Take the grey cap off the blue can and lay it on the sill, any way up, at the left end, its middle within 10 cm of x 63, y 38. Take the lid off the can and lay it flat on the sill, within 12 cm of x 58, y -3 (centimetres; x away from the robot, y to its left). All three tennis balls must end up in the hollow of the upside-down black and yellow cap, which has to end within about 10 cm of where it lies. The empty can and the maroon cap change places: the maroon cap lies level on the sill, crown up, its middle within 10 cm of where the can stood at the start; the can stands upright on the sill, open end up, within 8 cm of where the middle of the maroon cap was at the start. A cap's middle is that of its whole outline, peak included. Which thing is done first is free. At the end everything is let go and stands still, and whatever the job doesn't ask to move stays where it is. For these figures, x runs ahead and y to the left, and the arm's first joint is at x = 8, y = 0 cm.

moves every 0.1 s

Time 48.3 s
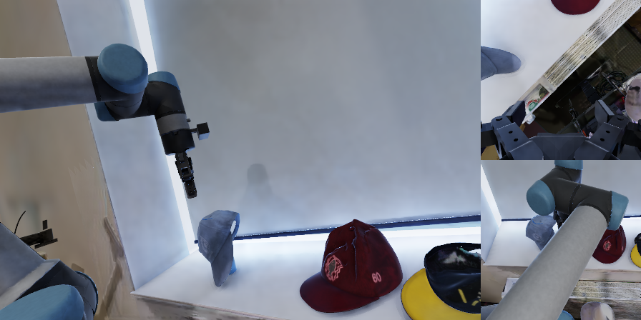C498 R468510397502600501520500402085

R506508510497505505500
R512516521494510510500
R521528536489517518500
R525534544487521523500
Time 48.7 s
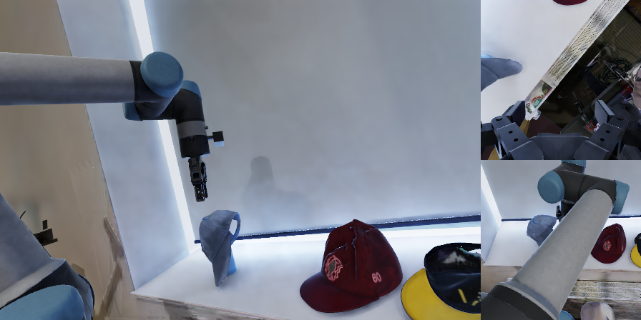C498 R473517405487599493506494400085

R529539550485524526500
R528539550485524525500
R528538550485523525500
R527538550485523525500
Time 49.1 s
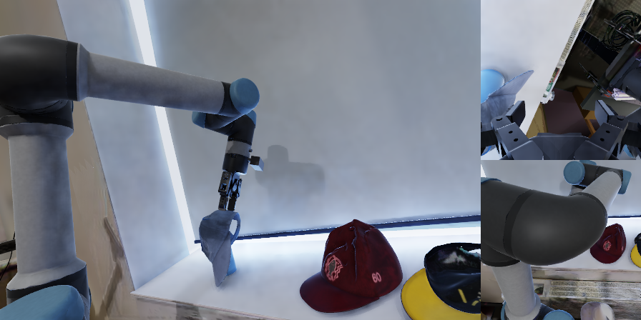C498 R484530423454587484482473405085

R525539548485523525500
R522540545485524525500
R511546534485524525500
R502550525485524525500
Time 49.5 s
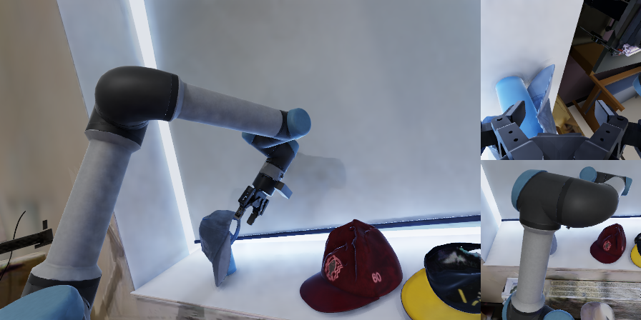C498 R490546438425565487468448421085

R492545511488519520500
R489536504491514515500
R491519499496507508500
R496509499498503504500
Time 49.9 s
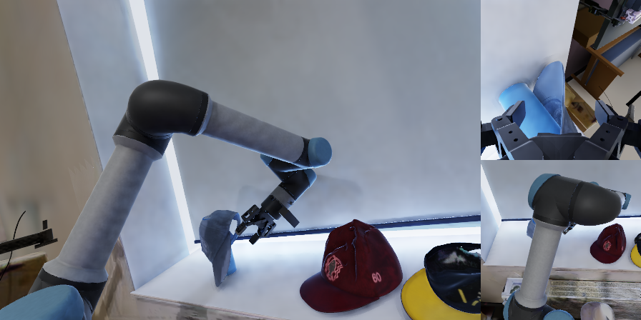C498 R487557440414551494466436432085

hold
R499502499
R499502499
R499501499
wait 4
R489509498500501500463
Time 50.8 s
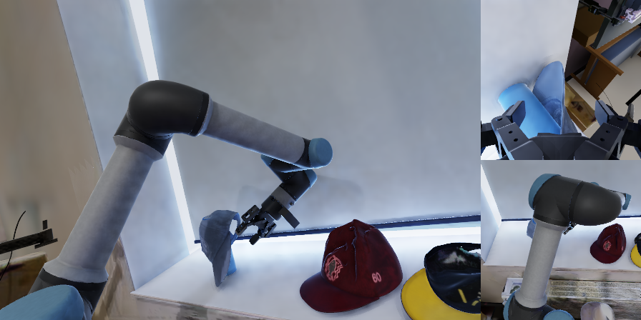C498 R487557440414551495466435432084

R478517497500502500463
R471520497500502500465
R471517499500501500480
R473514500500500499495
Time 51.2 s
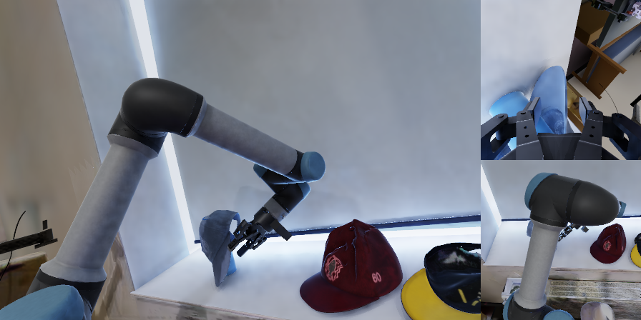C498 R477564439413550496465434433048

R474513500
R484506500
R493501501
R500497501
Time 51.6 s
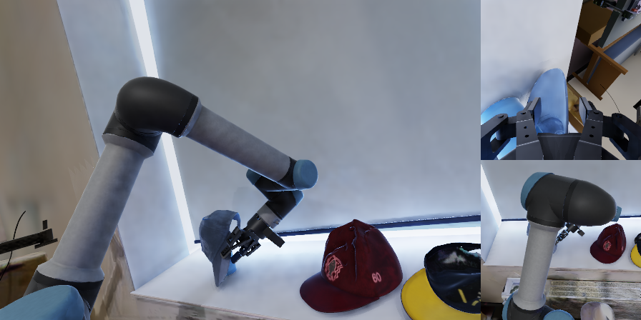C498 R472567439414551496465435433048

R500498501
R500498501
R500498501
R500498501
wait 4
R499499499500500500460
R497498498500500500460
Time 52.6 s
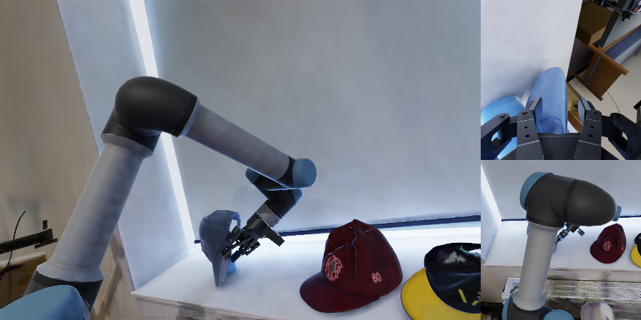C498 R472567439414551496465435433038

R496497496500500500460
R495497495500500500469
R497498496500500500484
R498499497500500500495
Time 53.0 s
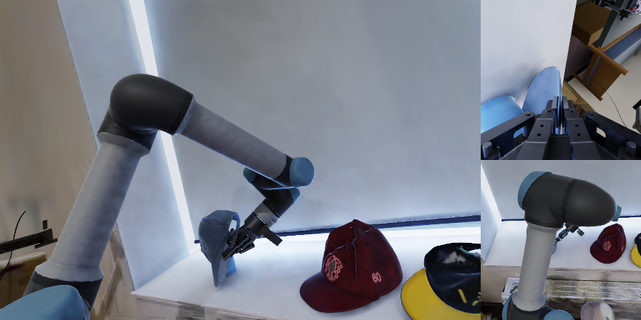C498 R470566438414551496465435433004

R500487499
R500474499
R499456498
R497447498
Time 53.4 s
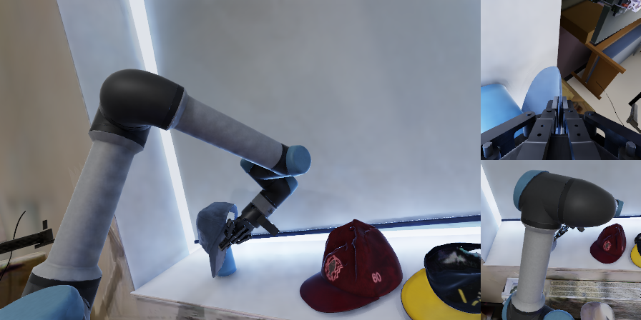C498 R470555437414551496465435433004

R497439497
R497439498
R497447498
R498457499
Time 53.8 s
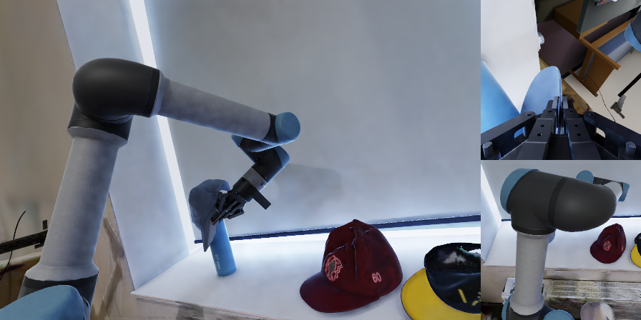C498 R469535437414551496465435433004

R499476499
R500490499
hold
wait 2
R490501503503499493496
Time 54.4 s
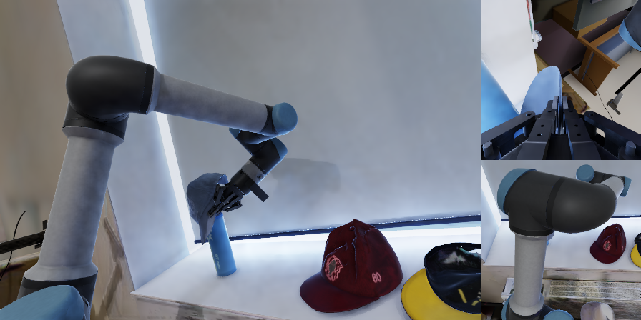C498 R468530437415552496464436432004

R481501506507499485496
R467502511511498475496
R462502513513498471496
R458503516514498468496
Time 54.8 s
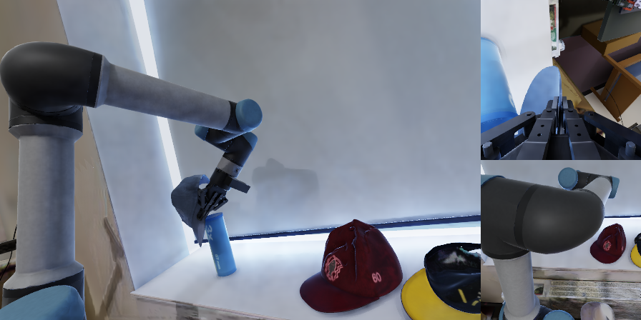C498 R457531441434575503450459424004

R459504517514498468496
R463510520514498467496
R466514523514498467496
R473522526514499468496
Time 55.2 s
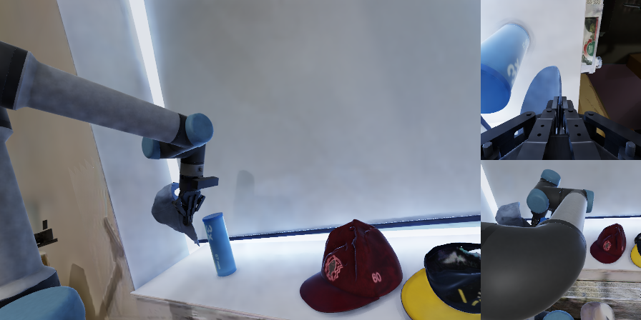C498 R445535448469593518442497418004

R477527529513499469496
R484535532512498471496
R488539535512498472496
R492544537511498473496
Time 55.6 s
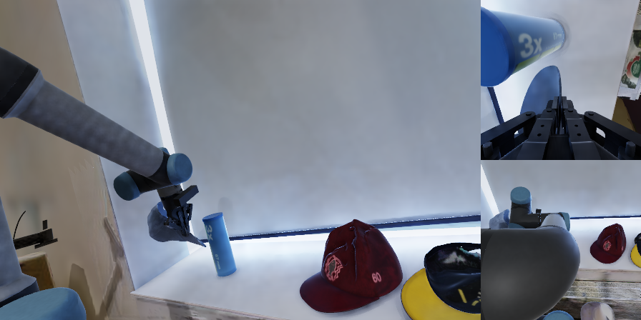C498 R439546460504594534449531420004

R493545537511499473496
R494550533509499477496
R495553527508499480496
R497551515504499489496
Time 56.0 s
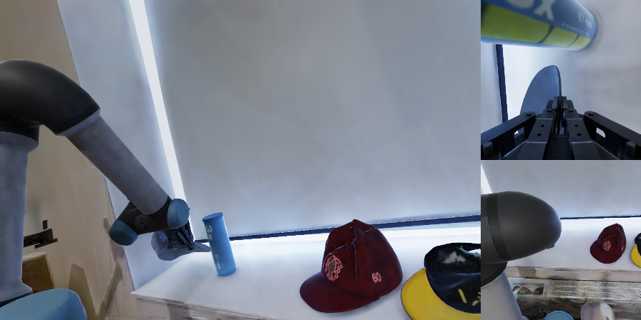C498 R437563472529584546463554424004

R498547505502500495496
R500535499
R500528499
R500514499
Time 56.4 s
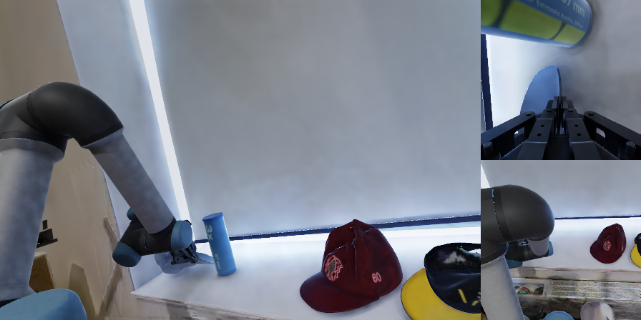C498 R437574473531583547464556425004

R500508499
R500503499
R500503499
R500503499
R500503499
R500502499
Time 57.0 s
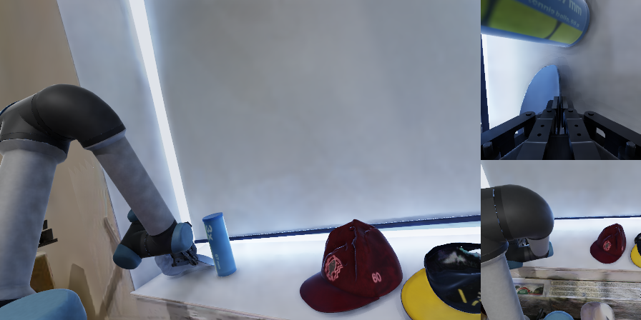C498 R437575472531583547464555425004

hold
hold
hold
R500500500500500500540
R500500500500500500540
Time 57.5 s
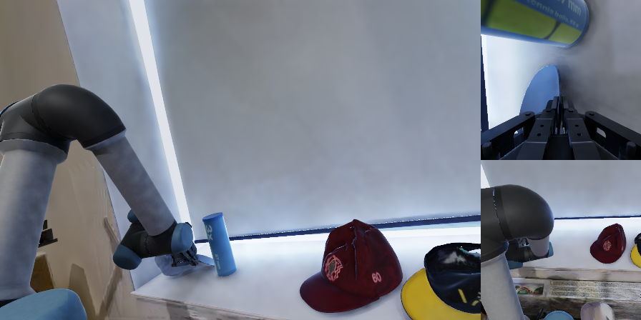C498 R437575472531583546464555425011

R496486494500500500540
R491473487500500500540
R491455484497499502540
R494448485494498503540
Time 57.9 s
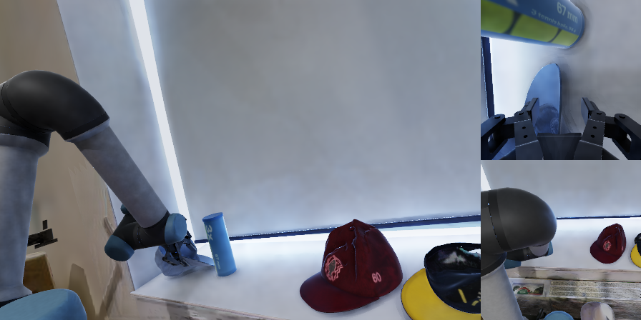C498 R435566468529585544463553423058

R502439491489496506533
R508438495486495508521
R516435499483494510510
R518435499482494510500
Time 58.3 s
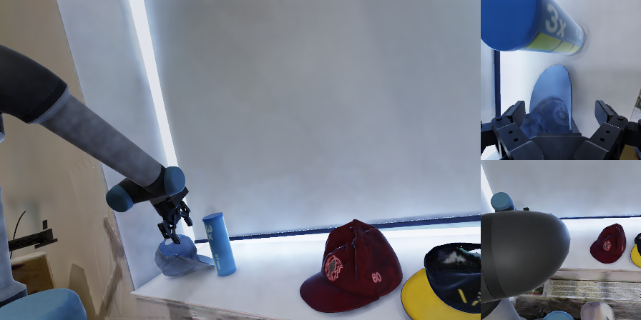C498 R438544466518594529464533413085

R528440499482493510500
R537447498483494510500
R552466497485494509500
R562479496486495508500
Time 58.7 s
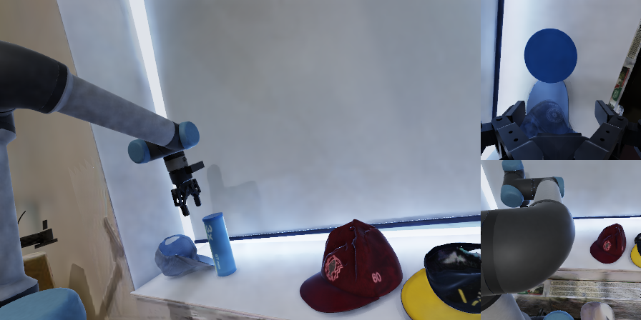C498 R452528465505600508469510406085

R555492497490496506500
R542495498493498504500
R520498499497499502500
R509499500
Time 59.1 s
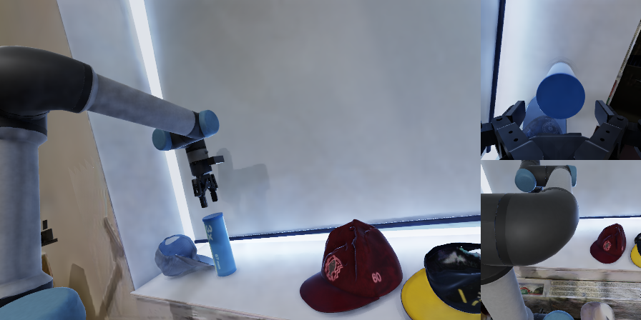C498 R466527464501600500471500404085

hold
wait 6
R499511500
R497522500
R497527500
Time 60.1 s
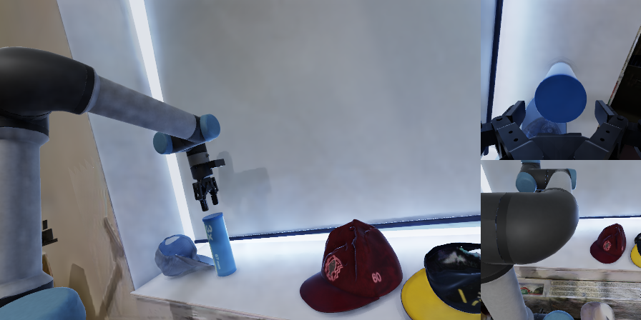C498 R465531465500600500471500404085

R498523500
R499520500
R499520500
R499513500
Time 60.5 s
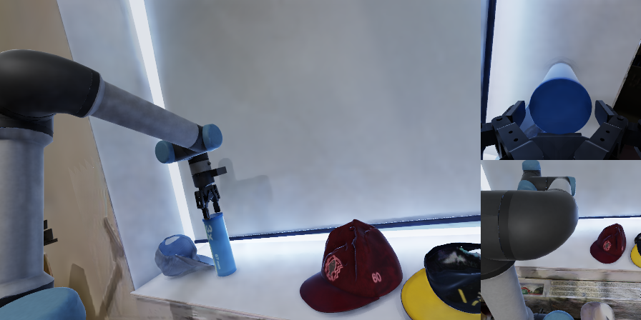C498 R465538465500600500471500404085

R499507500
R499502500
R499502500
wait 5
R499500500500500500460
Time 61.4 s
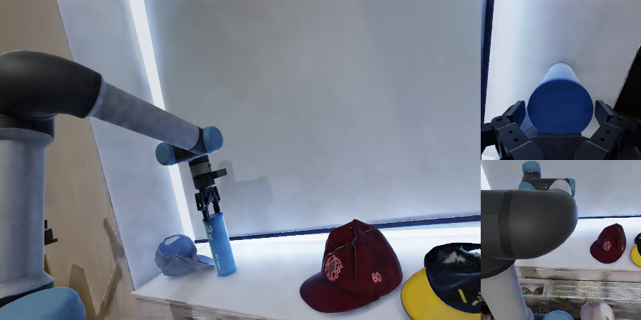C498 R465539465500600500471500404084

R500500500500500500460
R500499500500500500460
R500499500500500500460
R503489499500500500460
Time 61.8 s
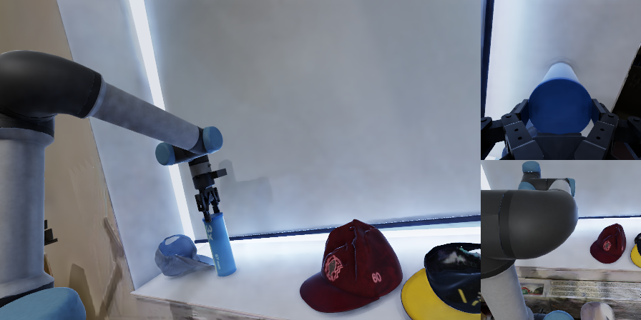C498 R465539465500600500471500404071

R506479498500500500460
R523480493
R537487489
R551494485
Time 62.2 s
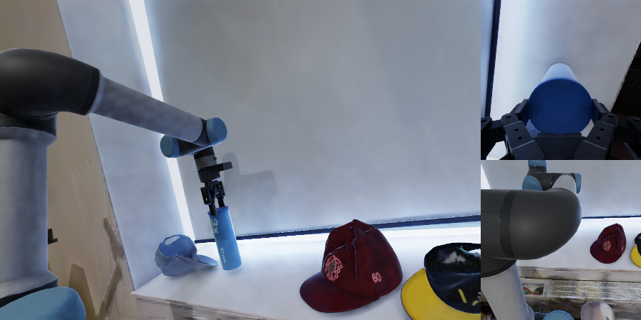C498 R474534462500600500471500404071

R555496485
R559498484
R559498484
R559498483
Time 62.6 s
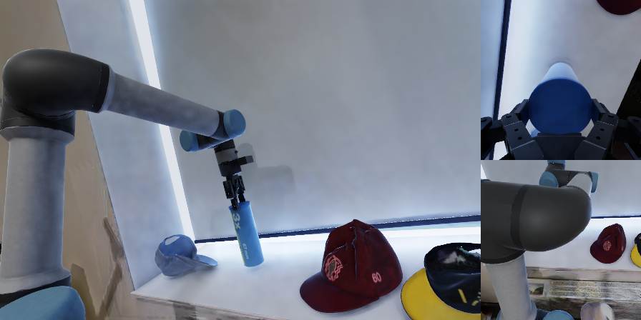C498 R494534457500600500471500404071

R559499483
R557499483
R554499484
R540505489
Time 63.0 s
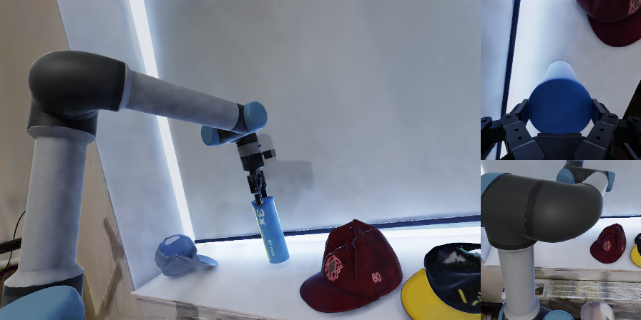C498 R513534451500600500471500404071

R527511493
R512509497
R506503498
hold
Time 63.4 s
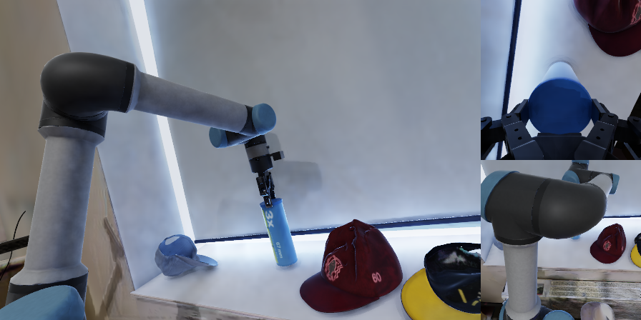C498 R518537450500600500471500404071

hold
R501502500
R501505500
R500507500
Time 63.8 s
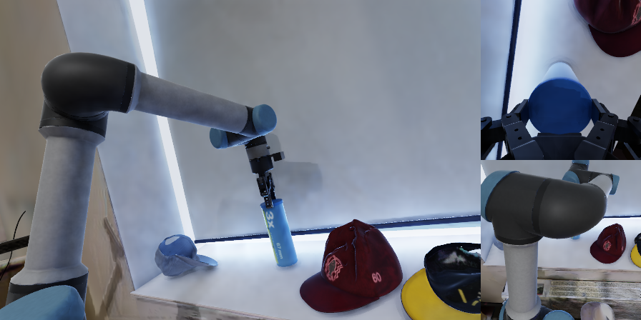C498 R518538450500600500471500404071

R500506500
R500505500
R500505500
R500504500503500499490
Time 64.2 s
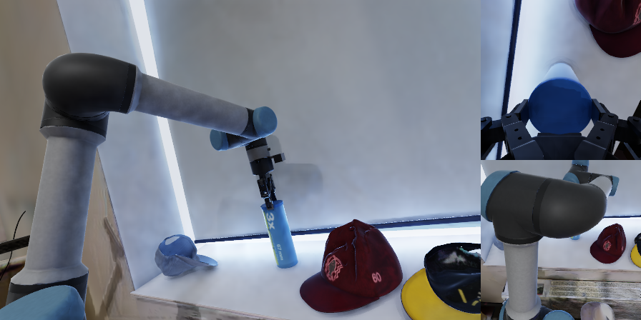C498 R519539450501600501471501404071

R500503500505500498490
R499503499508500498490
R499502499508500498490
R498502499508500498490
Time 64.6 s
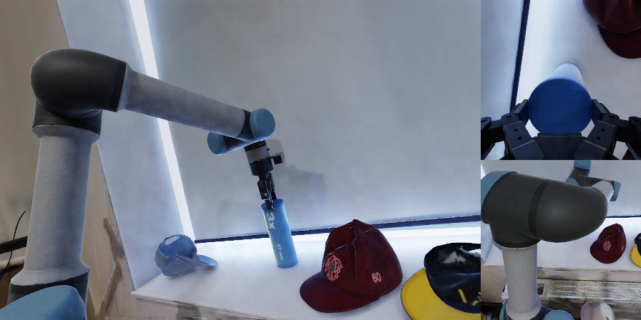C498 R519539451504599510471511405071

R499501500507500498490
R498501500508500498490
R499501500508500498490
R498501499508500498490
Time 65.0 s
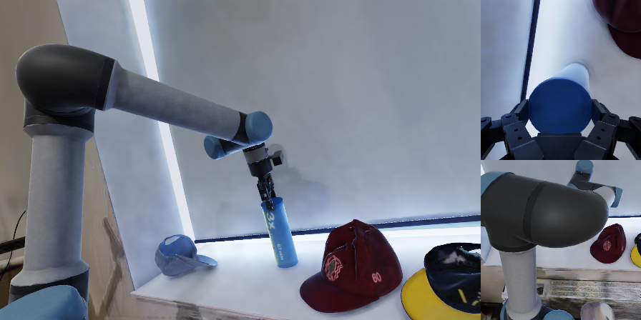C498 R519538451508598521472522407071

R498502499508500499490
R498500499505500500490
R498498499
R498493499
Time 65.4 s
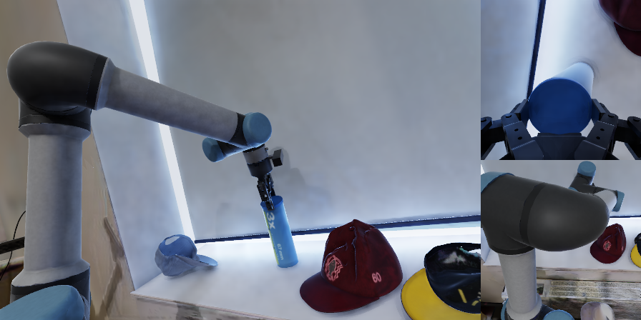C498 R519537451508596526472527408071

R498487499
R499475499
R500467500
R500474500
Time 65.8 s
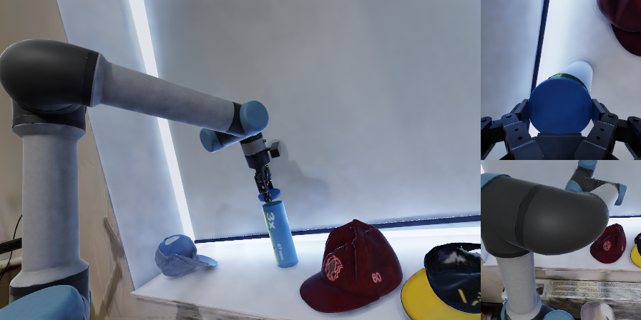C498 R519529451508596526472527408071

R500487500
R499497500
R499498500
R499498500
hold
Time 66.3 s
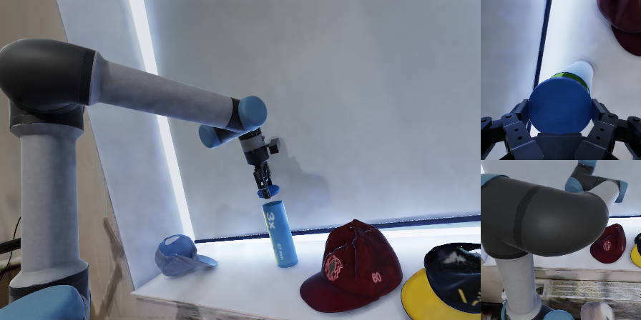C498 R519527451508596526472527408071

hold
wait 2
R494502492498509501490
R488503484497518503490
R480505474494529506490
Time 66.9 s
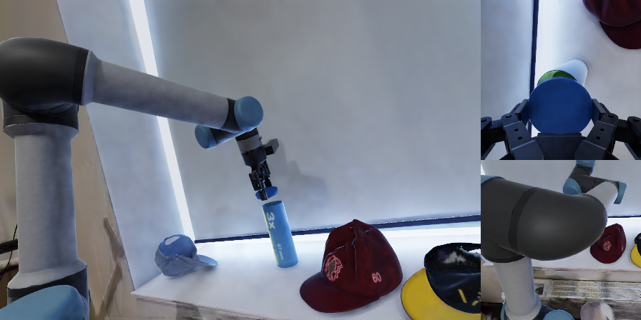C498 R516528447509597522459524412071

R477505471494534507490
R475506468493537508490
R475506468493537508490
R476509469493536508490
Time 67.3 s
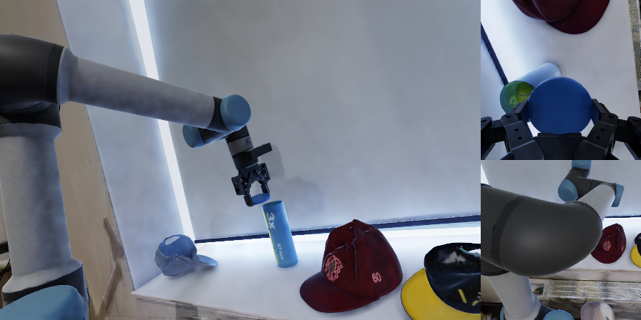C498 R507530435507599510422511438071

R476511470493535507490
R479520473494531506490
R481526476495527506490
R488545484497518504490
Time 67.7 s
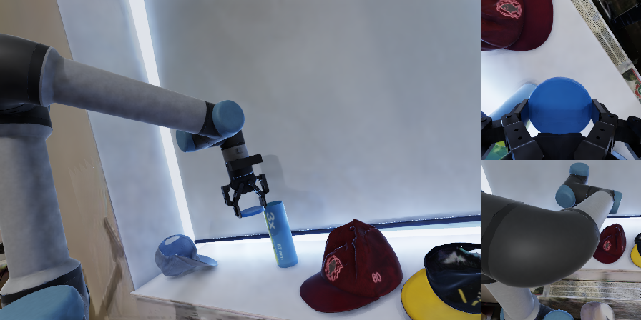C498 R500537426501600501404501471071

R493558490498511502490
R498573496499504501490
R500577497
R500579499
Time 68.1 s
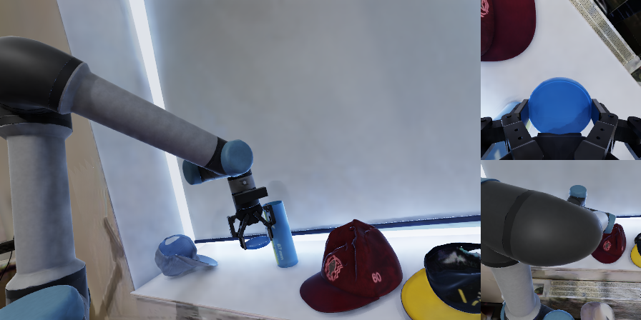C498 R499562424500600500403500477071

R500578499
R500562499
R500547499
R500531499
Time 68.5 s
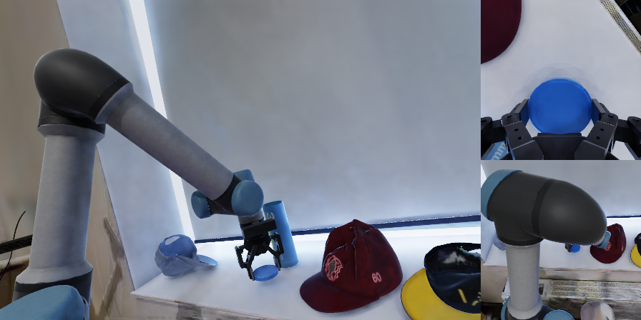C498 R499582424500600500403500477071

R500528499
R500517499
R500509499
R499502499
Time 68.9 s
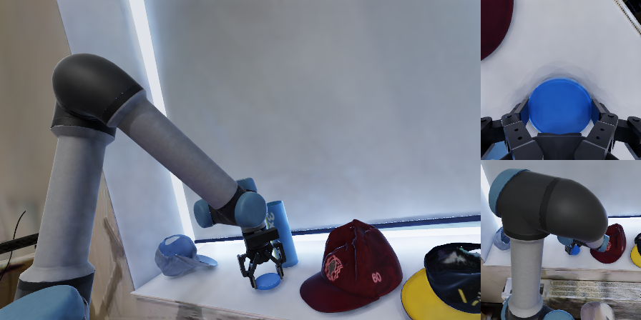C498 R499587424500600500403500477071

R499502499
hold
hold
hold
R500500500500500500514
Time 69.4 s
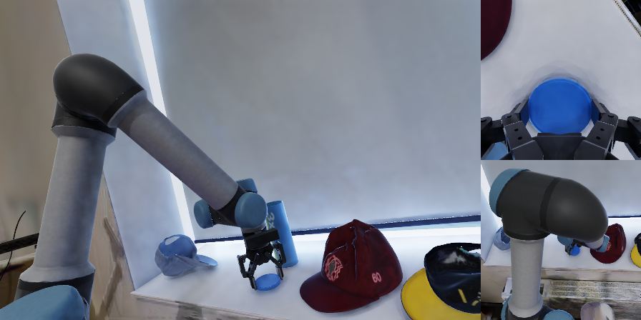C498 R499588424500600500403500477071

R500500500500500500514
R500482500500500500514
R500464500500499500508
R501439500
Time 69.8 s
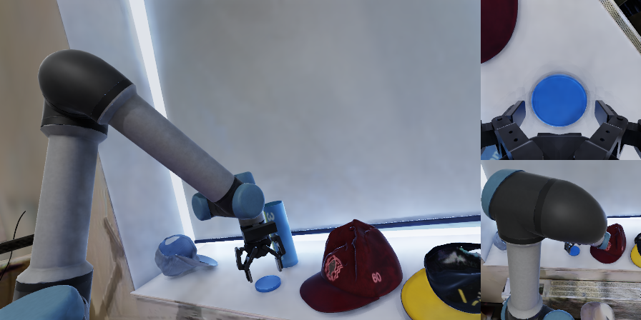C498 R498580424499600499403499477085

R501427501
R509424499500499499500
R516429497
R534445492500498499500
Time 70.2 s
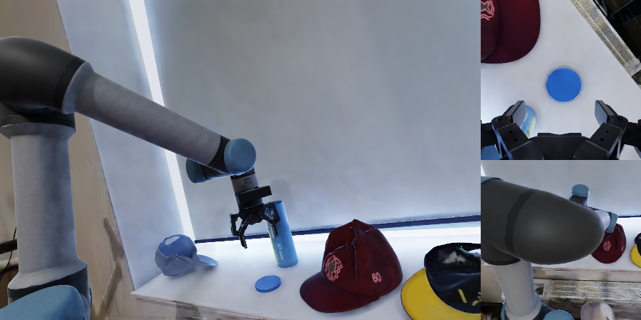C498 R502555423500600499403499475085

R547455489501498499500
R564470485501497500500
R571475482
R576482481500498500500
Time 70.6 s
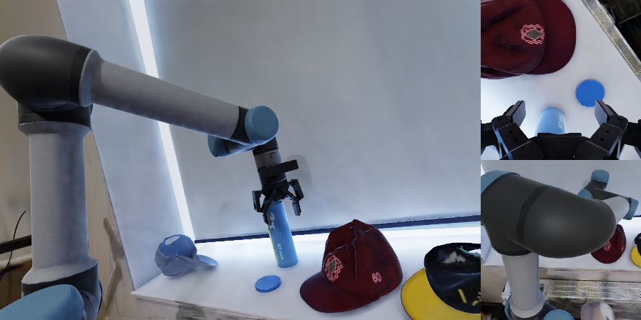C498 R525544418500600500404500473085

R575484481
R574492481500498500500
R574499481
R558503485500498500500
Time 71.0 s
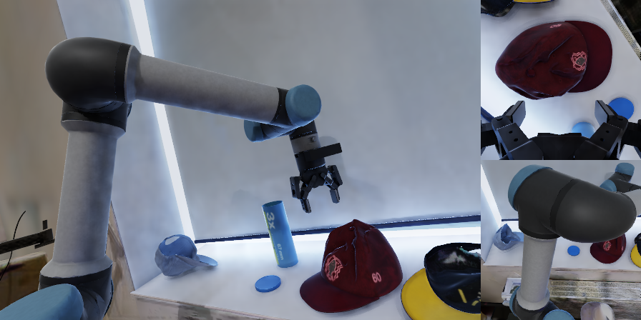C498 R551542412500600500404500471085

R543503489
R520501495
R509500498
hold
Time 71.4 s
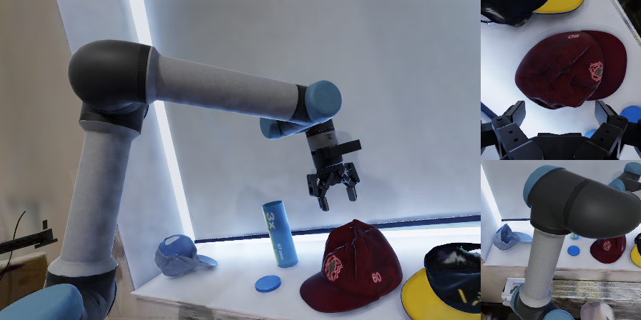C498 R559543410500600500405500470085

hold
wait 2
R503514500499499500477
R506530500499499500477
R506540500500499500480
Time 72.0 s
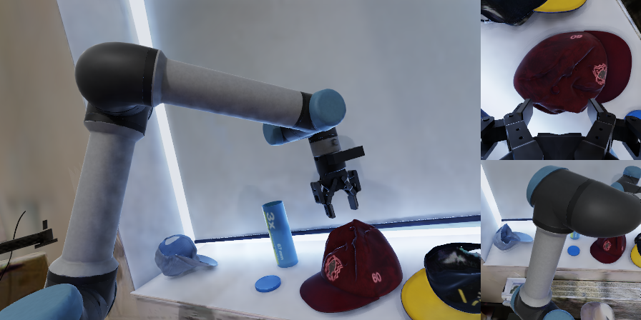C498 R560549410500600499405500469065

R504537500500500500495
R501532500
R500529500
R499518500
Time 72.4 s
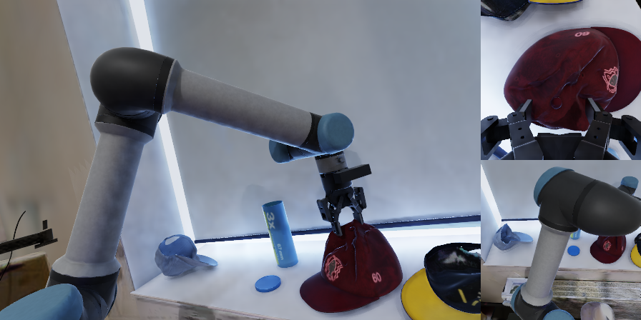C498 R561560410500600499405500469062

R499509500
hold
hold
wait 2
R500501500500500500460
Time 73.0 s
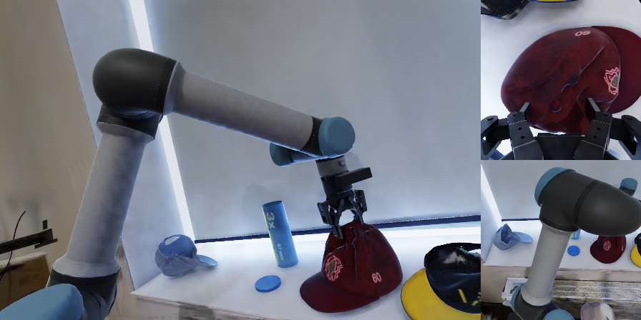C498 R561561410500600499405500469061

R500500500500500500460
R500500500500500500460
R500500500500500500460
R500500500500500500470
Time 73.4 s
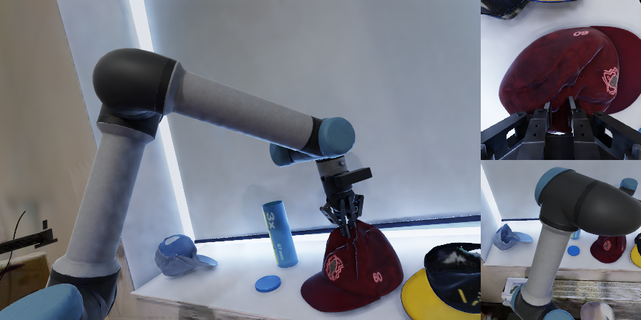C498 R561561410500600499405500469015

R500500500500500500482
R500488500500500500489
R500476500500500500490
R500456500500500500490
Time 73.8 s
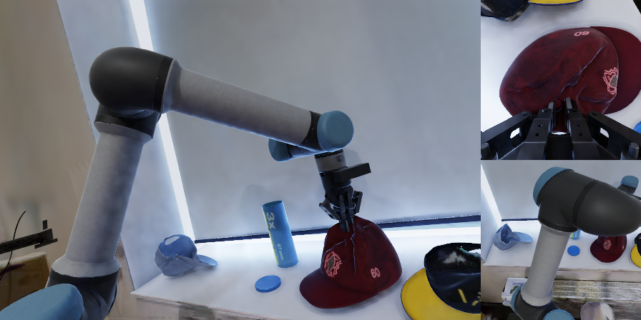C498 R561557410499600499405499469011

R501444500
R501444501
R501452501
R500472500
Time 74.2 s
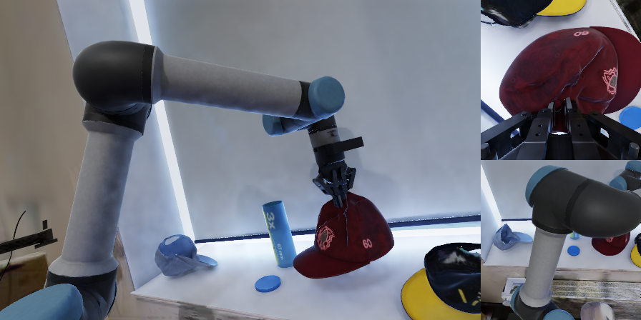C498 R561540410499600499405499469011

R501485500
R501495500
R501495500
R500496500
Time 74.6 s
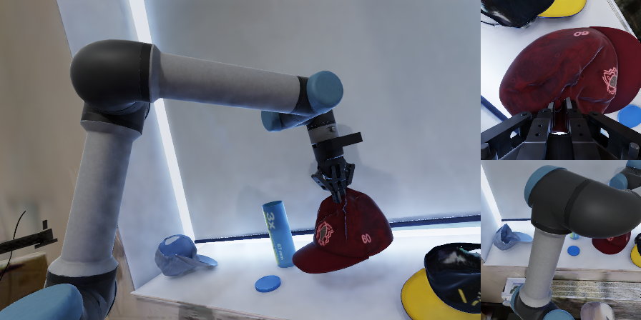C498 R561538410499600499405499469011

R500496500
R500497500
R500498500
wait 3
R487499497500499500490
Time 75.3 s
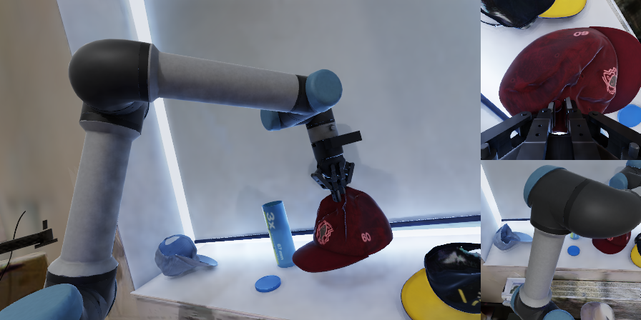C498 R561538410500600499405499469011

R474499495500498500490
R450498491500496500490
R438498490500495500490
R427498489500495500490
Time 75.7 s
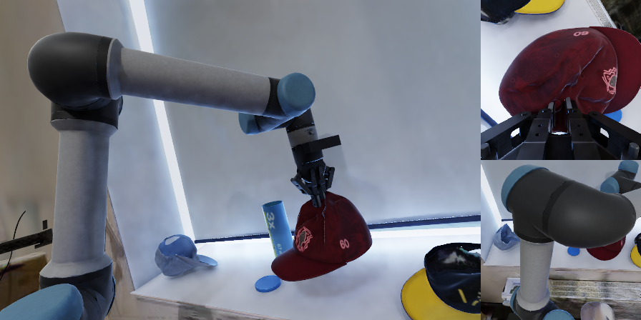C498 R543537406500600499406499465011

R428498490500495499490
R430500497500495500490
R432500504500494500490
R435501518500493500490
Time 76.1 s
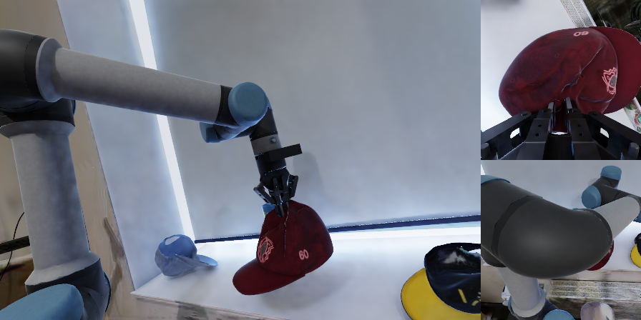C498 R518536405500600499409500459011

R436502526500493500490
R439503537500493500490
R440503541500493500490
R442504546500493500490
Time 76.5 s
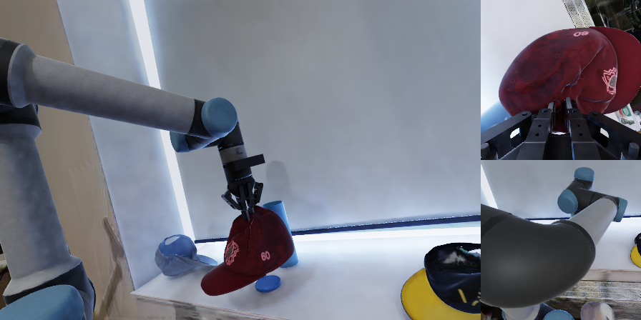C498 R496536418500600499413500451011

R443504546500493500490
R452506549500494500490
R459507552500494500490
R477510559500494501490
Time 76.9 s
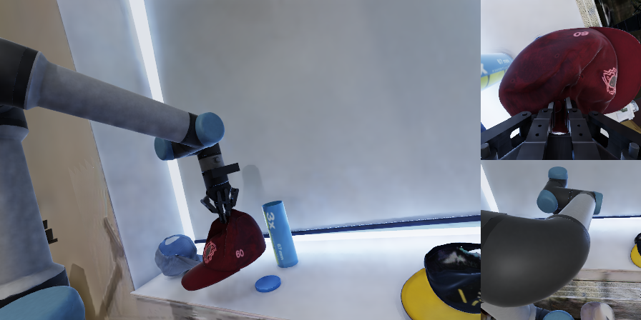C498 R479538436501600500417500444011

R487512563500494501490
R501516566500495500490
R506519567500495500490
R508532549500497500490
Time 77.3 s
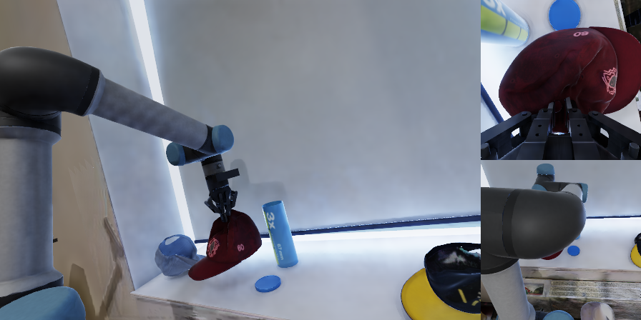C498 R478543459500600500421500439011

R505543531
R501544511
R500537505
R499529500
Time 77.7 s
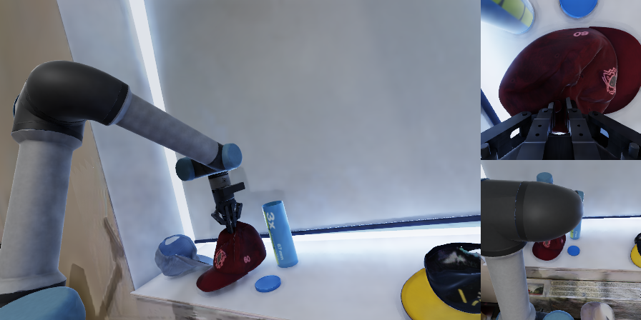C498 R479556464501600500421501439011

R498526499
R499516500
R499509499
R499504500
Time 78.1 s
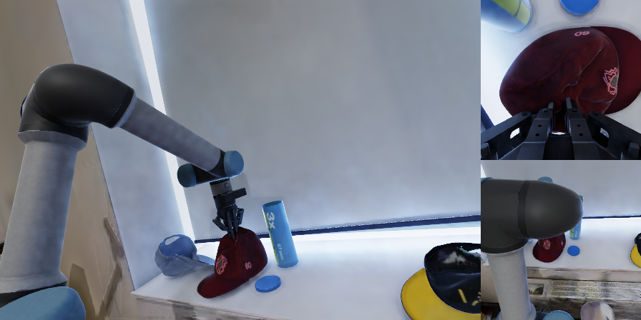C498 R479560464501600500421501439011

R499504499
R499504499
R499504499
R499503500
R499502500
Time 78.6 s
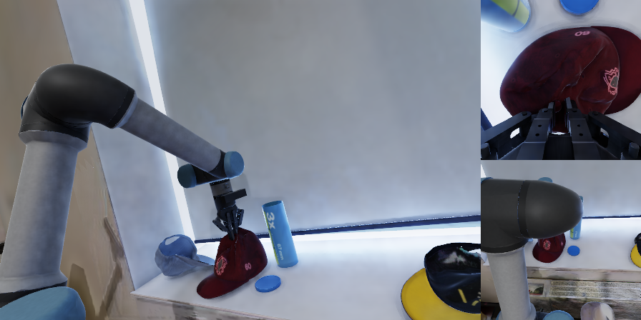C498 R479561464500600500421500439011

hold
hold
hold
R500501500500499500540
R500500500500499500540
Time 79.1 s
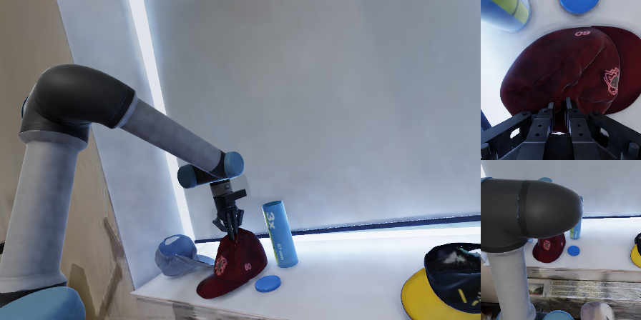C498 R479561464500600500421500438016

R500486500500499500540
R500470499500500499540
R506463494498494493540
R512467488496488486539
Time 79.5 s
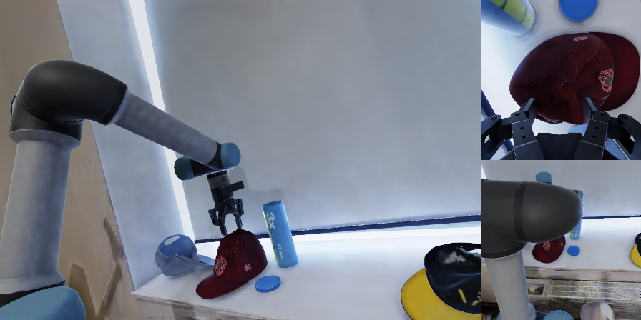C498 R480553463505600498424502435063

R519476481494481479528
R521481478494478475516
R523486476493476473500
R523486476493476472500
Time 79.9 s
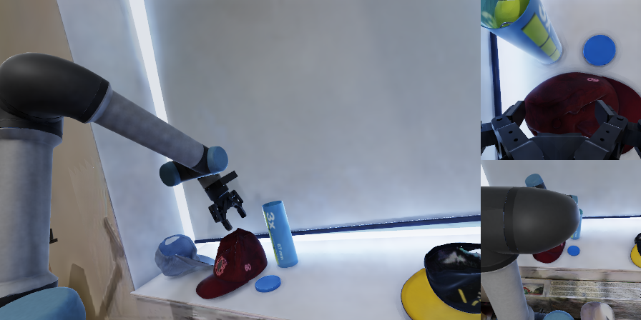C498 R488547455535593496447516417085

R523486476493476472500
R522487476493476472500
R520489478493476473500
R518492480493477473500
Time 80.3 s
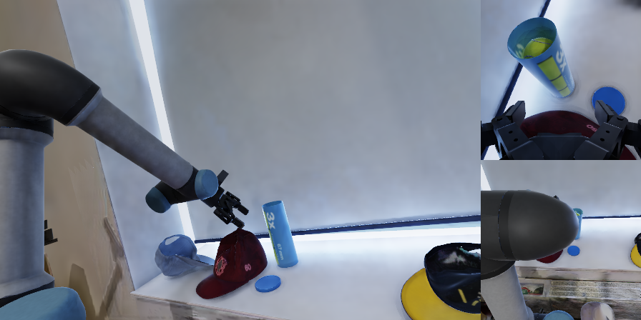C498 R495543447565576504482521404085

R515496484493478475500
R514499486493480476500
R511504489494481478500
R509508491494482479500
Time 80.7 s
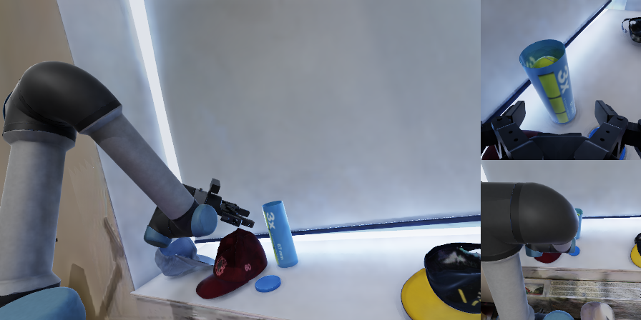C498 R499544443582554519513515402085

R505515495494483480500
R503518499494483480500
R501519500495485482500
R501516500495486484500
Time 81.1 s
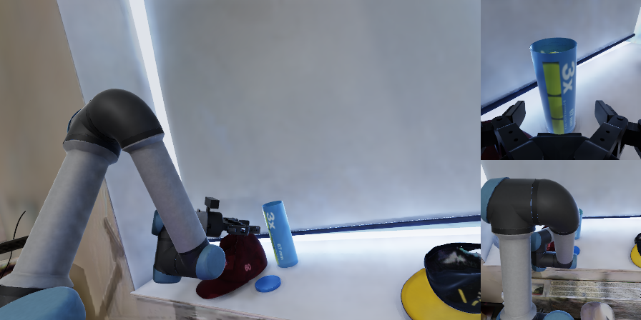C498 R500550443587535534535503406085

R501509500497493491500
R502504500498497496500
hold
R502499499
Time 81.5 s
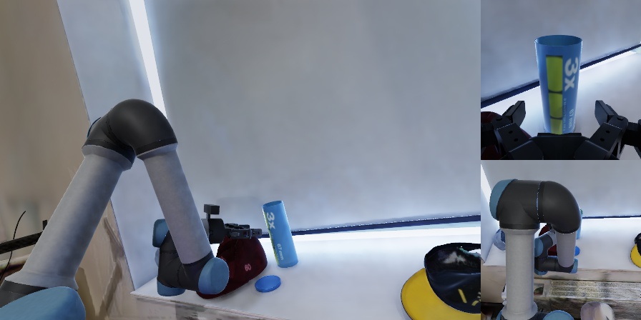C498 R500552443588531537539499408085

hold
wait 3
R513502506
R526506512
R535508516
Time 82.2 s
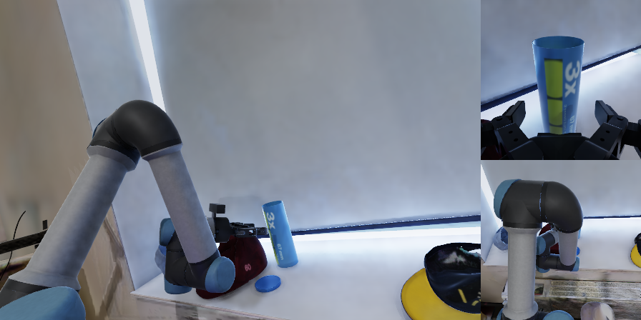C498 R506552445588530537539499408085

R534509515
R530507513
R528506512
R526504511
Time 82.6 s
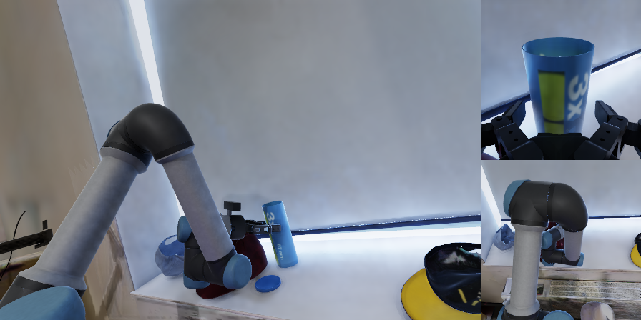C498 R517554450588530537539499408085

R526504511
R516504506
R507504503
R500503500
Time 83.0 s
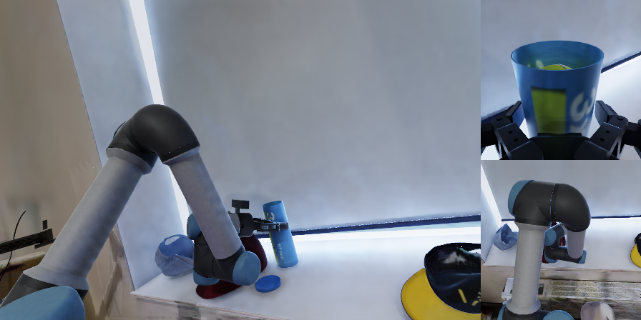C498 R522555452588530537539499408085

R500502500
R500502500
R500502500
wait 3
R500501500500500500460
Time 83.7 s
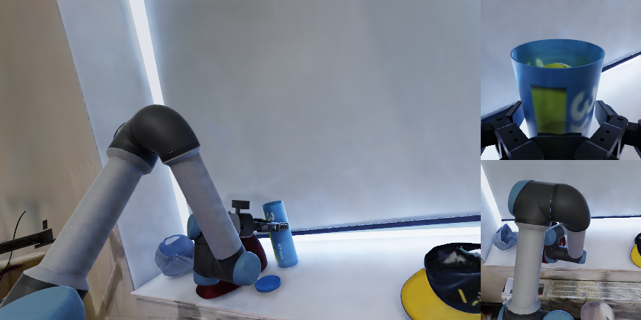C498 R522555452588531537539499408084

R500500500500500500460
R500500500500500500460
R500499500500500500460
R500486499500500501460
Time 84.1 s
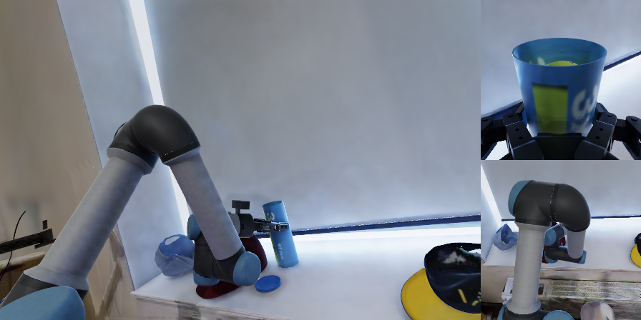C498 R522555452588531537539499408068

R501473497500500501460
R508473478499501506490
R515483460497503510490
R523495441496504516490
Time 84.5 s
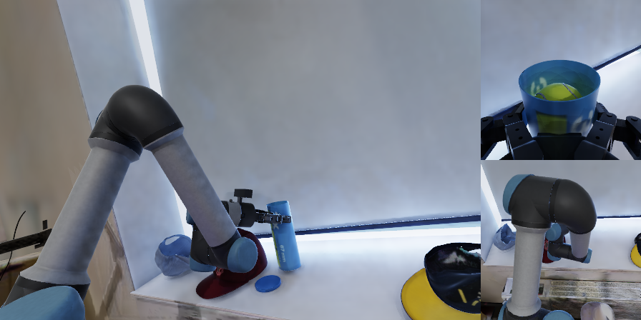C498 R526549443585540534538500407069

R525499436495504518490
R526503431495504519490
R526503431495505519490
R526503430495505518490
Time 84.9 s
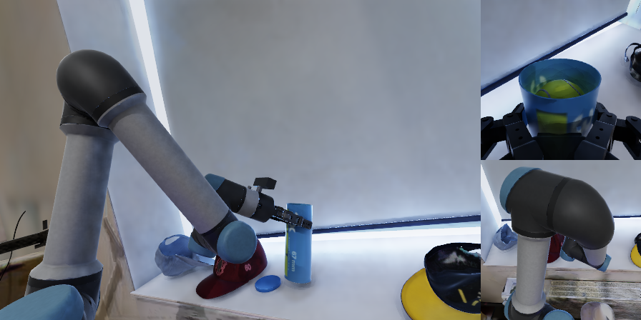C498 R535550419575561526532502405069

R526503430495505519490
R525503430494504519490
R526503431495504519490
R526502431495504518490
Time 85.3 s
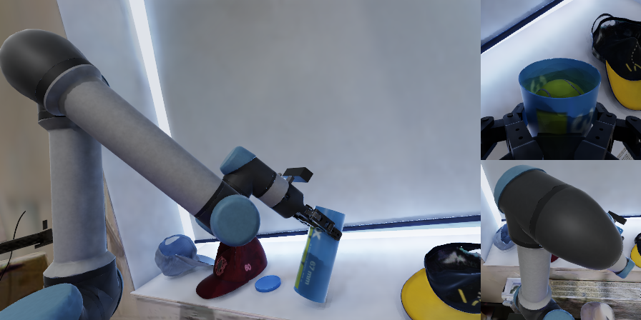C498 R545553394558579518526502404068

R527502431495504518490
R526501433494504518490
R525501434494504517490
R520500449496504513490
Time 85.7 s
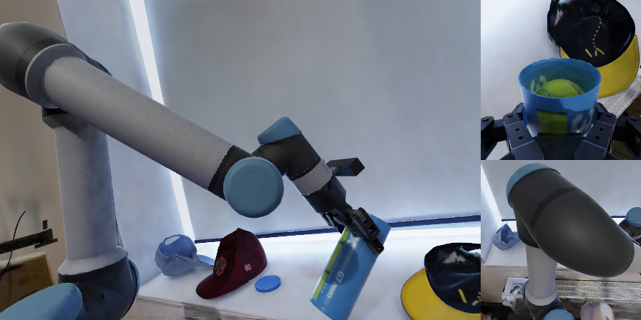C498 R554554370539592509521500402068

R515500462497503509490
R508499483499501504490
R504499492
hold
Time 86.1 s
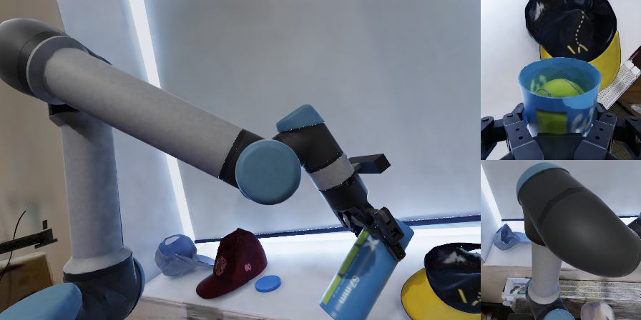C498 R557554364534594507520500402068

hold
hold
R511506503498500508490
R521513507497500516490
R530519510495500523490
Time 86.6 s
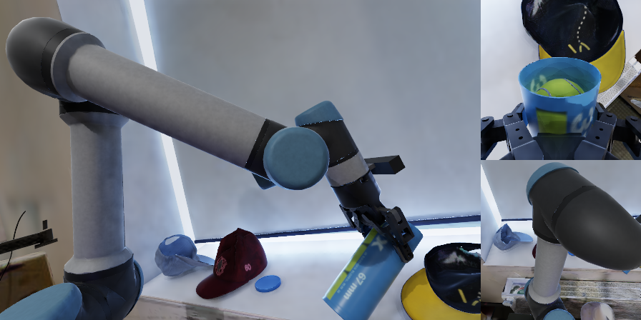C498 R561557365522598504520500402068

R530521511495501524490
R531521512495501524490
R531521512496501524490
R528519511496500523490
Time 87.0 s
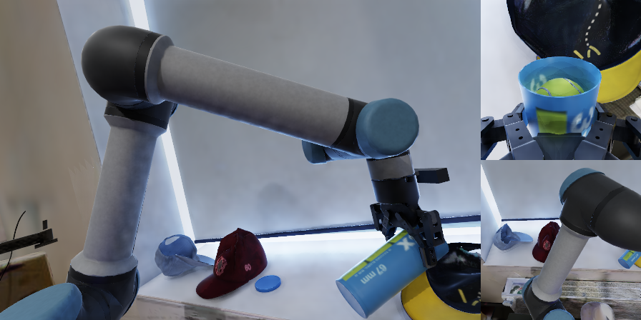C498 R572565369491600498519500402068

R525517510496500522490
R515510507497500518490
R508506504497500514490
R502501502498500512490
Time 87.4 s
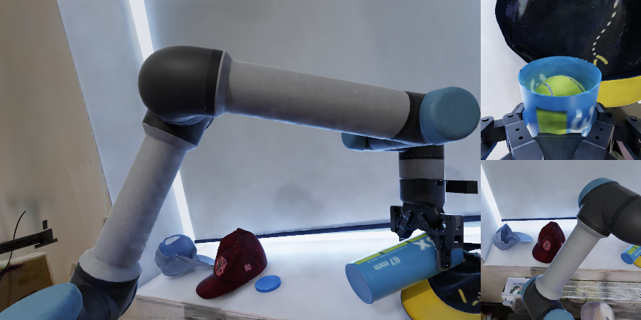C498 R578569371470595494519500402068

R501500502498500511490
R500499502498500510490
R499500501498499509490
R500499501498499509490
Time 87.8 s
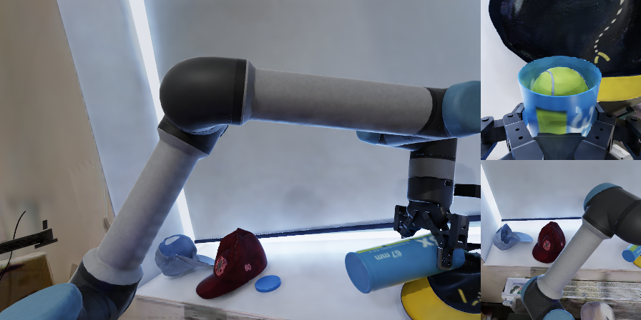C498 R578568371458590492519500402068

R500499501498500509490
R500498502498500508490
R499498501499500507490
R498498501499500506490
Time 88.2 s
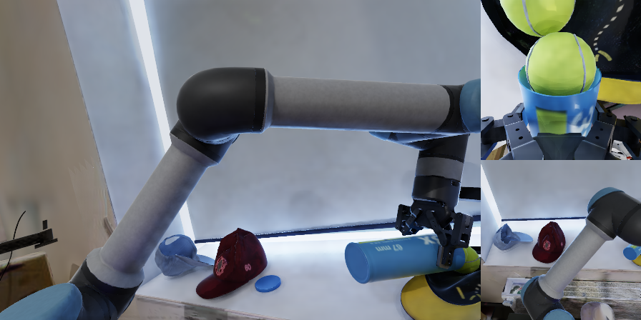C498 R578567371450586490519500402068

R497498501499500506490
R495499500499500505490
R492499499499500505490
R489500498499500504490
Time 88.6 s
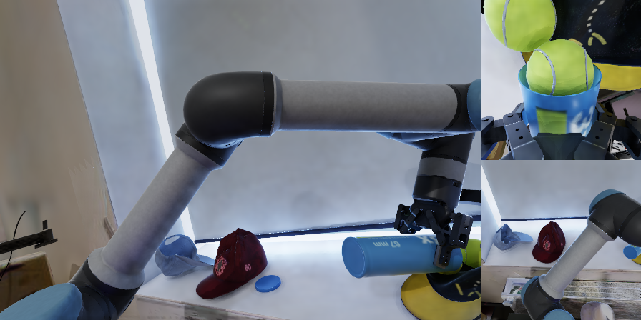C498 R576567371444582490519500402068

R487500497499500505490
R486500497499500504490
R487498497499500503490
R488499497499500502490
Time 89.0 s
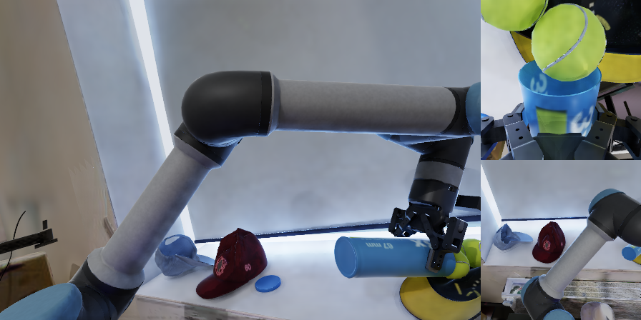C498 R571567370440579489519500402068

R490498497
R490498497500500501490
R491498497
R492498497500500501490
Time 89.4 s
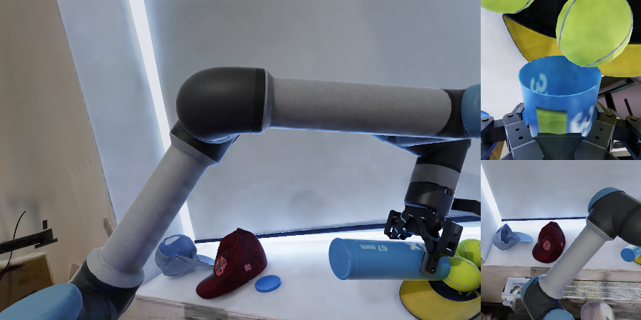C498 R568567369439578489519500402068

R492498497
R492497497
R491497497499500500490
R492497497
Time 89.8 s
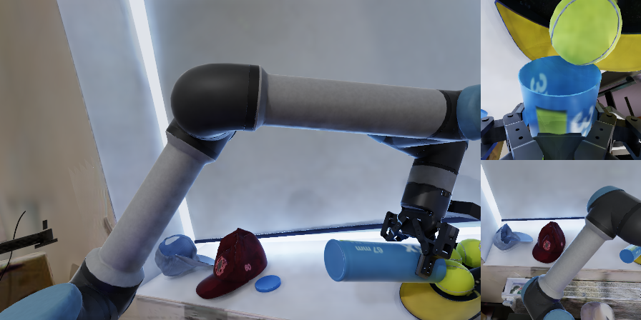C498 R565567368438578488519500402068

R492498497499500501490
R492498497
R492498497
R491497497
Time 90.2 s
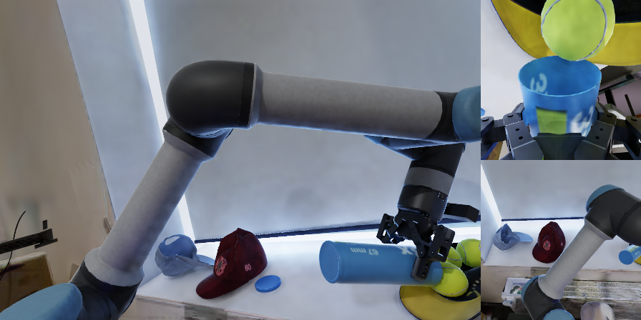C498 R562567367438577488519500402068

R492497497
R492497497500499501490
R492498497
R495498498
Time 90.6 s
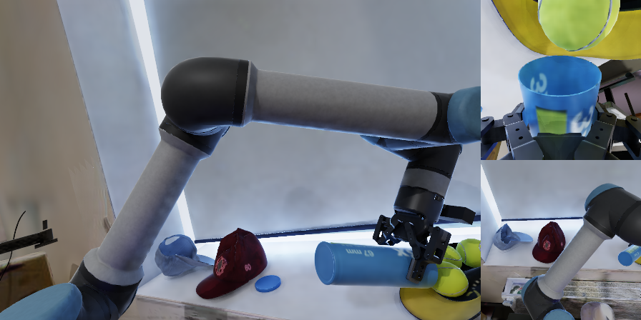C498 R559567366437576488519500402068

R497498499
R500498500
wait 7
R496489499
R493478499
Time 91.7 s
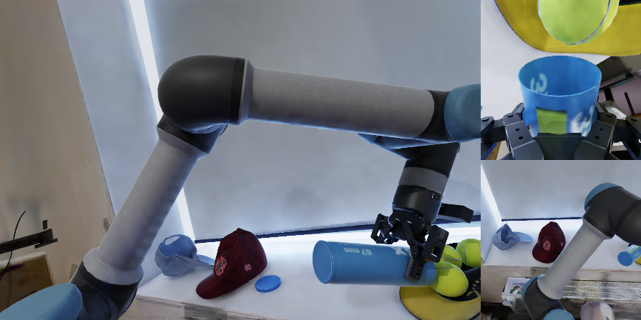C498 R558565366437577487519500402068

R491473502501501494490
R493475505501501489490
R495481513502501478490
R498484518503501471490
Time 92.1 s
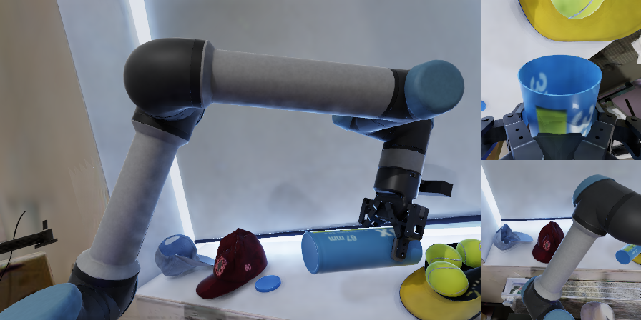C498 R556557368451587489518498402068

R499487523504502465490
R501485523504502464490
R500487524504502464490
R500487524504501464490
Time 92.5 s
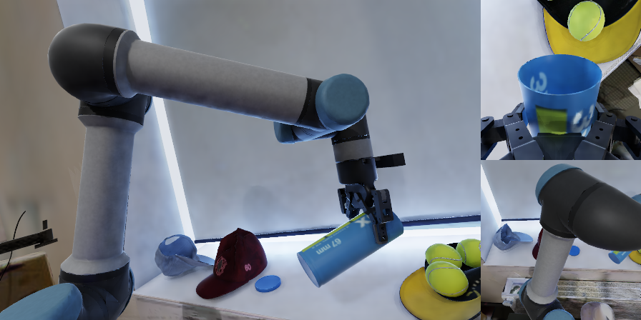C498 R556552376495600495515496401068

R500489524505501464490
R500489524504501464490
R499492524504502466490
R499494524504502467490
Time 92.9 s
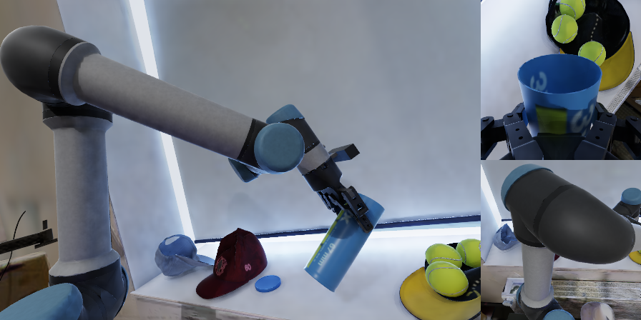C498 R556548384539592500511496401068

R499496523504501469490
R499497523503501469490
R499500522503501471490
R499503522503501472490
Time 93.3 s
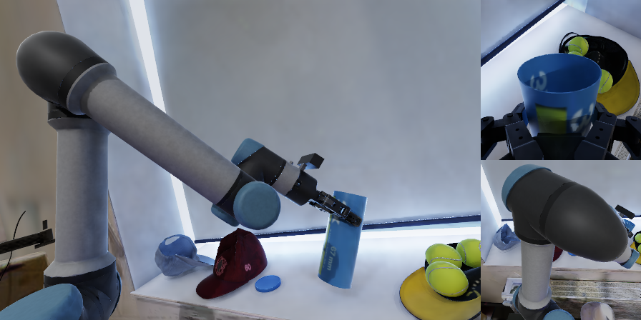C498 R556546392571570504508497400068

R498504522503501473490
R498504522503501473490
R498508521503501474490
R498512520503501474490
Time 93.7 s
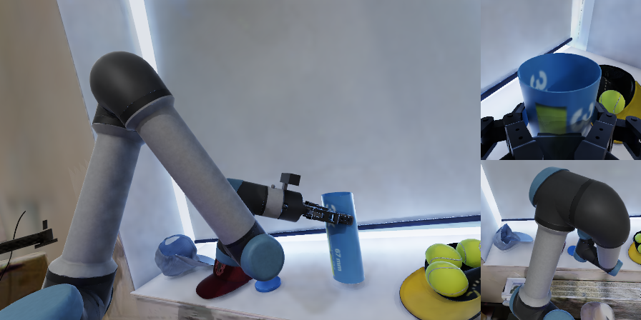C498 R556546400591541505506499400068

R498522514502501483490
R499528508501500492490
R500526502
R500521502
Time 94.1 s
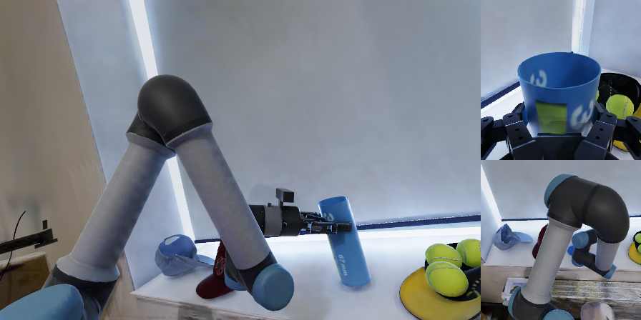C498 R555550402596529505505500400069

R500500500500500500490
R500500500
R500488500
R499499501
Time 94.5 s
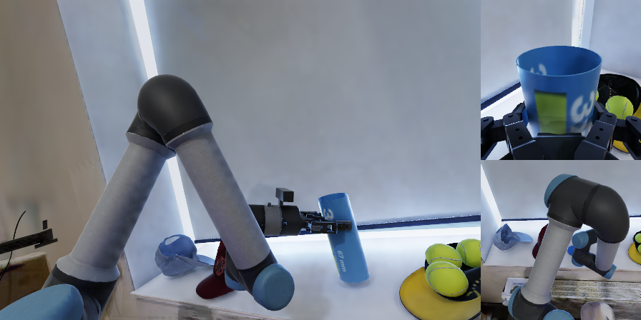C498 R556549402596529505505500400068

hold
R499502500
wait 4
R500508501
R500514501
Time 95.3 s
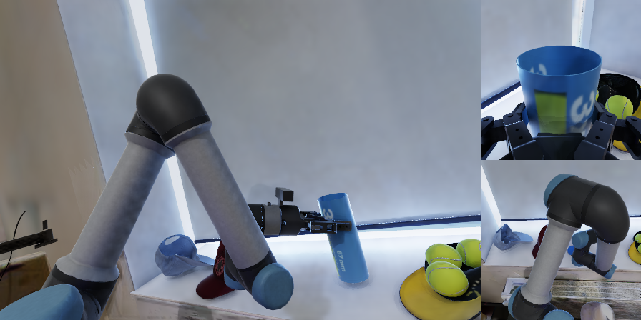C498 R555550402595529505505500400068

R500516500
R500513500
R501507500
R501504500
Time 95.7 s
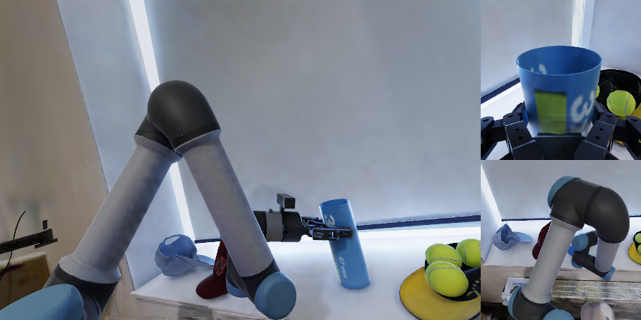C498 R555553402596529505505500400068

R500504500
R500504500
R500504500
R500504500
R500504500
R500504500
R500504500
R500504500
R500504500
R500504500
R500504500
R500504500500500501516
R500504500500500501516
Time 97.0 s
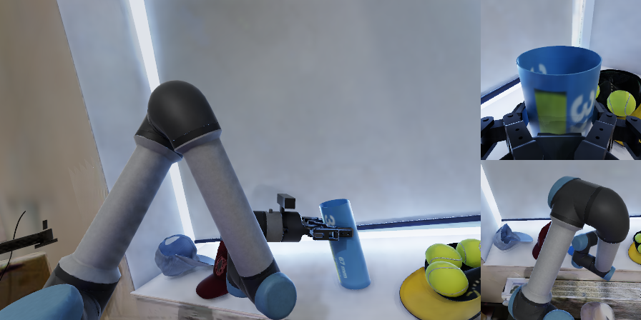C498 R555553402596529505505501400071

R486500499500500501516
R473496499500500500511
R461489498500500502500
R461483499500500503500
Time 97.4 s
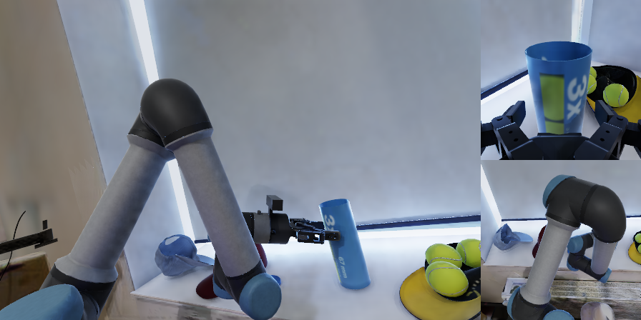C498 R546552401595531505505500400085

R462472498499500510500
R465464499499500514500
R471462498499499516500
R476466499499499513500
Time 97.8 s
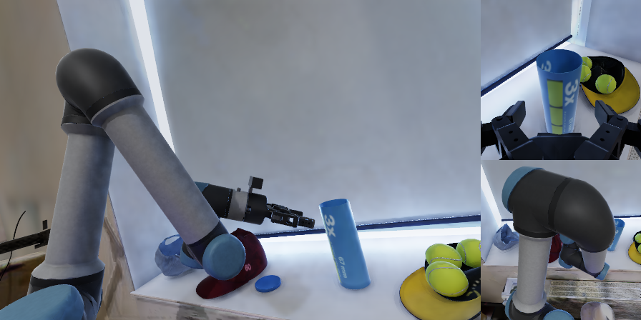C498 R534541401588547505506499400085

R487480500500500507500
R494489500
R500498500
R500498500
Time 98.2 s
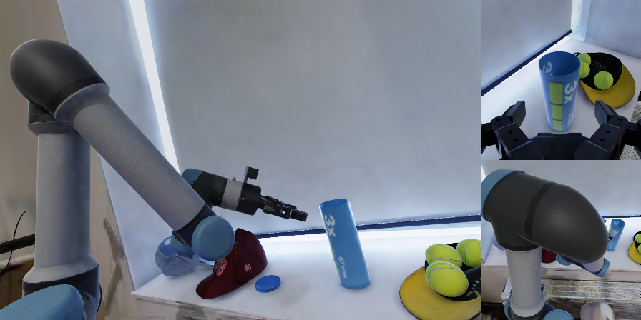C498 R532537401586550504505500400085

hold
R500498500
hold
hold
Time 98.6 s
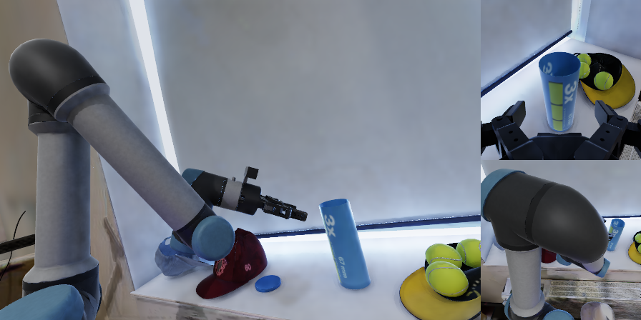C498 R532537401586550504505500400085

hold
hold
hold
hold
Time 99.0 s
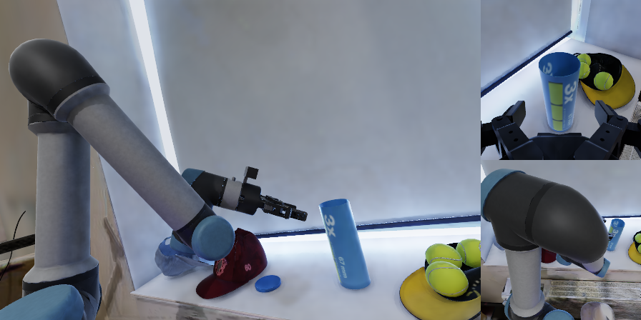C498 R532537401586550504505500400085

hold
hold
hold
hold
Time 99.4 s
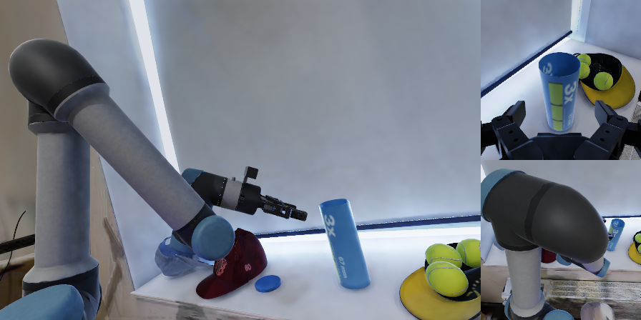C498 R532537401586550504505500400085

done
